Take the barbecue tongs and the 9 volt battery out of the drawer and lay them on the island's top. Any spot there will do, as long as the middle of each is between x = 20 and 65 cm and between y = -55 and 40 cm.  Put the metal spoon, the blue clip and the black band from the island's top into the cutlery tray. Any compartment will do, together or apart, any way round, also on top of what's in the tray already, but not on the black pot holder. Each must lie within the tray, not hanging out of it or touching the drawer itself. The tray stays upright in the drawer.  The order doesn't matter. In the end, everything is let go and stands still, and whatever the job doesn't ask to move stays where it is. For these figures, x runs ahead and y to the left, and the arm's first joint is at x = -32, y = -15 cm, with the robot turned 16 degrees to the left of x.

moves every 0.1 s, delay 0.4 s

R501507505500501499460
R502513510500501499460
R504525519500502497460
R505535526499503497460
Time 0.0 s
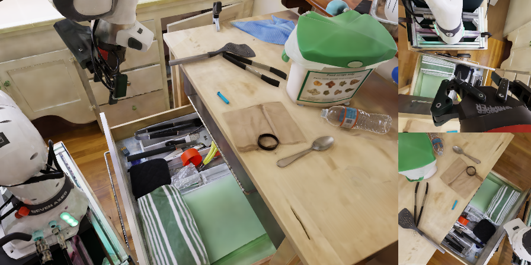C549 R438619388468595495443485581088e378522310

R506550538499505495465
R508562547499507495475
R509573554499508494485
R510579558498509494495
R511583560498509494500
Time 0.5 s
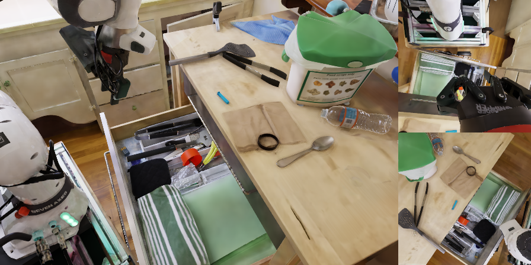C549 R440626394472596496443487581044e383520317

R511584563498510495500
R512584566499510495500
R513584568499510495500
R514586568499509495500
R514587569499509494500
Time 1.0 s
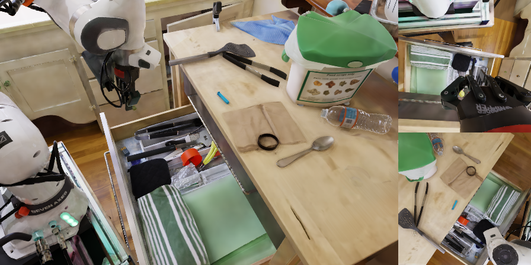C549 R444653412483599498450493586029e402515339

R515588569500509494500
R517589568500509493500
R519591564500509493500
R520592562500508493500
R520591554500506494500
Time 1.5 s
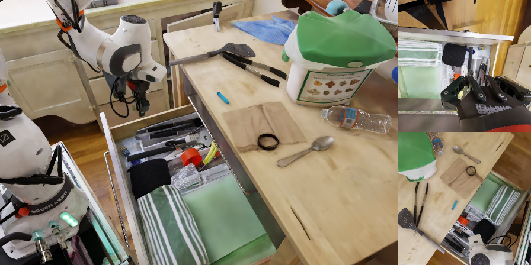C549 R448681434491600499459497591029e425525370

R521589548500504495500
R519576537500503496500
R518563529501502497500
R515546522501501497500
R512532517
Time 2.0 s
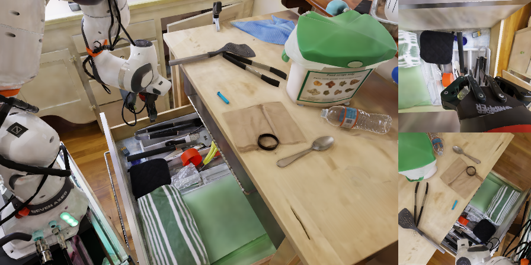C549 R452711453497600499467500594029e434548396

R509518513
R507508510
R505503507
R504500504
R504500502
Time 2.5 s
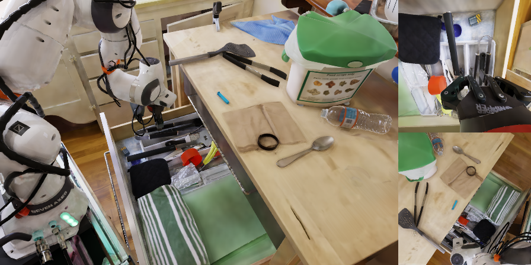C549 R456729459498600499468500595029e436566406

R503501502
R503501501
R502501501
hold
hold
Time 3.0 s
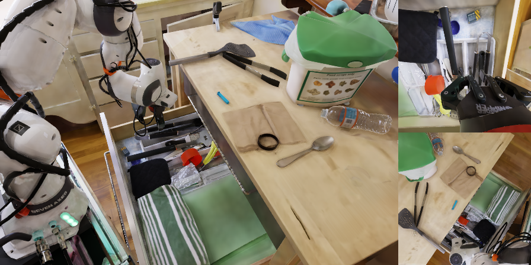C549 R457729460499600500468500595029e436568407

hold
hold
hold
hold
R501506502
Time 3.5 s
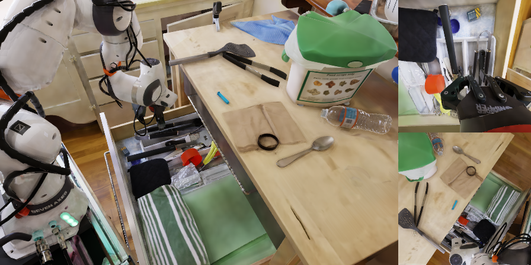C549 R457730461500600500468500595029e436569408

R503512505
R505521508
R507528510
R507532510500501501500
R506533509
R504531507
R503529505
R503524503
R502521503
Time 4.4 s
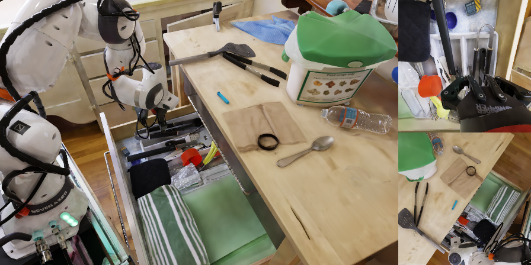C549 R459738463501600500468500595029e436576409

R502517502
R502515502
R502510502
R502506502
R501503502500501501471
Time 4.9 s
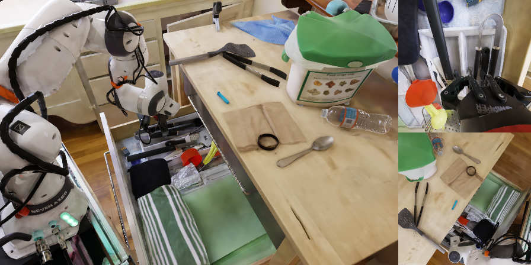C549 R459747464501600500468501595029e437585411

R501501501500501501471
R501500501500501501475
R500500500500501501485
R500500500500501501486
R500500500500501501486
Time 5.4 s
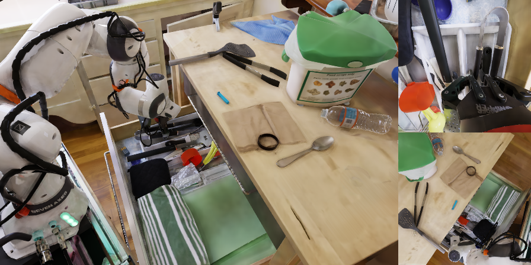C549 R460749464501600500468500595015e437588411

R500500500500501501486
hold
hold
R498500499
R498500499
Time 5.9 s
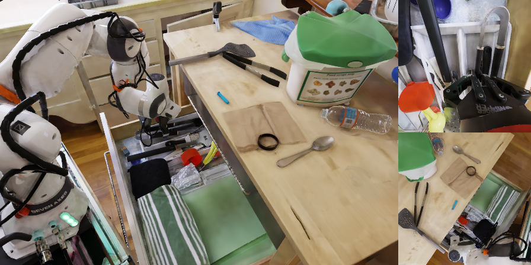C549 R460749464501600500469500595014e437588411

R498500499
R497492499
R497485499
R496472498
R495459497
R492443495499501502490
R489430492498503503490
R479420486496506505490
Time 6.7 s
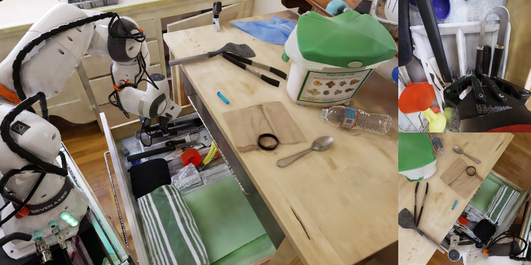C549 R460749465500600500470500595014e437586411

R470415480495509506490
R454419470494513508490
R440424462493515508490
R429435453492518508490
R423443447491519508490
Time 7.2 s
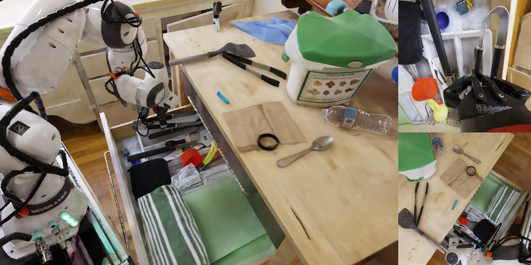C549 R457732467496600500474499597014e436573408

R430441441490522505490
R438437438490525503490
R460425437489528499490
R478415436490530496490
R501408439490531493490
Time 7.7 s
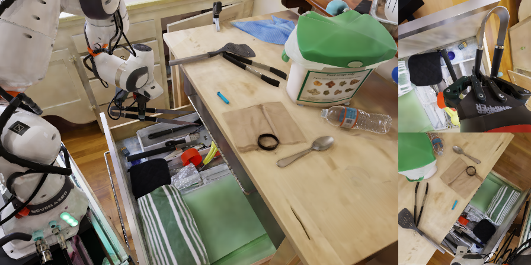C549 R432713457483598495494504600014e430551400

R517404440492531491490
R528405443493530489490
R533406445494530488490
R538410448494529487490
R540413450495528487490
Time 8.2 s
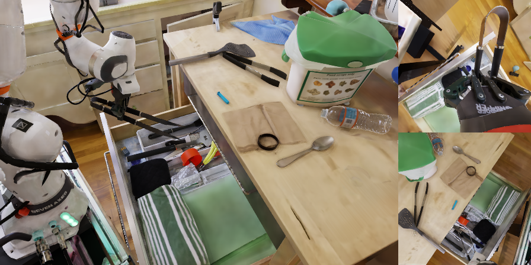C549 R424691440481597488528517595014e420532384

R547419457497527488490
R555424462498526488490
R566434470499524488490
R574442477499523488490
R582453489499519489490
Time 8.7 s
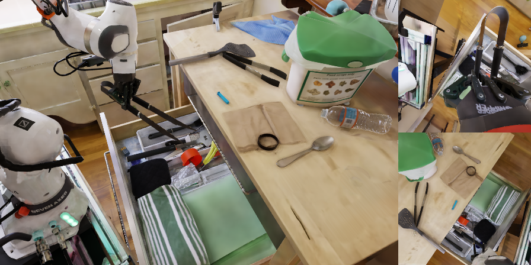C549 R439662425489598485560519578014e413517357

R587462499499516490490
R591473509498513492490
R594483516498510493490
R597492522497507494490
R599497525497505494490
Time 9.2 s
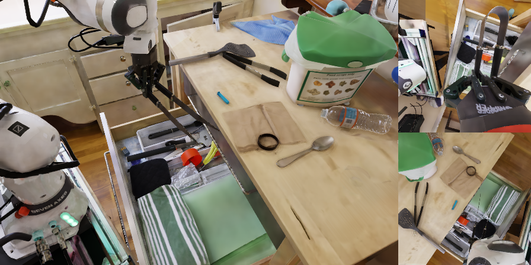C549 R465642418496599488579510561014e412514343

R599499526496504495490
R599499527497504495490
R591498526497503496490
R584497526498503497490
R571500523499503498490
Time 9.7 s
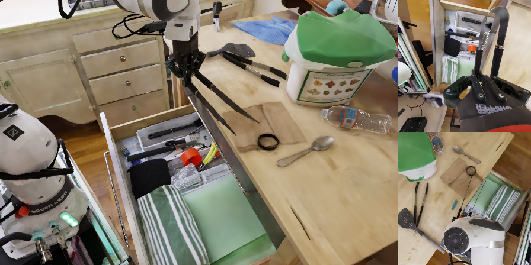C549 R498637424502599489585504552014e422518354

R562503521499503498490
R548511516499502498490
R538517513
R526521509
R518521507
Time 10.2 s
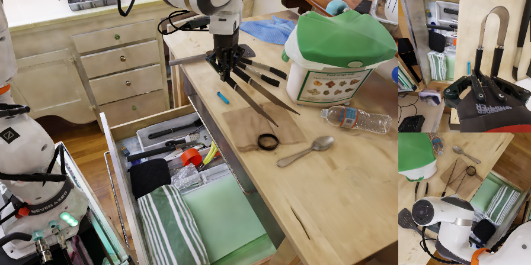C549 R526638431505599488587501549014e435527369

R513518506
R511515505
R510511505501500497490
R509509505502500497490
R509503505502501497490
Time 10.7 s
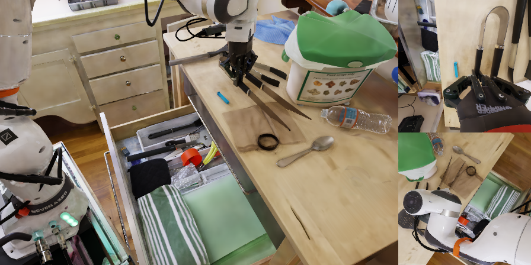C549 R534647433504599486588503548014e442534376

R509499504502501497490
R508497504502501497518
R508497504502500497518
R508497504502500497518
R505498502501501498508
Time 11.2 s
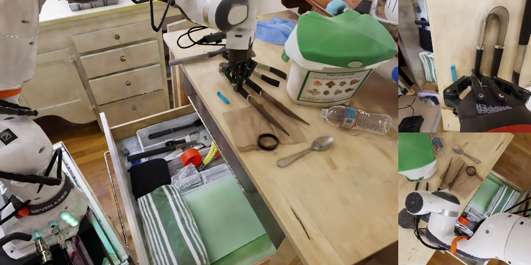C549 R534652434504599485588503548014e444536378

R503500500
hold
hold
hold
hold
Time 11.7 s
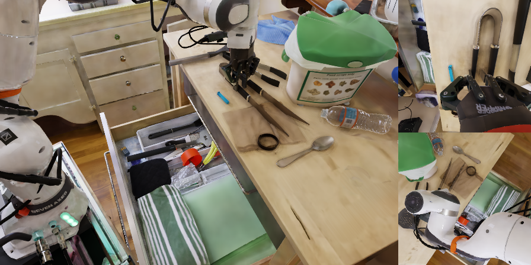C549 R536651434506599487588501548032e444536378

hold
hold
hold
hold
hold
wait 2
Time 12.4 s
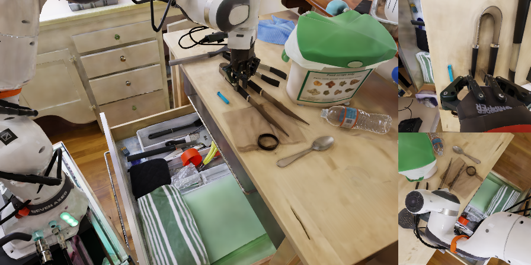C549 R536651434506599487588500548032e444536378

hold
hold
hold
R499491500
R499483500
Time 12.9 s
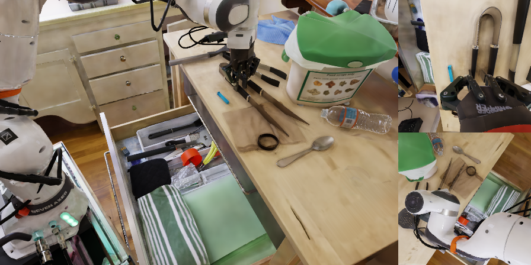C549 R536651434507599487588500547032e444536378

R496470498
R492457495501499501500
R477453484504498504500
R462453475506497506500
R453465468508496508500
R448478465508496508500
R453487468507496507500
R462493474506496505500
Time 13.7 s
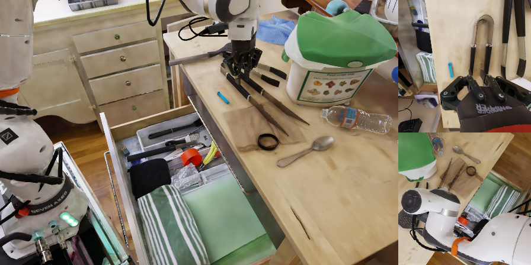C549 R536641435508599491588498547032e441532374

R473496482505496503500
R482497488504496502500
R488497492503497501500
R492497494502497501500
R494496495502497501500
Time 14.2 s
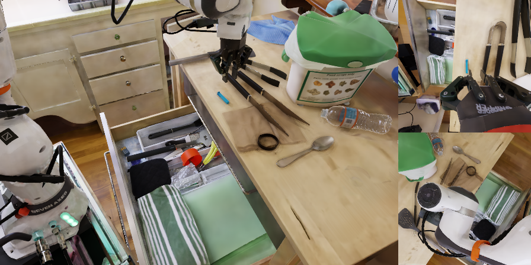C549 R524636427501600497588501548032e434524365

R494496495502497500500
R495496496
R495496497
R496497498
R498499500
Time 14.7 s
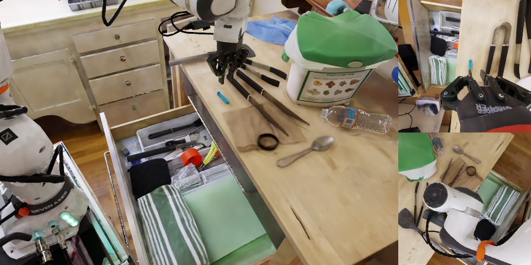C549 R522636426500600499587501550032e432522362

hold
R502502500
R503502500
R503502500
R503502500
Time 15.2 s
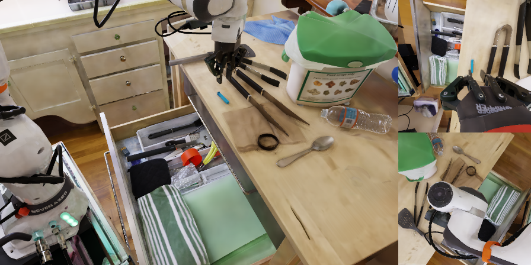C549 R520634425500600501586500551032e431521360

R503502501
R502502501
R502502501
R502502501
R503509499499499500500
R503515498499497500500
R503524497499495500500
R503530495499495500500
R501532496500496500500
R500530497
R499525499
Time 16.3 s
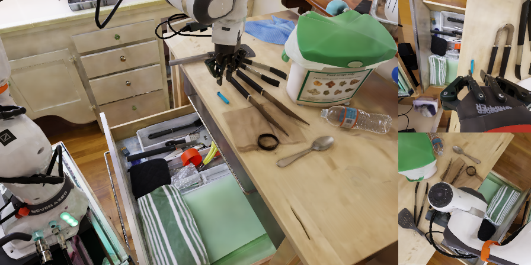C549 R521638424500600500585500553032e432522361

R498521501
R498517502
R497514502
R497509502
R497505501
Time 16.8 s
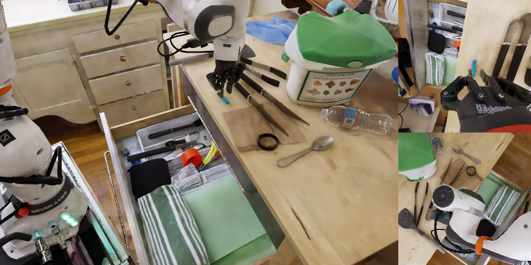C549 R522649423501600499583500555032e435524365

R497501501
R497500501
R497499501501500501468
R497500501501500501468
R497500500501500501472
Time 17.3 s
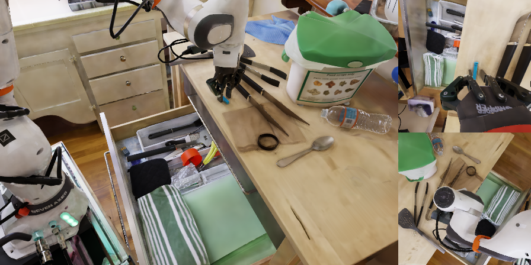C549 R522653423501600499583500556032e436526366

R497500500501500501482
R497500500500500501491
R498500500500500501491
R498500500500500501491
R498500500
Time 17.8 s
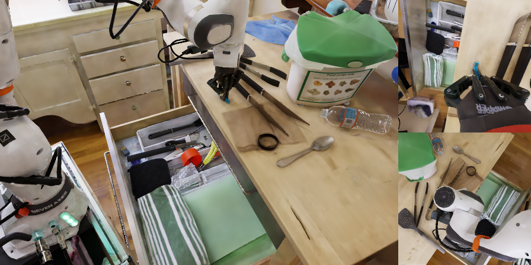C549 R522652423501600500583500556009e436526366

R498500500
R498500500
R498500500
R498500500
R498500499
R498500499
R498500499
R498493499
R498485499
R495473500500498500491
R495460501500496500492
R485458504500489499491
R475461506500482498491
R460478508500473498491
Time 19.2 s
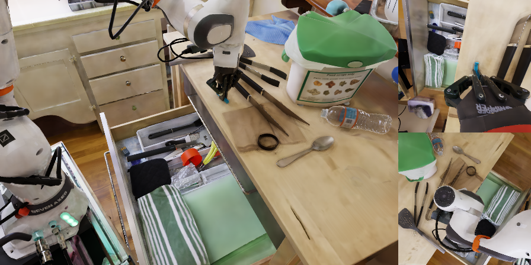C549 R520652424499600500583501556009e435525365

R446495508499466497492
R437507508498461497491
R436512509499458496492
R437513511501457495492
R439513511502457495492
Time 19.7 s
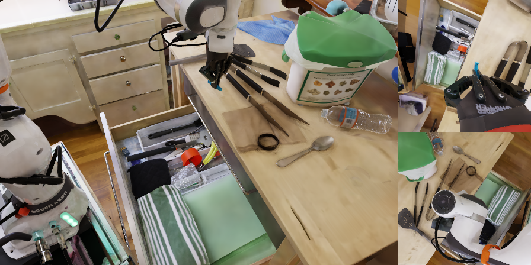C549 R509642428496600501568502574009e430521361

R440512511502457495491
R441512512502457495491
R442511513503457495491
R442511515503457495492
R444514516504456495491
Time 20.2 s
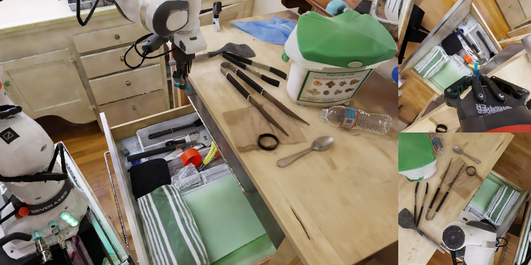C549 R482650434495600498521503598009e422518359

R446516517504456495492
R452521518504455496492
R456525520503455496492
R464533523503455496492
R470541527503454497492
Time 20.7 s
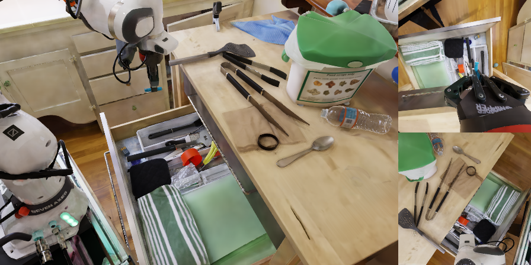C549 R456657439495600498467501594009e418518360

R478551529503454497492
R484557532503454498491
R494564535503455498492
R501569539503455499492
R510575541503457499491
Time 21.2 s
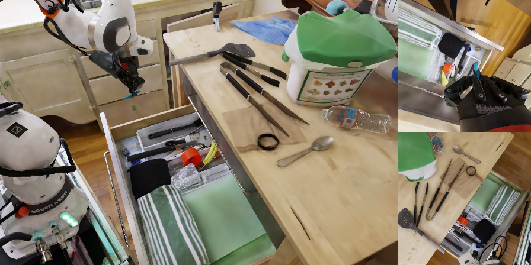C549 R438668444497600497421499561009e418521368

R516579542504458499492
R523583541504460499492
R528585539504462498492
R527584535503467498492
R525581532503472498492
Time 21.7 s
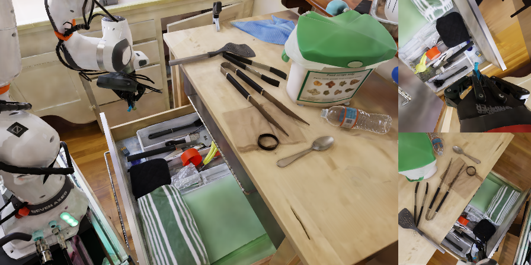C549 R434690451498600497401498510009e426534385

R520575528504478498492
R516570525504483498492
R514563521504488498491
R512557518504492498492
R510551516504494497492
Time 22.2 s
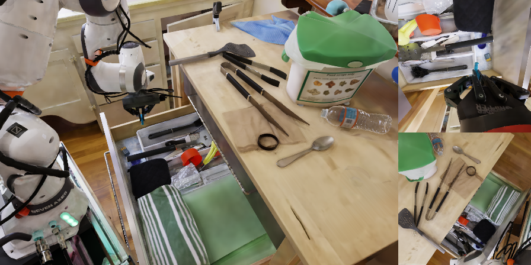C549 R440718458498600496404497472009e435555401

R508546513504496497492
R506540511504496496492
R505536510504496496492
R504532509503496496492
R503529508503497496492
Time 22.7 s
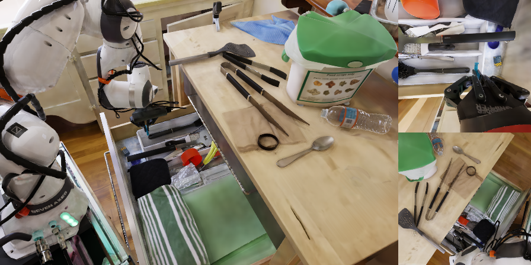C549 R441736460496600497407495465009e438573407

R503525508503497496492
R503523507503497496492
R503521507503498496492
R504519506504498496492
R505515507504498496492
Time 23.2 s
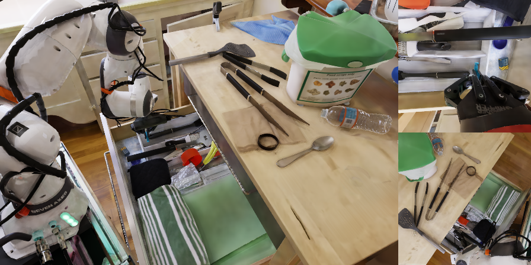C549 R439746459496600497407495464009e438582410

R506511507503498496492
R507507508503499496514
R508505509503499496512
R508504508503499496511
R507504507503499496500
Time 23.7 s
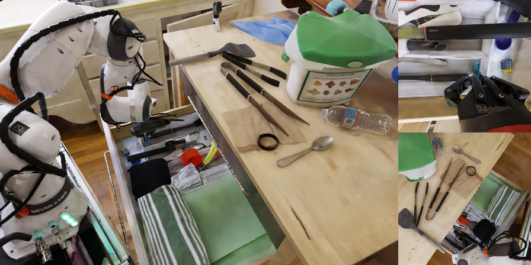C549 R437751459496600497407495463009e437586411

R505505506502499496500
R502504504502499497500
R501503502
hold
hold
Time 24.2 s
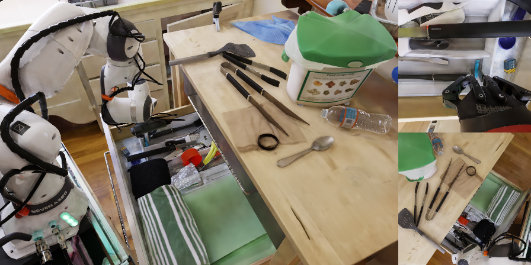C549 R439752460499600499408498462020e436587412

R502499500
R501498500
hold
hold
hold
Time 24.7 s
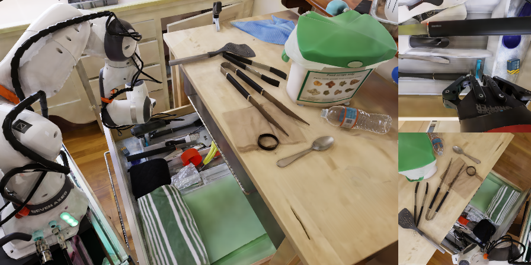C549 R439753461501600500408501461020e434589413

hold
hold
hold
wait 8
R500491498
R500483498
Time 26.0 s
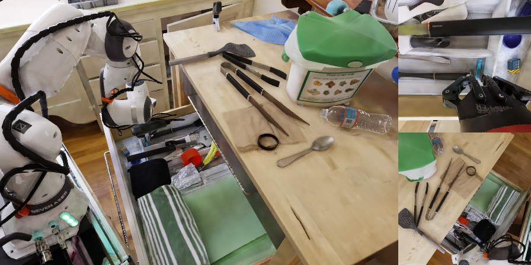C549 R439753461500600501408500462020e435587412

R500469498
R500457498499499501500
R496449495498490501500
R493446490497481502500
R488454484496468503540
R484464480496460504540
R483477479497455505539
R482487479498452505529
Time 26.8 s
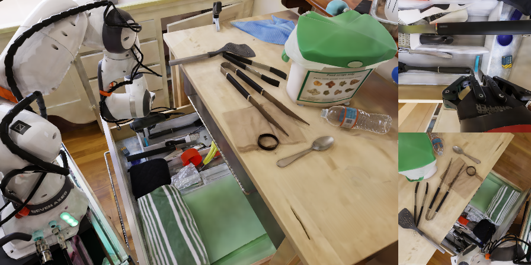C549 R438741463499600502410500456020e437579410

R482495481498451506519
R482500482499451506510
R482503484500451506500
R482507486501451507500
R481511486502451508500
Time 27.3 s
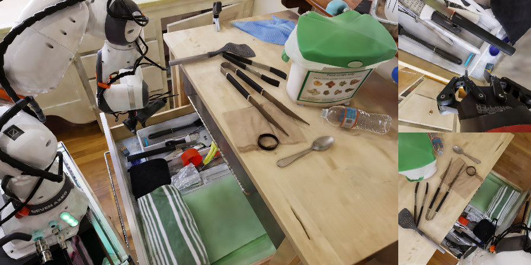C549 R431732457493600498447495415062e443570404

R480514487502451508500
R480515488503454508500
R481515489503456508500
R484514492502464507500
R488512494502470506500
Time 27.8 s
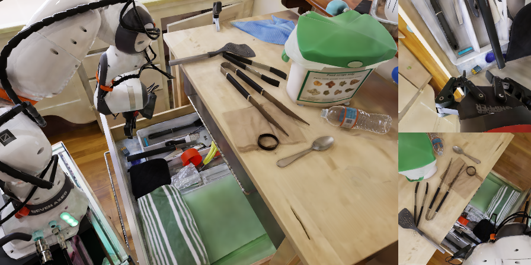C549 R424732451487599494507495400062e450571400

R492511496501479505500
R495510498501484504500
R497510499500490502500
R498509501500494501500
R499509501499497501500
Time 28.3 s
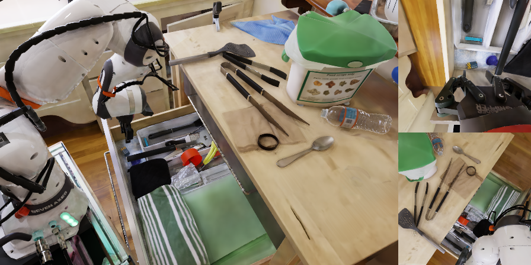C549 R418734448483598492550501413062e456575397

R500508502
R500508502
R501508502
R500508502
R500507502
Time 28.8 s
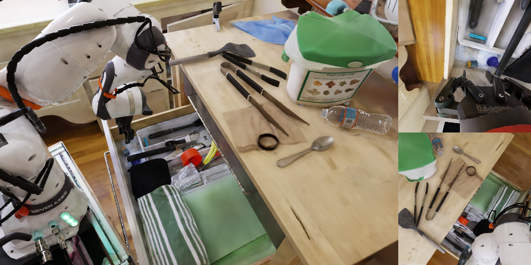C549 R417734447482598491556503417062e457576397

R499504501
R499502501
hold
hold
R500498499
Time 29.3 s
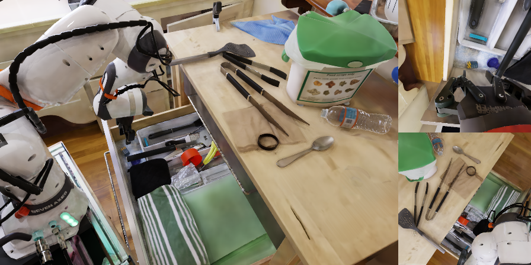C549 R418736447482598490557503418062e457578397

R500498499
R501498499
R501498499
R501498499
R501498499
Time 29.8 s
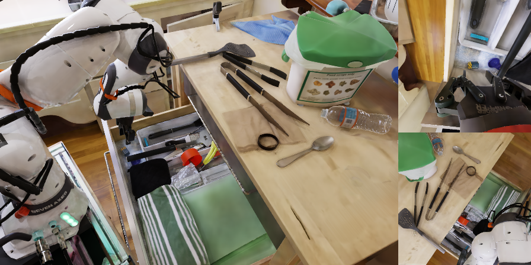C549 R417737448481598490557503418062e457579397

R501498499
R500505498
R499513497500498499500
R497522496500497499500
R496531496500496499500
R494537498500496499500
R494539501501497499500
R494537503502498499500
R495534504502498499500
R496531505503498499500
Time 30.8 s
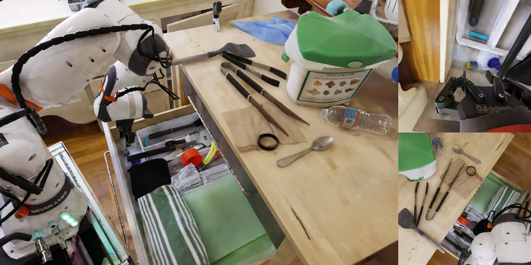C549 R417741445481597488558501419062e457582398

R497528505504498499500
R497526505504499499500
R497524505504499499500
R497519505504499499500
R497515505504499499500
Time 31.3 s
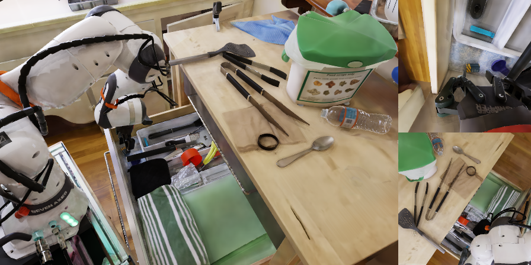C549 R415750444482597486559499420062e455590401

R498511505504499499500
R499509505504499499500
R499509505504500499500
R499509505503500499500
R498508503502500499460
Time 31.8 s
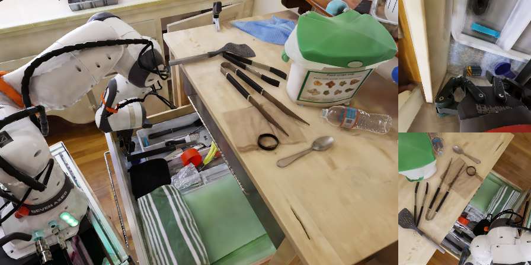C549 R415754444482597486560500420062e454593402

R497506502501501500460
R498504502501501500460
R500501501501501500460
R501501500500500500460
R501501500500500500460
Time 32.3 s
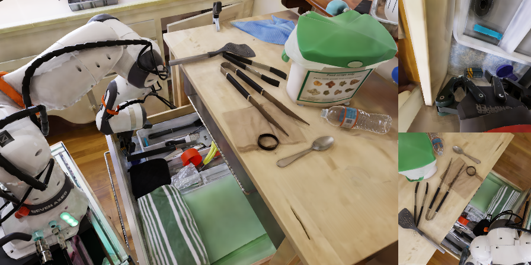C549 R414756445482598488561501421048e453594402

R501501499500500500460
R502493500
R503486501
R506472502
R508459504
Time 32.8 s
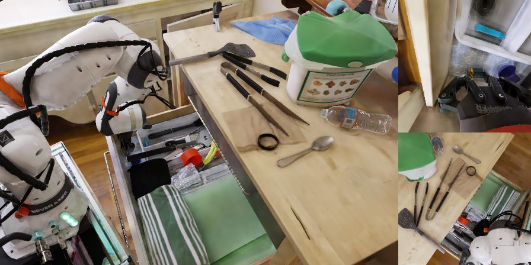C549 R414756446482598489560502420044e453594402

R514437501499504499490
R519419494498507498490
R528409479496516496490
R535404466493524494490
R539410452492531492490
R539417444492536491490
R539424440493539491490
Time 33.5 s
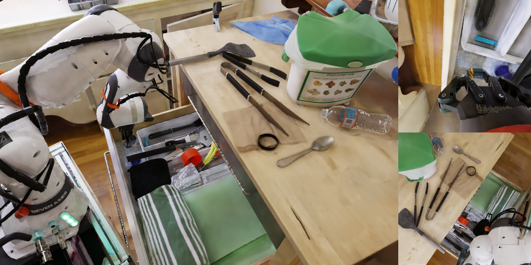C549 R419742451483598494555505416044e455583399

R538428440495541491490
R538430442497542491490
R538431443498542491490
R537431444499542491490
R537431444500543491490
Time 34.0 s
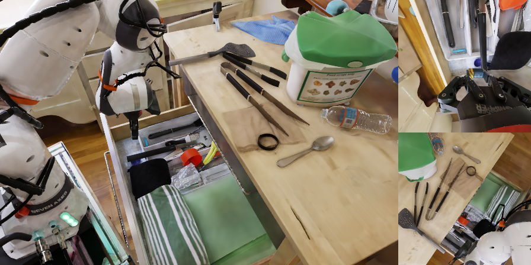C549 R435718440490599494514496401044e454557389

R536432444501543492490
R536433444501543492490
R536434444502543492490
R535435444502542492490
R533436444503542492490
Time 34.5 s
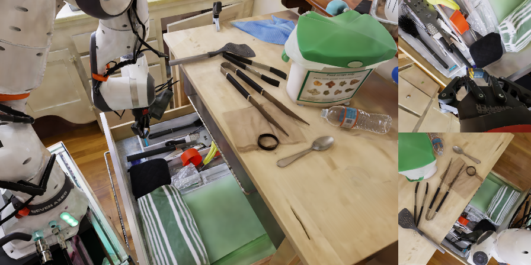C549 R450699426498600498462497408044e446536375

R533437443504542493490
R534439441504542493490
R536442439504540493490
R539445437503538494490
R541449435503538496490
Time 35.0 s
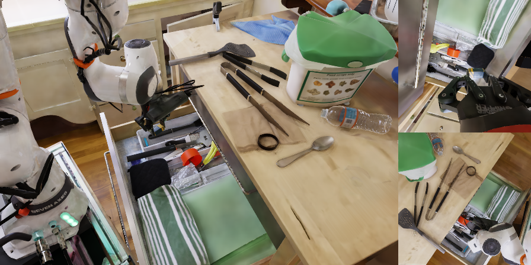C549 R467679412506600503419506442044e432522358

R544453434503538498490
R546457436504538499490
R548462438504537500490
R550465441505536501490
R555469443505535503490
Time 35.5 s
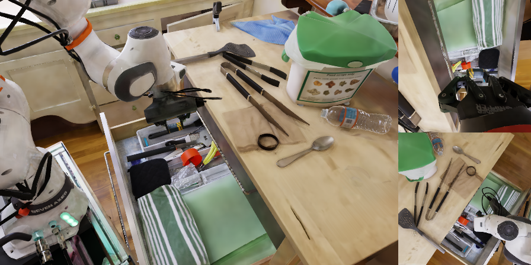C549 R486661396516599507402517490044e415515346

R558473445506534504490
R561478447506532505490
R564484449506531506490
R566490451506530507490
R569493453507529508490
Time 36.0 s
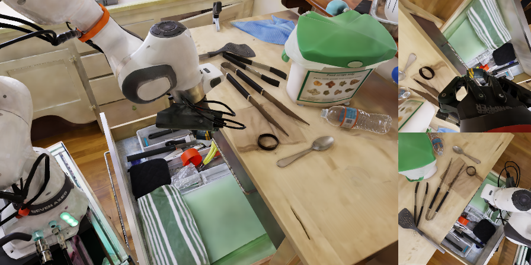C549 R509647376523597506408519535044e411514341

R570494455507529508490
R571494456507529508490
R566495461507526507490
R560495465507524507490
R551500471507521507490
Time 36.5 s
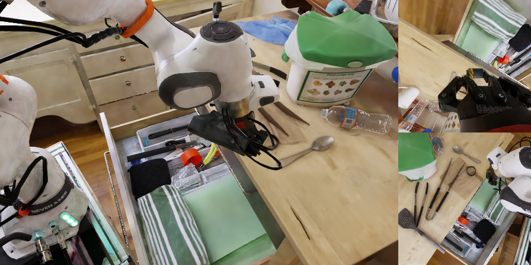C549 R536639356524597505428514568044e422515339

R544503476507519507490
R533513483506514506490
R525521488506511506490
R513527494505507505490
R506530498505505505490
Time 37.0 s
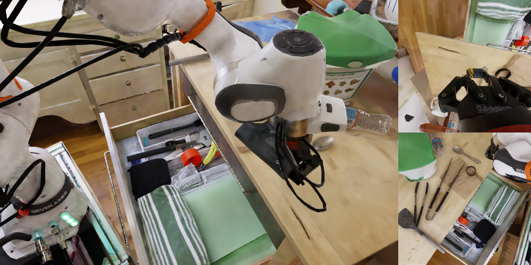C549 R560636341524597503452509588044e438521338

R500527501504503504490
R498524502504502503490
R497519502503501502490
R496517503503501502490
R496511503503500502490
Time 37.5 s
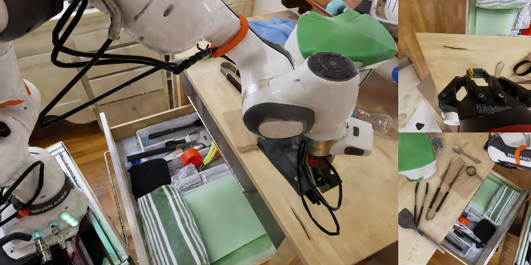C549 R567644336521598503461505592044e449526338

R496506503503500502490
R496503504503500501516
R496501504504500501516
R495501504504500501516
R494502504504500502508
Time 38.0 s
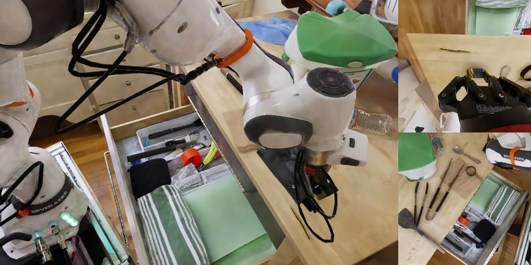C549 R567650336520598503461505592044e452528338

R494502503503499502500
R494502502
R494502501
R494501500
R495501500
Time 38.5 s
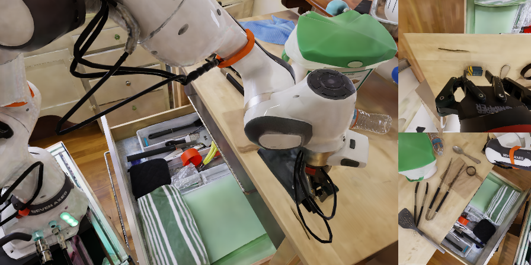C549 R568650337521598505463503593060e452528338

R496500500
R498499500
R499499500
R499498500
hold
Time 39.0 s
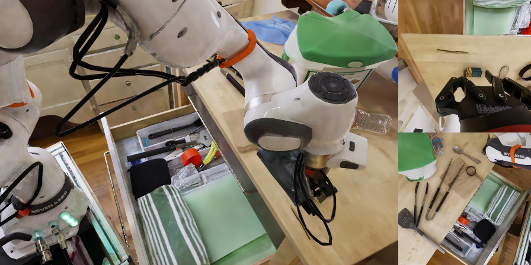C549 R567650337519598506461502592060e452528337

hold
hold
hold
hold
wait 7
R499493500
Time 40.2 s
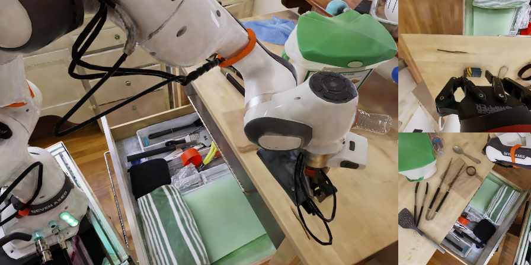C549 R567650337519598507461501592060e452528337

R499486500
R498473503
R498462505499501501500
R493460518499503503516
R488461531498504504516
R481473552496506507513
R475484567495508510500
R473494572494509511500
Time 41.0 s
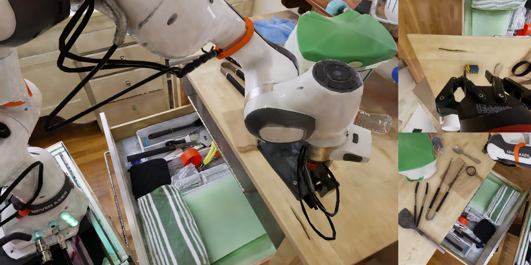C549 R565642339518598508461500592063e448526338

R475498570494510510500
R483500555495509508500
R489499542495507506500
R496499526495506504500
R501500517496505502500
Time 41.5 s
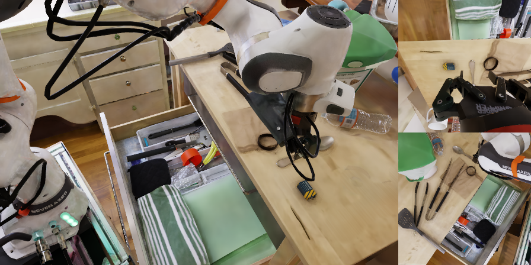C549 R554635363506600505468497595076e442522343

R506501509496504501500
R508502504497503500500
R510503501497502500500
R510503500497502500500
R510503500497502500500
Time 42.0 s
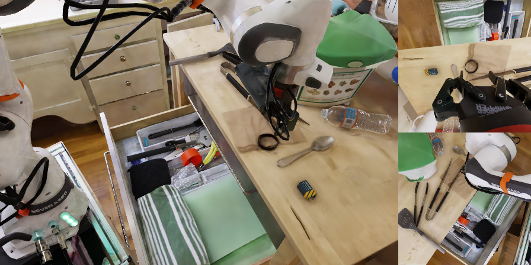C549 R548634376500600503473497596076e441522346

R511503500497502499500
R510503501497501499500
R508504502
R505503502
R502502501
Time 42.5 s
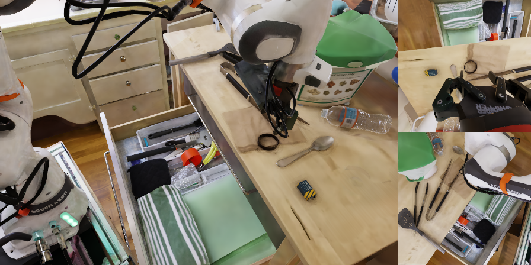C549 R548633376500600502474498597076e441523347

hold
R499498499
R498498498
R498498498
R498498498
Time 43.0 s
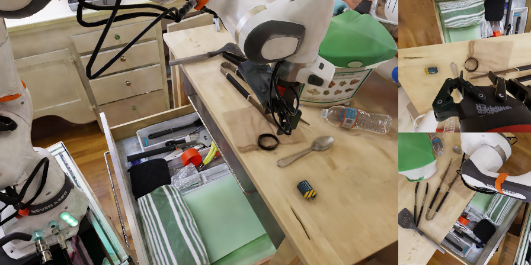C549 R551635376500600500475500597076e443524348

R498499499
R498499499
R498498500
R498499500
R498506499
R497513498
R497524497
R498533497
R502536498
R505537500
R506534501
R506530501
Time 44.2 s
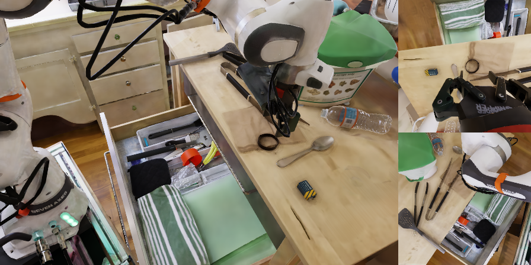C549 R549638375498600499475501597076e444524348

R506525501
R506522501
R506516502
R506512502
R505509502
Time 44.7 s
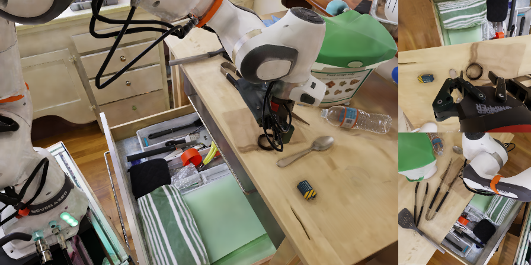C549 R549648375498600498475501597076e447526349

R505508502502500498500
R505508502502500498460
R504507501501500498460
R503506501501500499460
R501503501501499499460
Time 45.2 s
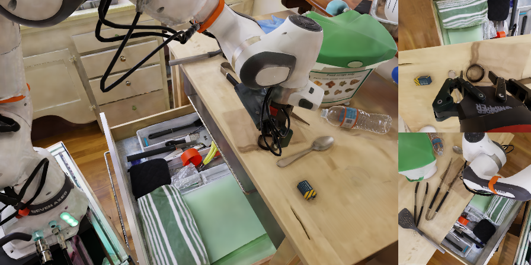C549 R549650375498600499475501597076e449527349

R500501501501499500460
R500501501501500500460
R500500501501500500460
hold
hold
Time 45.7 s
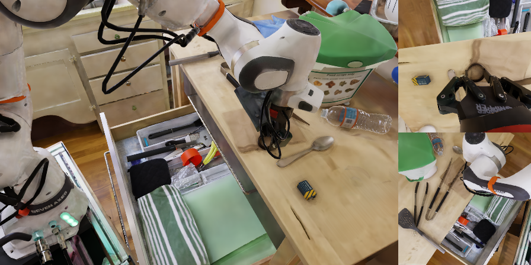C549 R550652375500600499475501597052e450528349

hold
hold
R500493501
R499485501
R497473502
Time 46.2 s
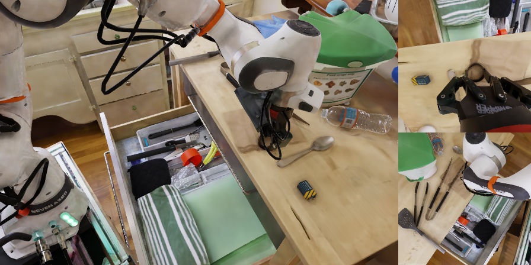C549 R550652375500600500475500597052e449527349

R494460503500501500490
R480455508500505501490
R465454512500508502490
R442466520499514502490
R423479526499518502490
R408491530499521502490
R403498531499522501490
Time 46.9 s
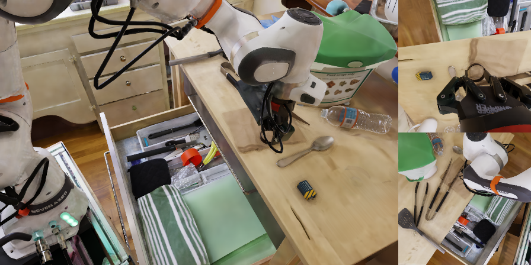C549 R550643377502600501476500597052e444525349

R406504532499524499490
R410509532499524499490
R416516534498525498490
R421522536498526498490
R428529539498526498490
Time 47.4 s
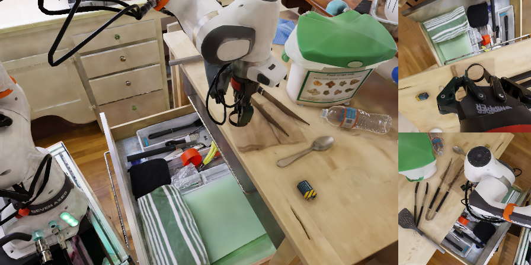C549 R523642391499600502499498600052e430518348

R435535541498526498490
R444542543498526498490
R451549545498526499490
R458557548498525499490
R463563551498525500490
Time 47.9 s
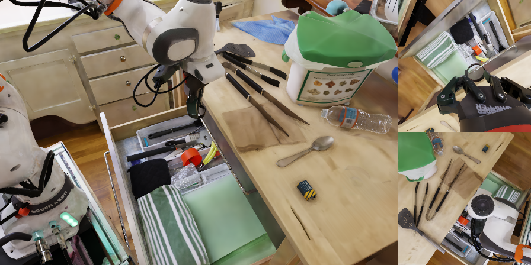C549 R493652408499600502529499596052e422516350

R466567554498524500490
R469568557499524501490
R471569559499524501490
R473570560498525500490
R474571560498524500490
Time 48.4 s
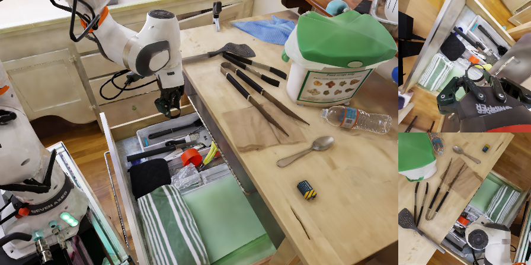C549 R474672425501600501556499583052e428522362

R473571561498524499490
R474571560498523499490
R475571558498523499490
R479569551499520499490
R484568545499518499490
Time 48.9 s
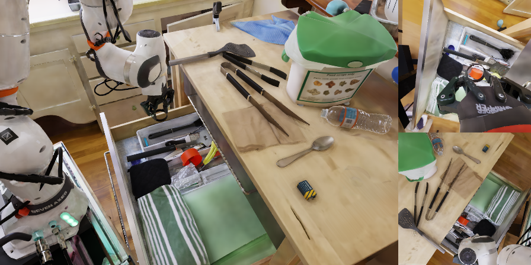C549 R460695444499600501577500563052e435537384

R490565534499514499490
R495563527499511499490
R499557520499507499490
R501553516500505499490
R502546512500504499490
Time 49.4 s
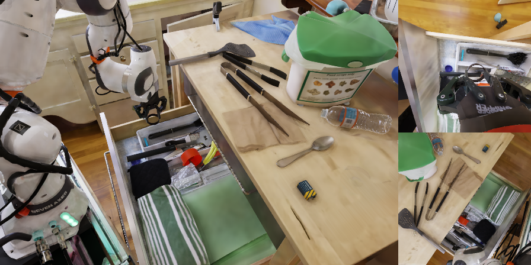C549 R450719459499600500589501545052e432557403

R502541509500503500490
R502536507500503500490
R501532506
R501528505
R501526504
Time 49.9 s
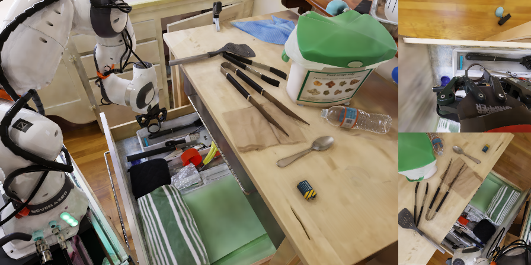C549 R449737462500600500591500541052e432573410

R501523503
R501521503
R501518503
R500516503
R500511504
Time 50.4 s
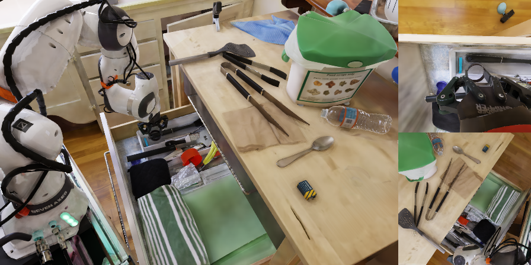C549 R449747461500600500592500540052e432582412

R500507505
R500504505500501500518
R500502506500501500518
R500502504499501500518
R499502502499501500510
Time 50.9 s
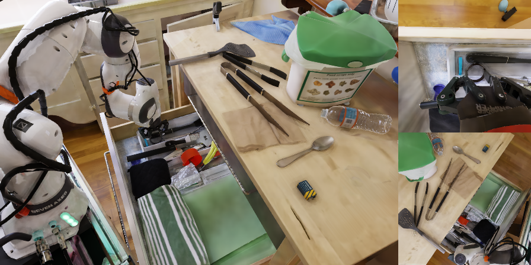C549 R450751460500600500592500539052e433587413

R498502500
R498501499
R498500498
R498499498
R499499499
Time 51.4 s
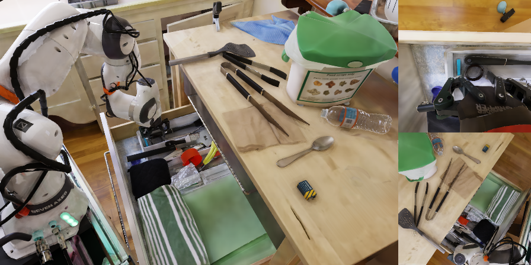C549 R450752462500600501592499539069e433588413

hold
R501498499
R501498499
R501498499
hold
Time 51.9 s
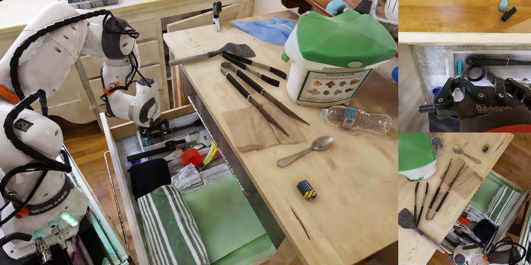C549 R449752461500600500592500538069e432588413

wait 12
R500492498
R500485498
R500472499
R500461499
R502444494500497500500
R505430489500495500500
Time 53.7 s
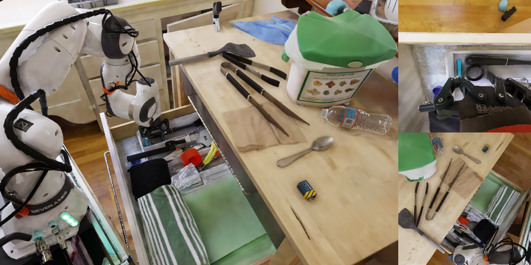C549 R450751461500600500592500538069e432586413

R513420476500489500463
R521415464499483500463
R530419450499477500467
R536424441500473500477
R540429436500470500487
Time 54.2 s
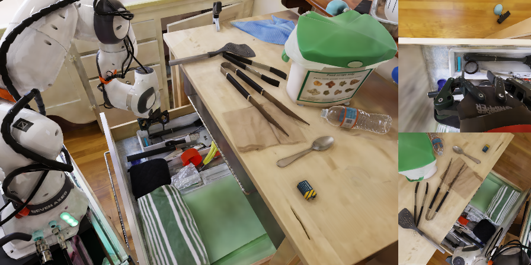C549 R452734461501600500592499540065e432571409

R540433436500469500500
R539433439501468500500
R537433443501467500500
R537432445501467499500
R539432446501467498500
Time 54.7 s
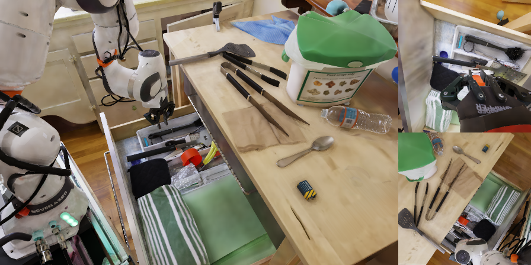C549 R466708442503600499576499564032e436547393

R540432446501467498500
R541432446501467498500
R542432446501467497500
R543432446501468497500
R543432447501468496500
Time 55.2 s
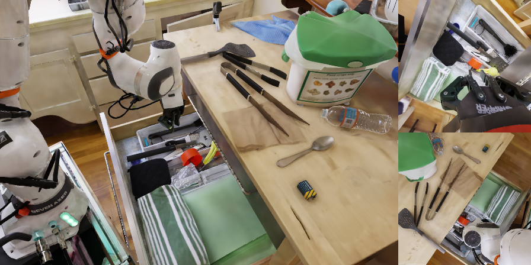C549 R480687421502600500548499588032e438529370

R543432448501468496500
R545432449500468496500
R547433449500468496500
R554436450500469496500
R562439452500470497500
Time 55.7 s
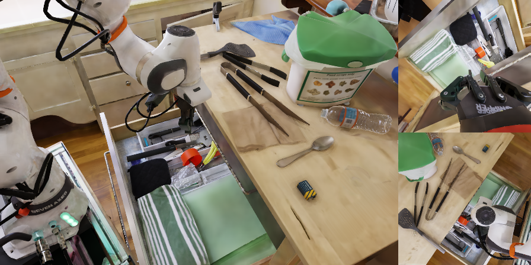C549 R495664400503600501513498599032e427518351

R574446456500473497500
R583453460499475498500
R593465467499479499500
R602475472498482501500
R610490480498486502500
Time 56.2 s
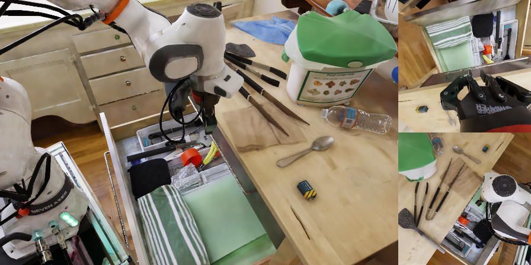C549 R511643380505600502477499597032e417514342

R616502486498489503500
R615512492498492504500
R611517495498495504500
R597518497499496503500
R583516498499497502500
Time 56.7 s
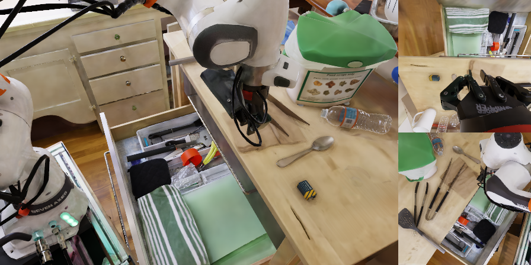C549 R538630368505600502459500591032e428518342

R566513498
R553509498
R539506497
R530504496
R523503496
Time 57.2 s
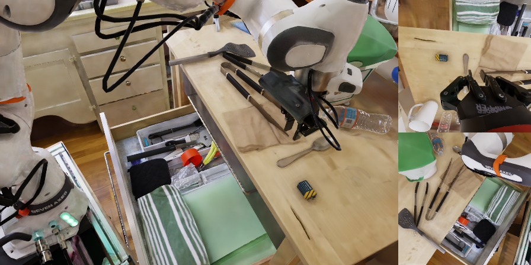C549 R564634367499600500457500590032e451528347

R520503495
R519504495
R518505495
R516505496
R513503498
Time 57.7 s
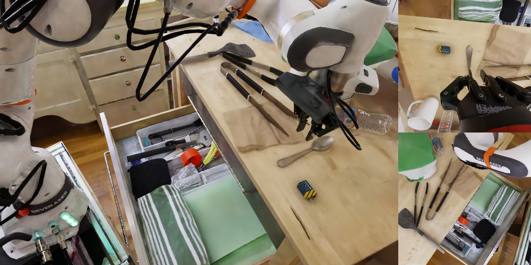C549 R570634368499600499456500590032e457534348

R509501501
R504498503
R500497503
R498497502
R497498500
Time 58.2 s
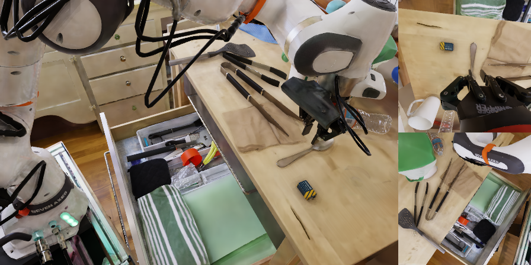C549 R574636366500600500455500589032e460536348

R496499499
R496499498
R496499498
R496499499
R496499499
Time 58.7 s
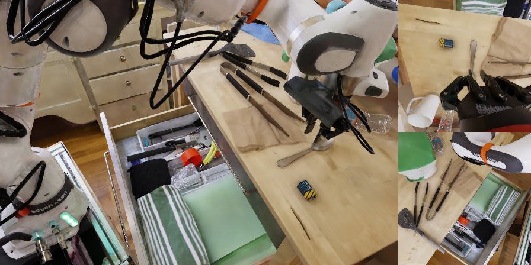C549 R575636367500600500455500589032e461536348

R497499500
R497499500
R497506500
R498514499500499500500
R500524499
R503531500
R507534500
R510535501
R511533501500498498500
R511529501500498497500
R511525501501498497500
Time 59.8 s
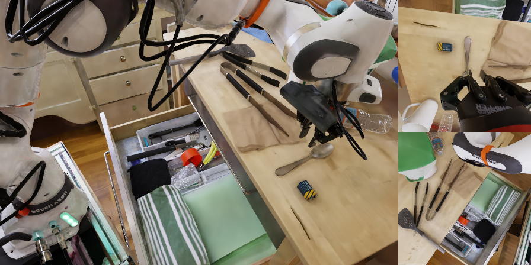C549 R572641366498600500455499589032e461537348

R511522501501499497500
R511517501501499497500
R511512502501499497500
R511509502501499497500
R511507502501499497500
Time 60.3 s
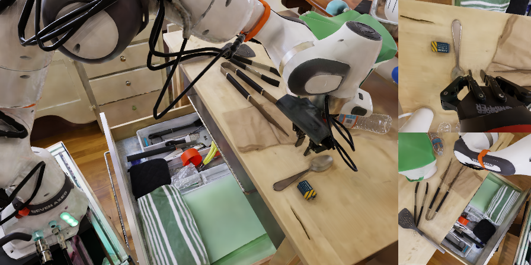C549 R572650366497600499454499589032e463539348

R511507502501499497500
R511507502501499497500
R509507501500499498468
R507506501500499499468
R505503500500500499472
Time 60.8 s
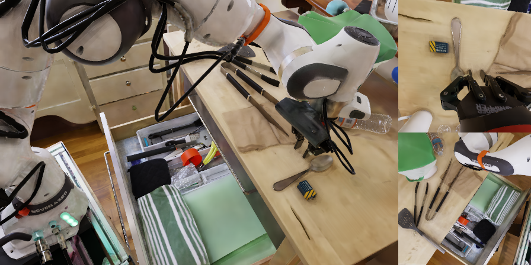C549 R572651366498600500454499589032e464540348

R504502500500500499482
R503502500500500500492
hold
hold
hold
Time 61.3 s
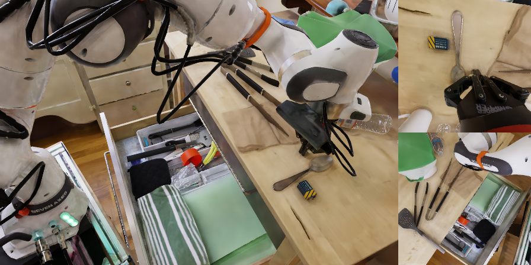C549 R574653366500600500453500588000e465541349

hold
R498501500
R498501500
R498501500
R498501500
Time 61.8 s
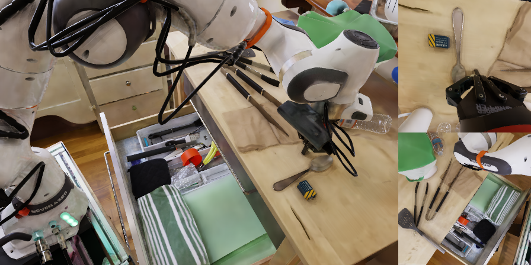C549 R575653366500600500453500588000e465541349

R498501500
R498501500
R498494499
R498487499
R497475495500500501528
R497464491500500500528
R493459477500500499524
R488457464500500499515
R483463459500500499505
R480471459
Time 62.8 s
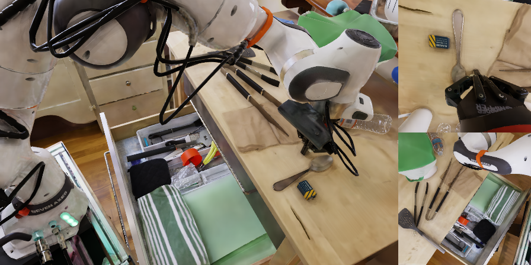C549 R575651366499600500453499588013e465541348

R478478468
R479483477
R482485488
R485486495
R488486498
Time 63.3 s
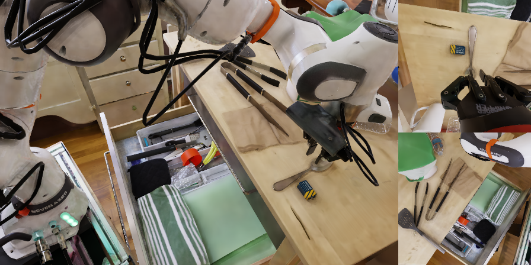C549 R574643353499600500453500588028e462537344

R489486499
R491487499
R493490499
R496495500
hold
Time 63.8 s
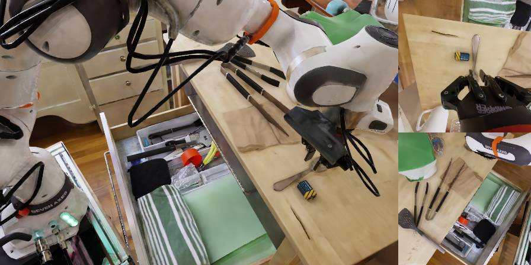C549 R572642350499600500453499588028e460535343

R502503500
R504504500
R504503500
R504502501
R504502501
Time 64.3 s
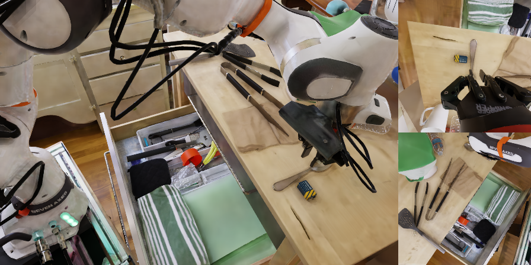C549 R569638350499600500453499588028e456532342

R504502500
R504502500
R503502499
R503501500
R503501500
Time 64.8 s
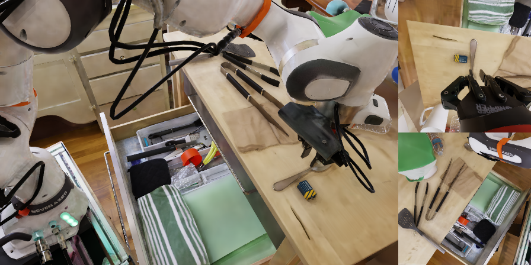C549 R569639350500600500453500588028e456532343

R503500500
R503499500
R502499500
hold
hold
hold
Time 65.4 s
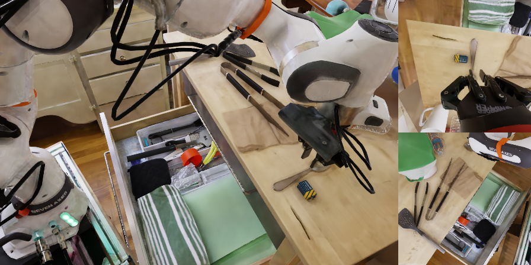C549 R570639350500600500453500588028e457532343

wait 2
R499508500
R500517499
R500525499
R501529499
R501529500
R500526500
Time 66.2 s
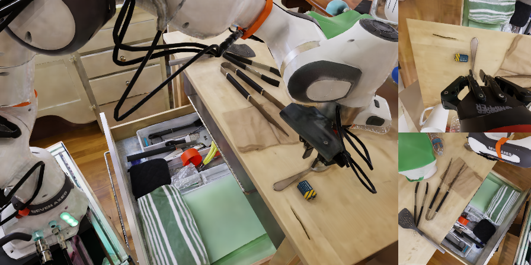C549 R570640350500600500453500588028e458533343

R500521500
R499517501
R498510501
R498505501
R497502501
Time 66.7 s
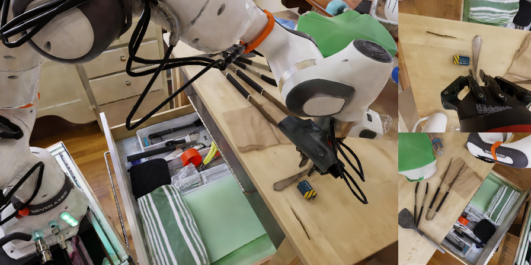C549 R571650349499600499453500588028e461536343

R497501501
R497501501
R497501501
R496501501501500499472
R496501500501500500472
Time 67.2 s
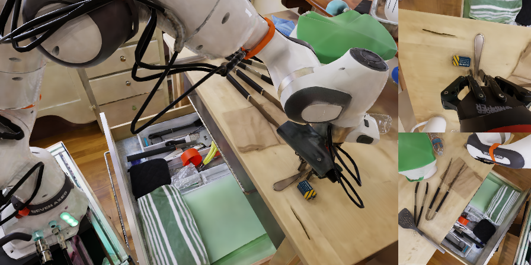C549 R571653349499600499453500588028e462538344

R495501500500499500476
R495501499500499500486
R496501499500500500492
R496501499500500501492
R496501499500500501492
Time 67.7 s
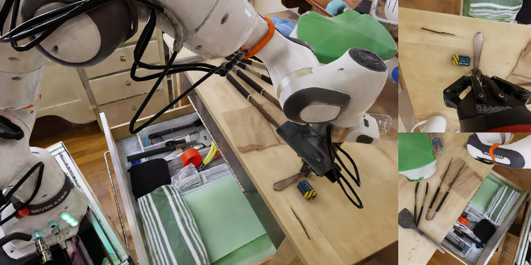C549 R571653350500600500453500588008e462537344

R497501499
R497501499
R498501499
R498501499
hold
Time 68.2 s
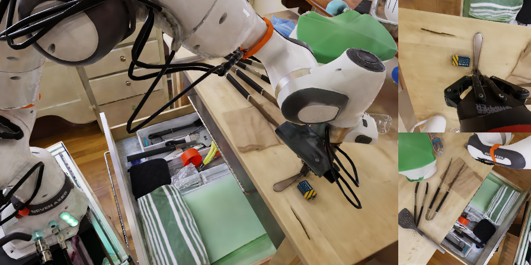C549 R571653350501600500453500588008e462537343

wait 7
R499493500
R499486500
R496472501
R495459503
R483454508
R470454513
R447468521
R429481527499502498492
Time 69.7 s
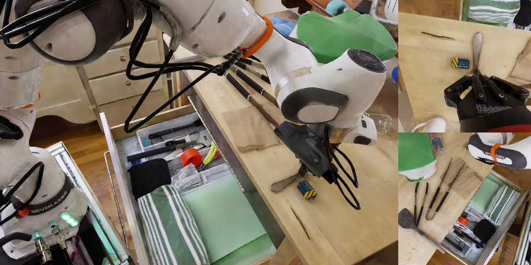C549 R569651349498600500453499588008e459535343

R416492531499503497492
R411497532498503495492
R409498531498503494492
R410497530498503493492
R412495529499504493492
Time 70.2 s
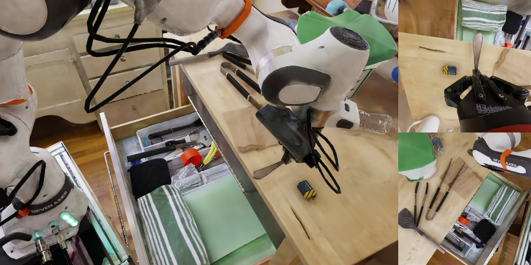C549 R551644356495600502453496588008e447526343

R413495529500504492492
R415495529500504492492
R417495530500504492492
R421499535501504492492
R425502540501504492492
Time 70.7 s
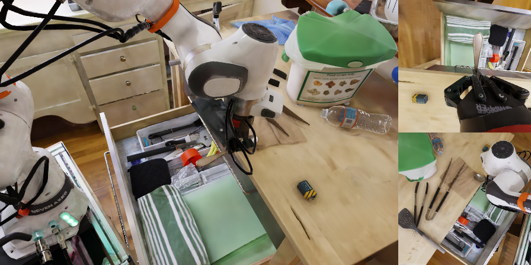C549 R515650368494600500454497589008e425517342

R432509550502504492492
R439515558503505493492
R451523568504505494492
R460530575504505495492
R474538583504505496492
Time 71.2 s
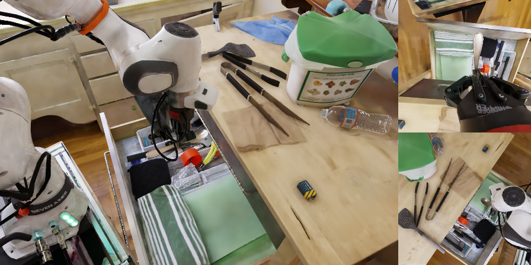C549 R481656379496600497455500589008e408513340

R483547589504505498492
R493555595503504500492
R500560601504504501492
R504564604504505502492
R507568604504505502492
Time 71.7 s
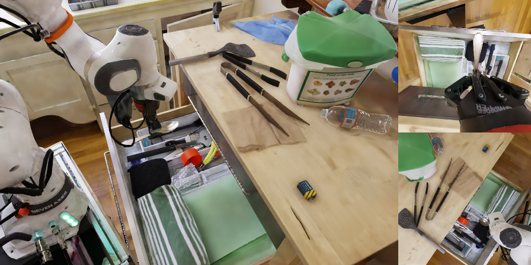C549 R462668399502600497456504590008e411516348

R509570602503505501492
R510570602502504500492
R510569600502504499492
R510569599502504498492
R511569589501503497492
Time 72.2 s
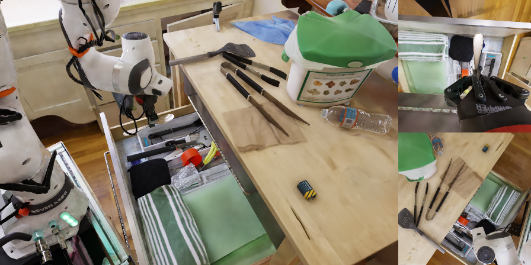C549 R457688427499600498458501591008e434528370

R512569579501503497492
R513567564500503497492
R514565552500503497492
R515560540500503497492
R514556532500503497492
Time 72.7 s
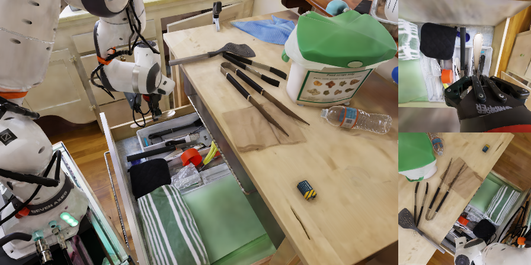C549 R455710454497600500459499591008e443550392

R514549525500503496492
R513544522501503496492
R513538520501503496492
R513534520502503496492
R514530519502503496492
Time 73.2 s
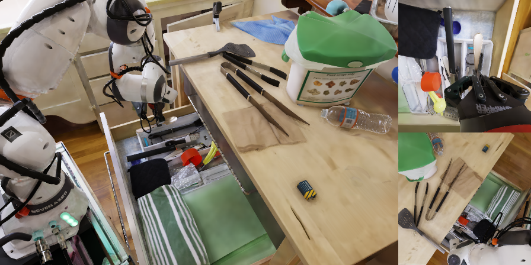C549 R456731463496600499459500591008e446570403

R514527519503502496492
R514524518503502496492
R513522518503502496492
R513520517503501496492
R513518517503501496492
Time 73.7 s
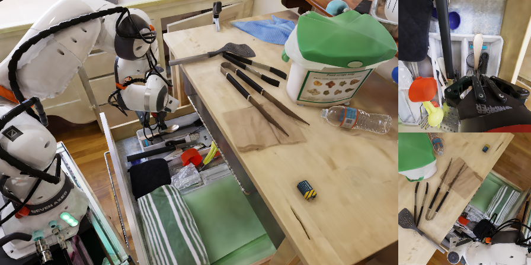C549 R457743462497600497460501592008e446581406

R512513517503501496492
R512510517503501496492
R511507517503501496516
R511505517503500496516
R510504517503500496515
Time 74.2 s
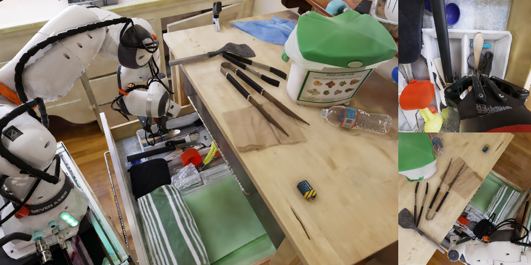C549 R458749462497600497461502592008e447587406

R510504517503500496505
R507503514503500497500
R504503510
R502502505
hold
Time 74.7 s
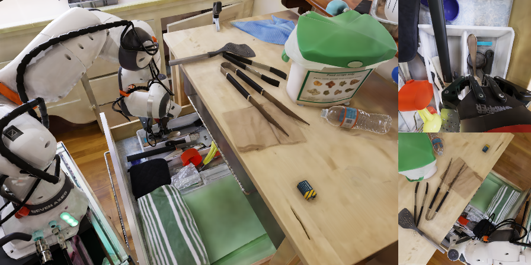C549 R459750464498600498461501592024e446589407

hold
R500498498
R499498498
R499498498
R499498498
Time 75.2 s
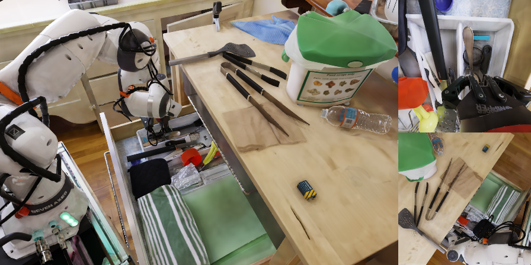C549 R461751467500600500461500592024e444591408

R499498498
R499498498
R499498498
R499498498
R499498498
R499498498
R499498498
R499498499
R499498500
R499497500
R499497500
R499498500
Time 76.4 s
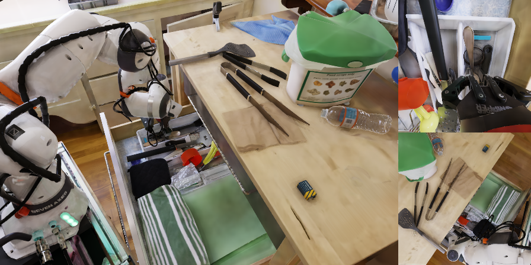C549 R461751466500600500461500592024e445591408

hold
hold
hold
hold
R501493500
R501485500
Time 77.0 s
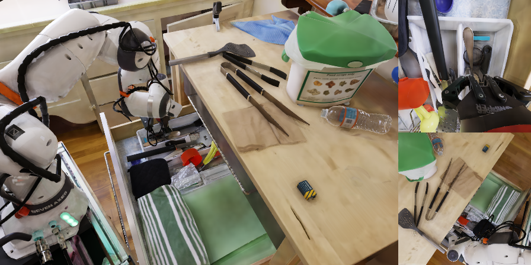C549 R460750466500600500461500592024e445589407

R501472500
R500461499
R496444495499500500540
R493430490498500500540
R486423482498500500540
R481420475497501500533
R479431472497501501523
R480443472496501501514
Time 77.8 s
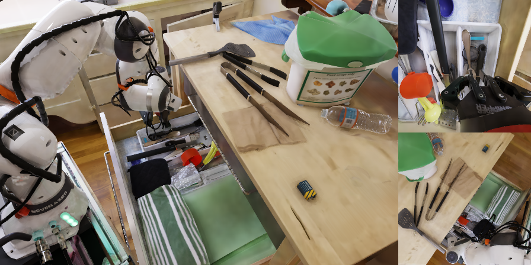C549 R460738468500600502461498592037e444578405

R484459476496501501505
R489471481497502500500
R494483488497502500500
R497491493
R499496498
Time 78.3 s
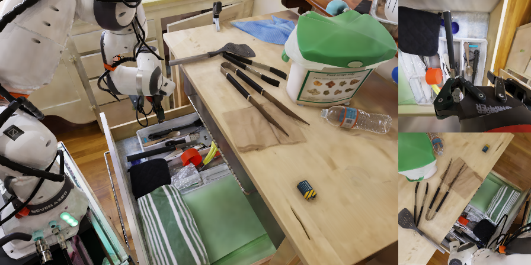C549 R454714462500600502460498592070e441558400

hold
R501498501
R501498502
R501498503
R501498504
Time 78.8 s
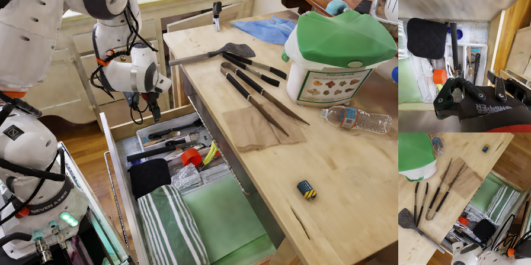C549 R452711459500600501460499592070e439552397

R501499504
R501501504
R501502502
R501502501
R501503500
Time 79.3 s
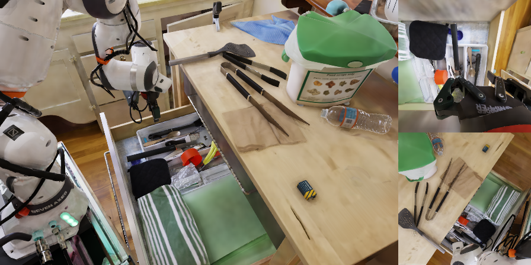C549 R453710459500600500462500592070e438551397

R502503500
R502503500
R501503500
R501502500
R500502501
R500502501
R500502501
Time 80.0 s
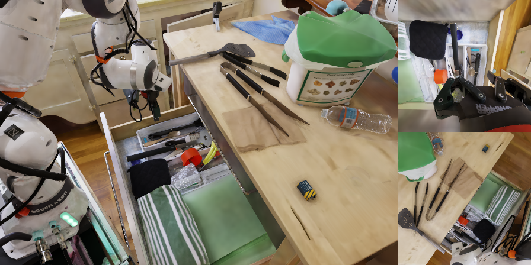C549 R453710459500600499462501592070e438551397

R500502501
hold
hold
hold
hold
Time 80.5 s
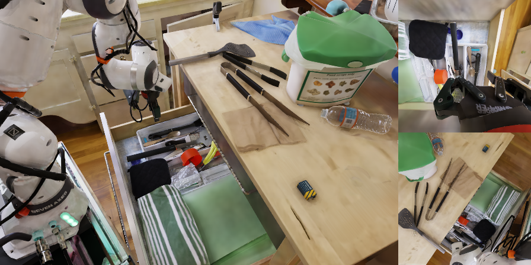C549 R453710459500600499462501592070e438552397

done
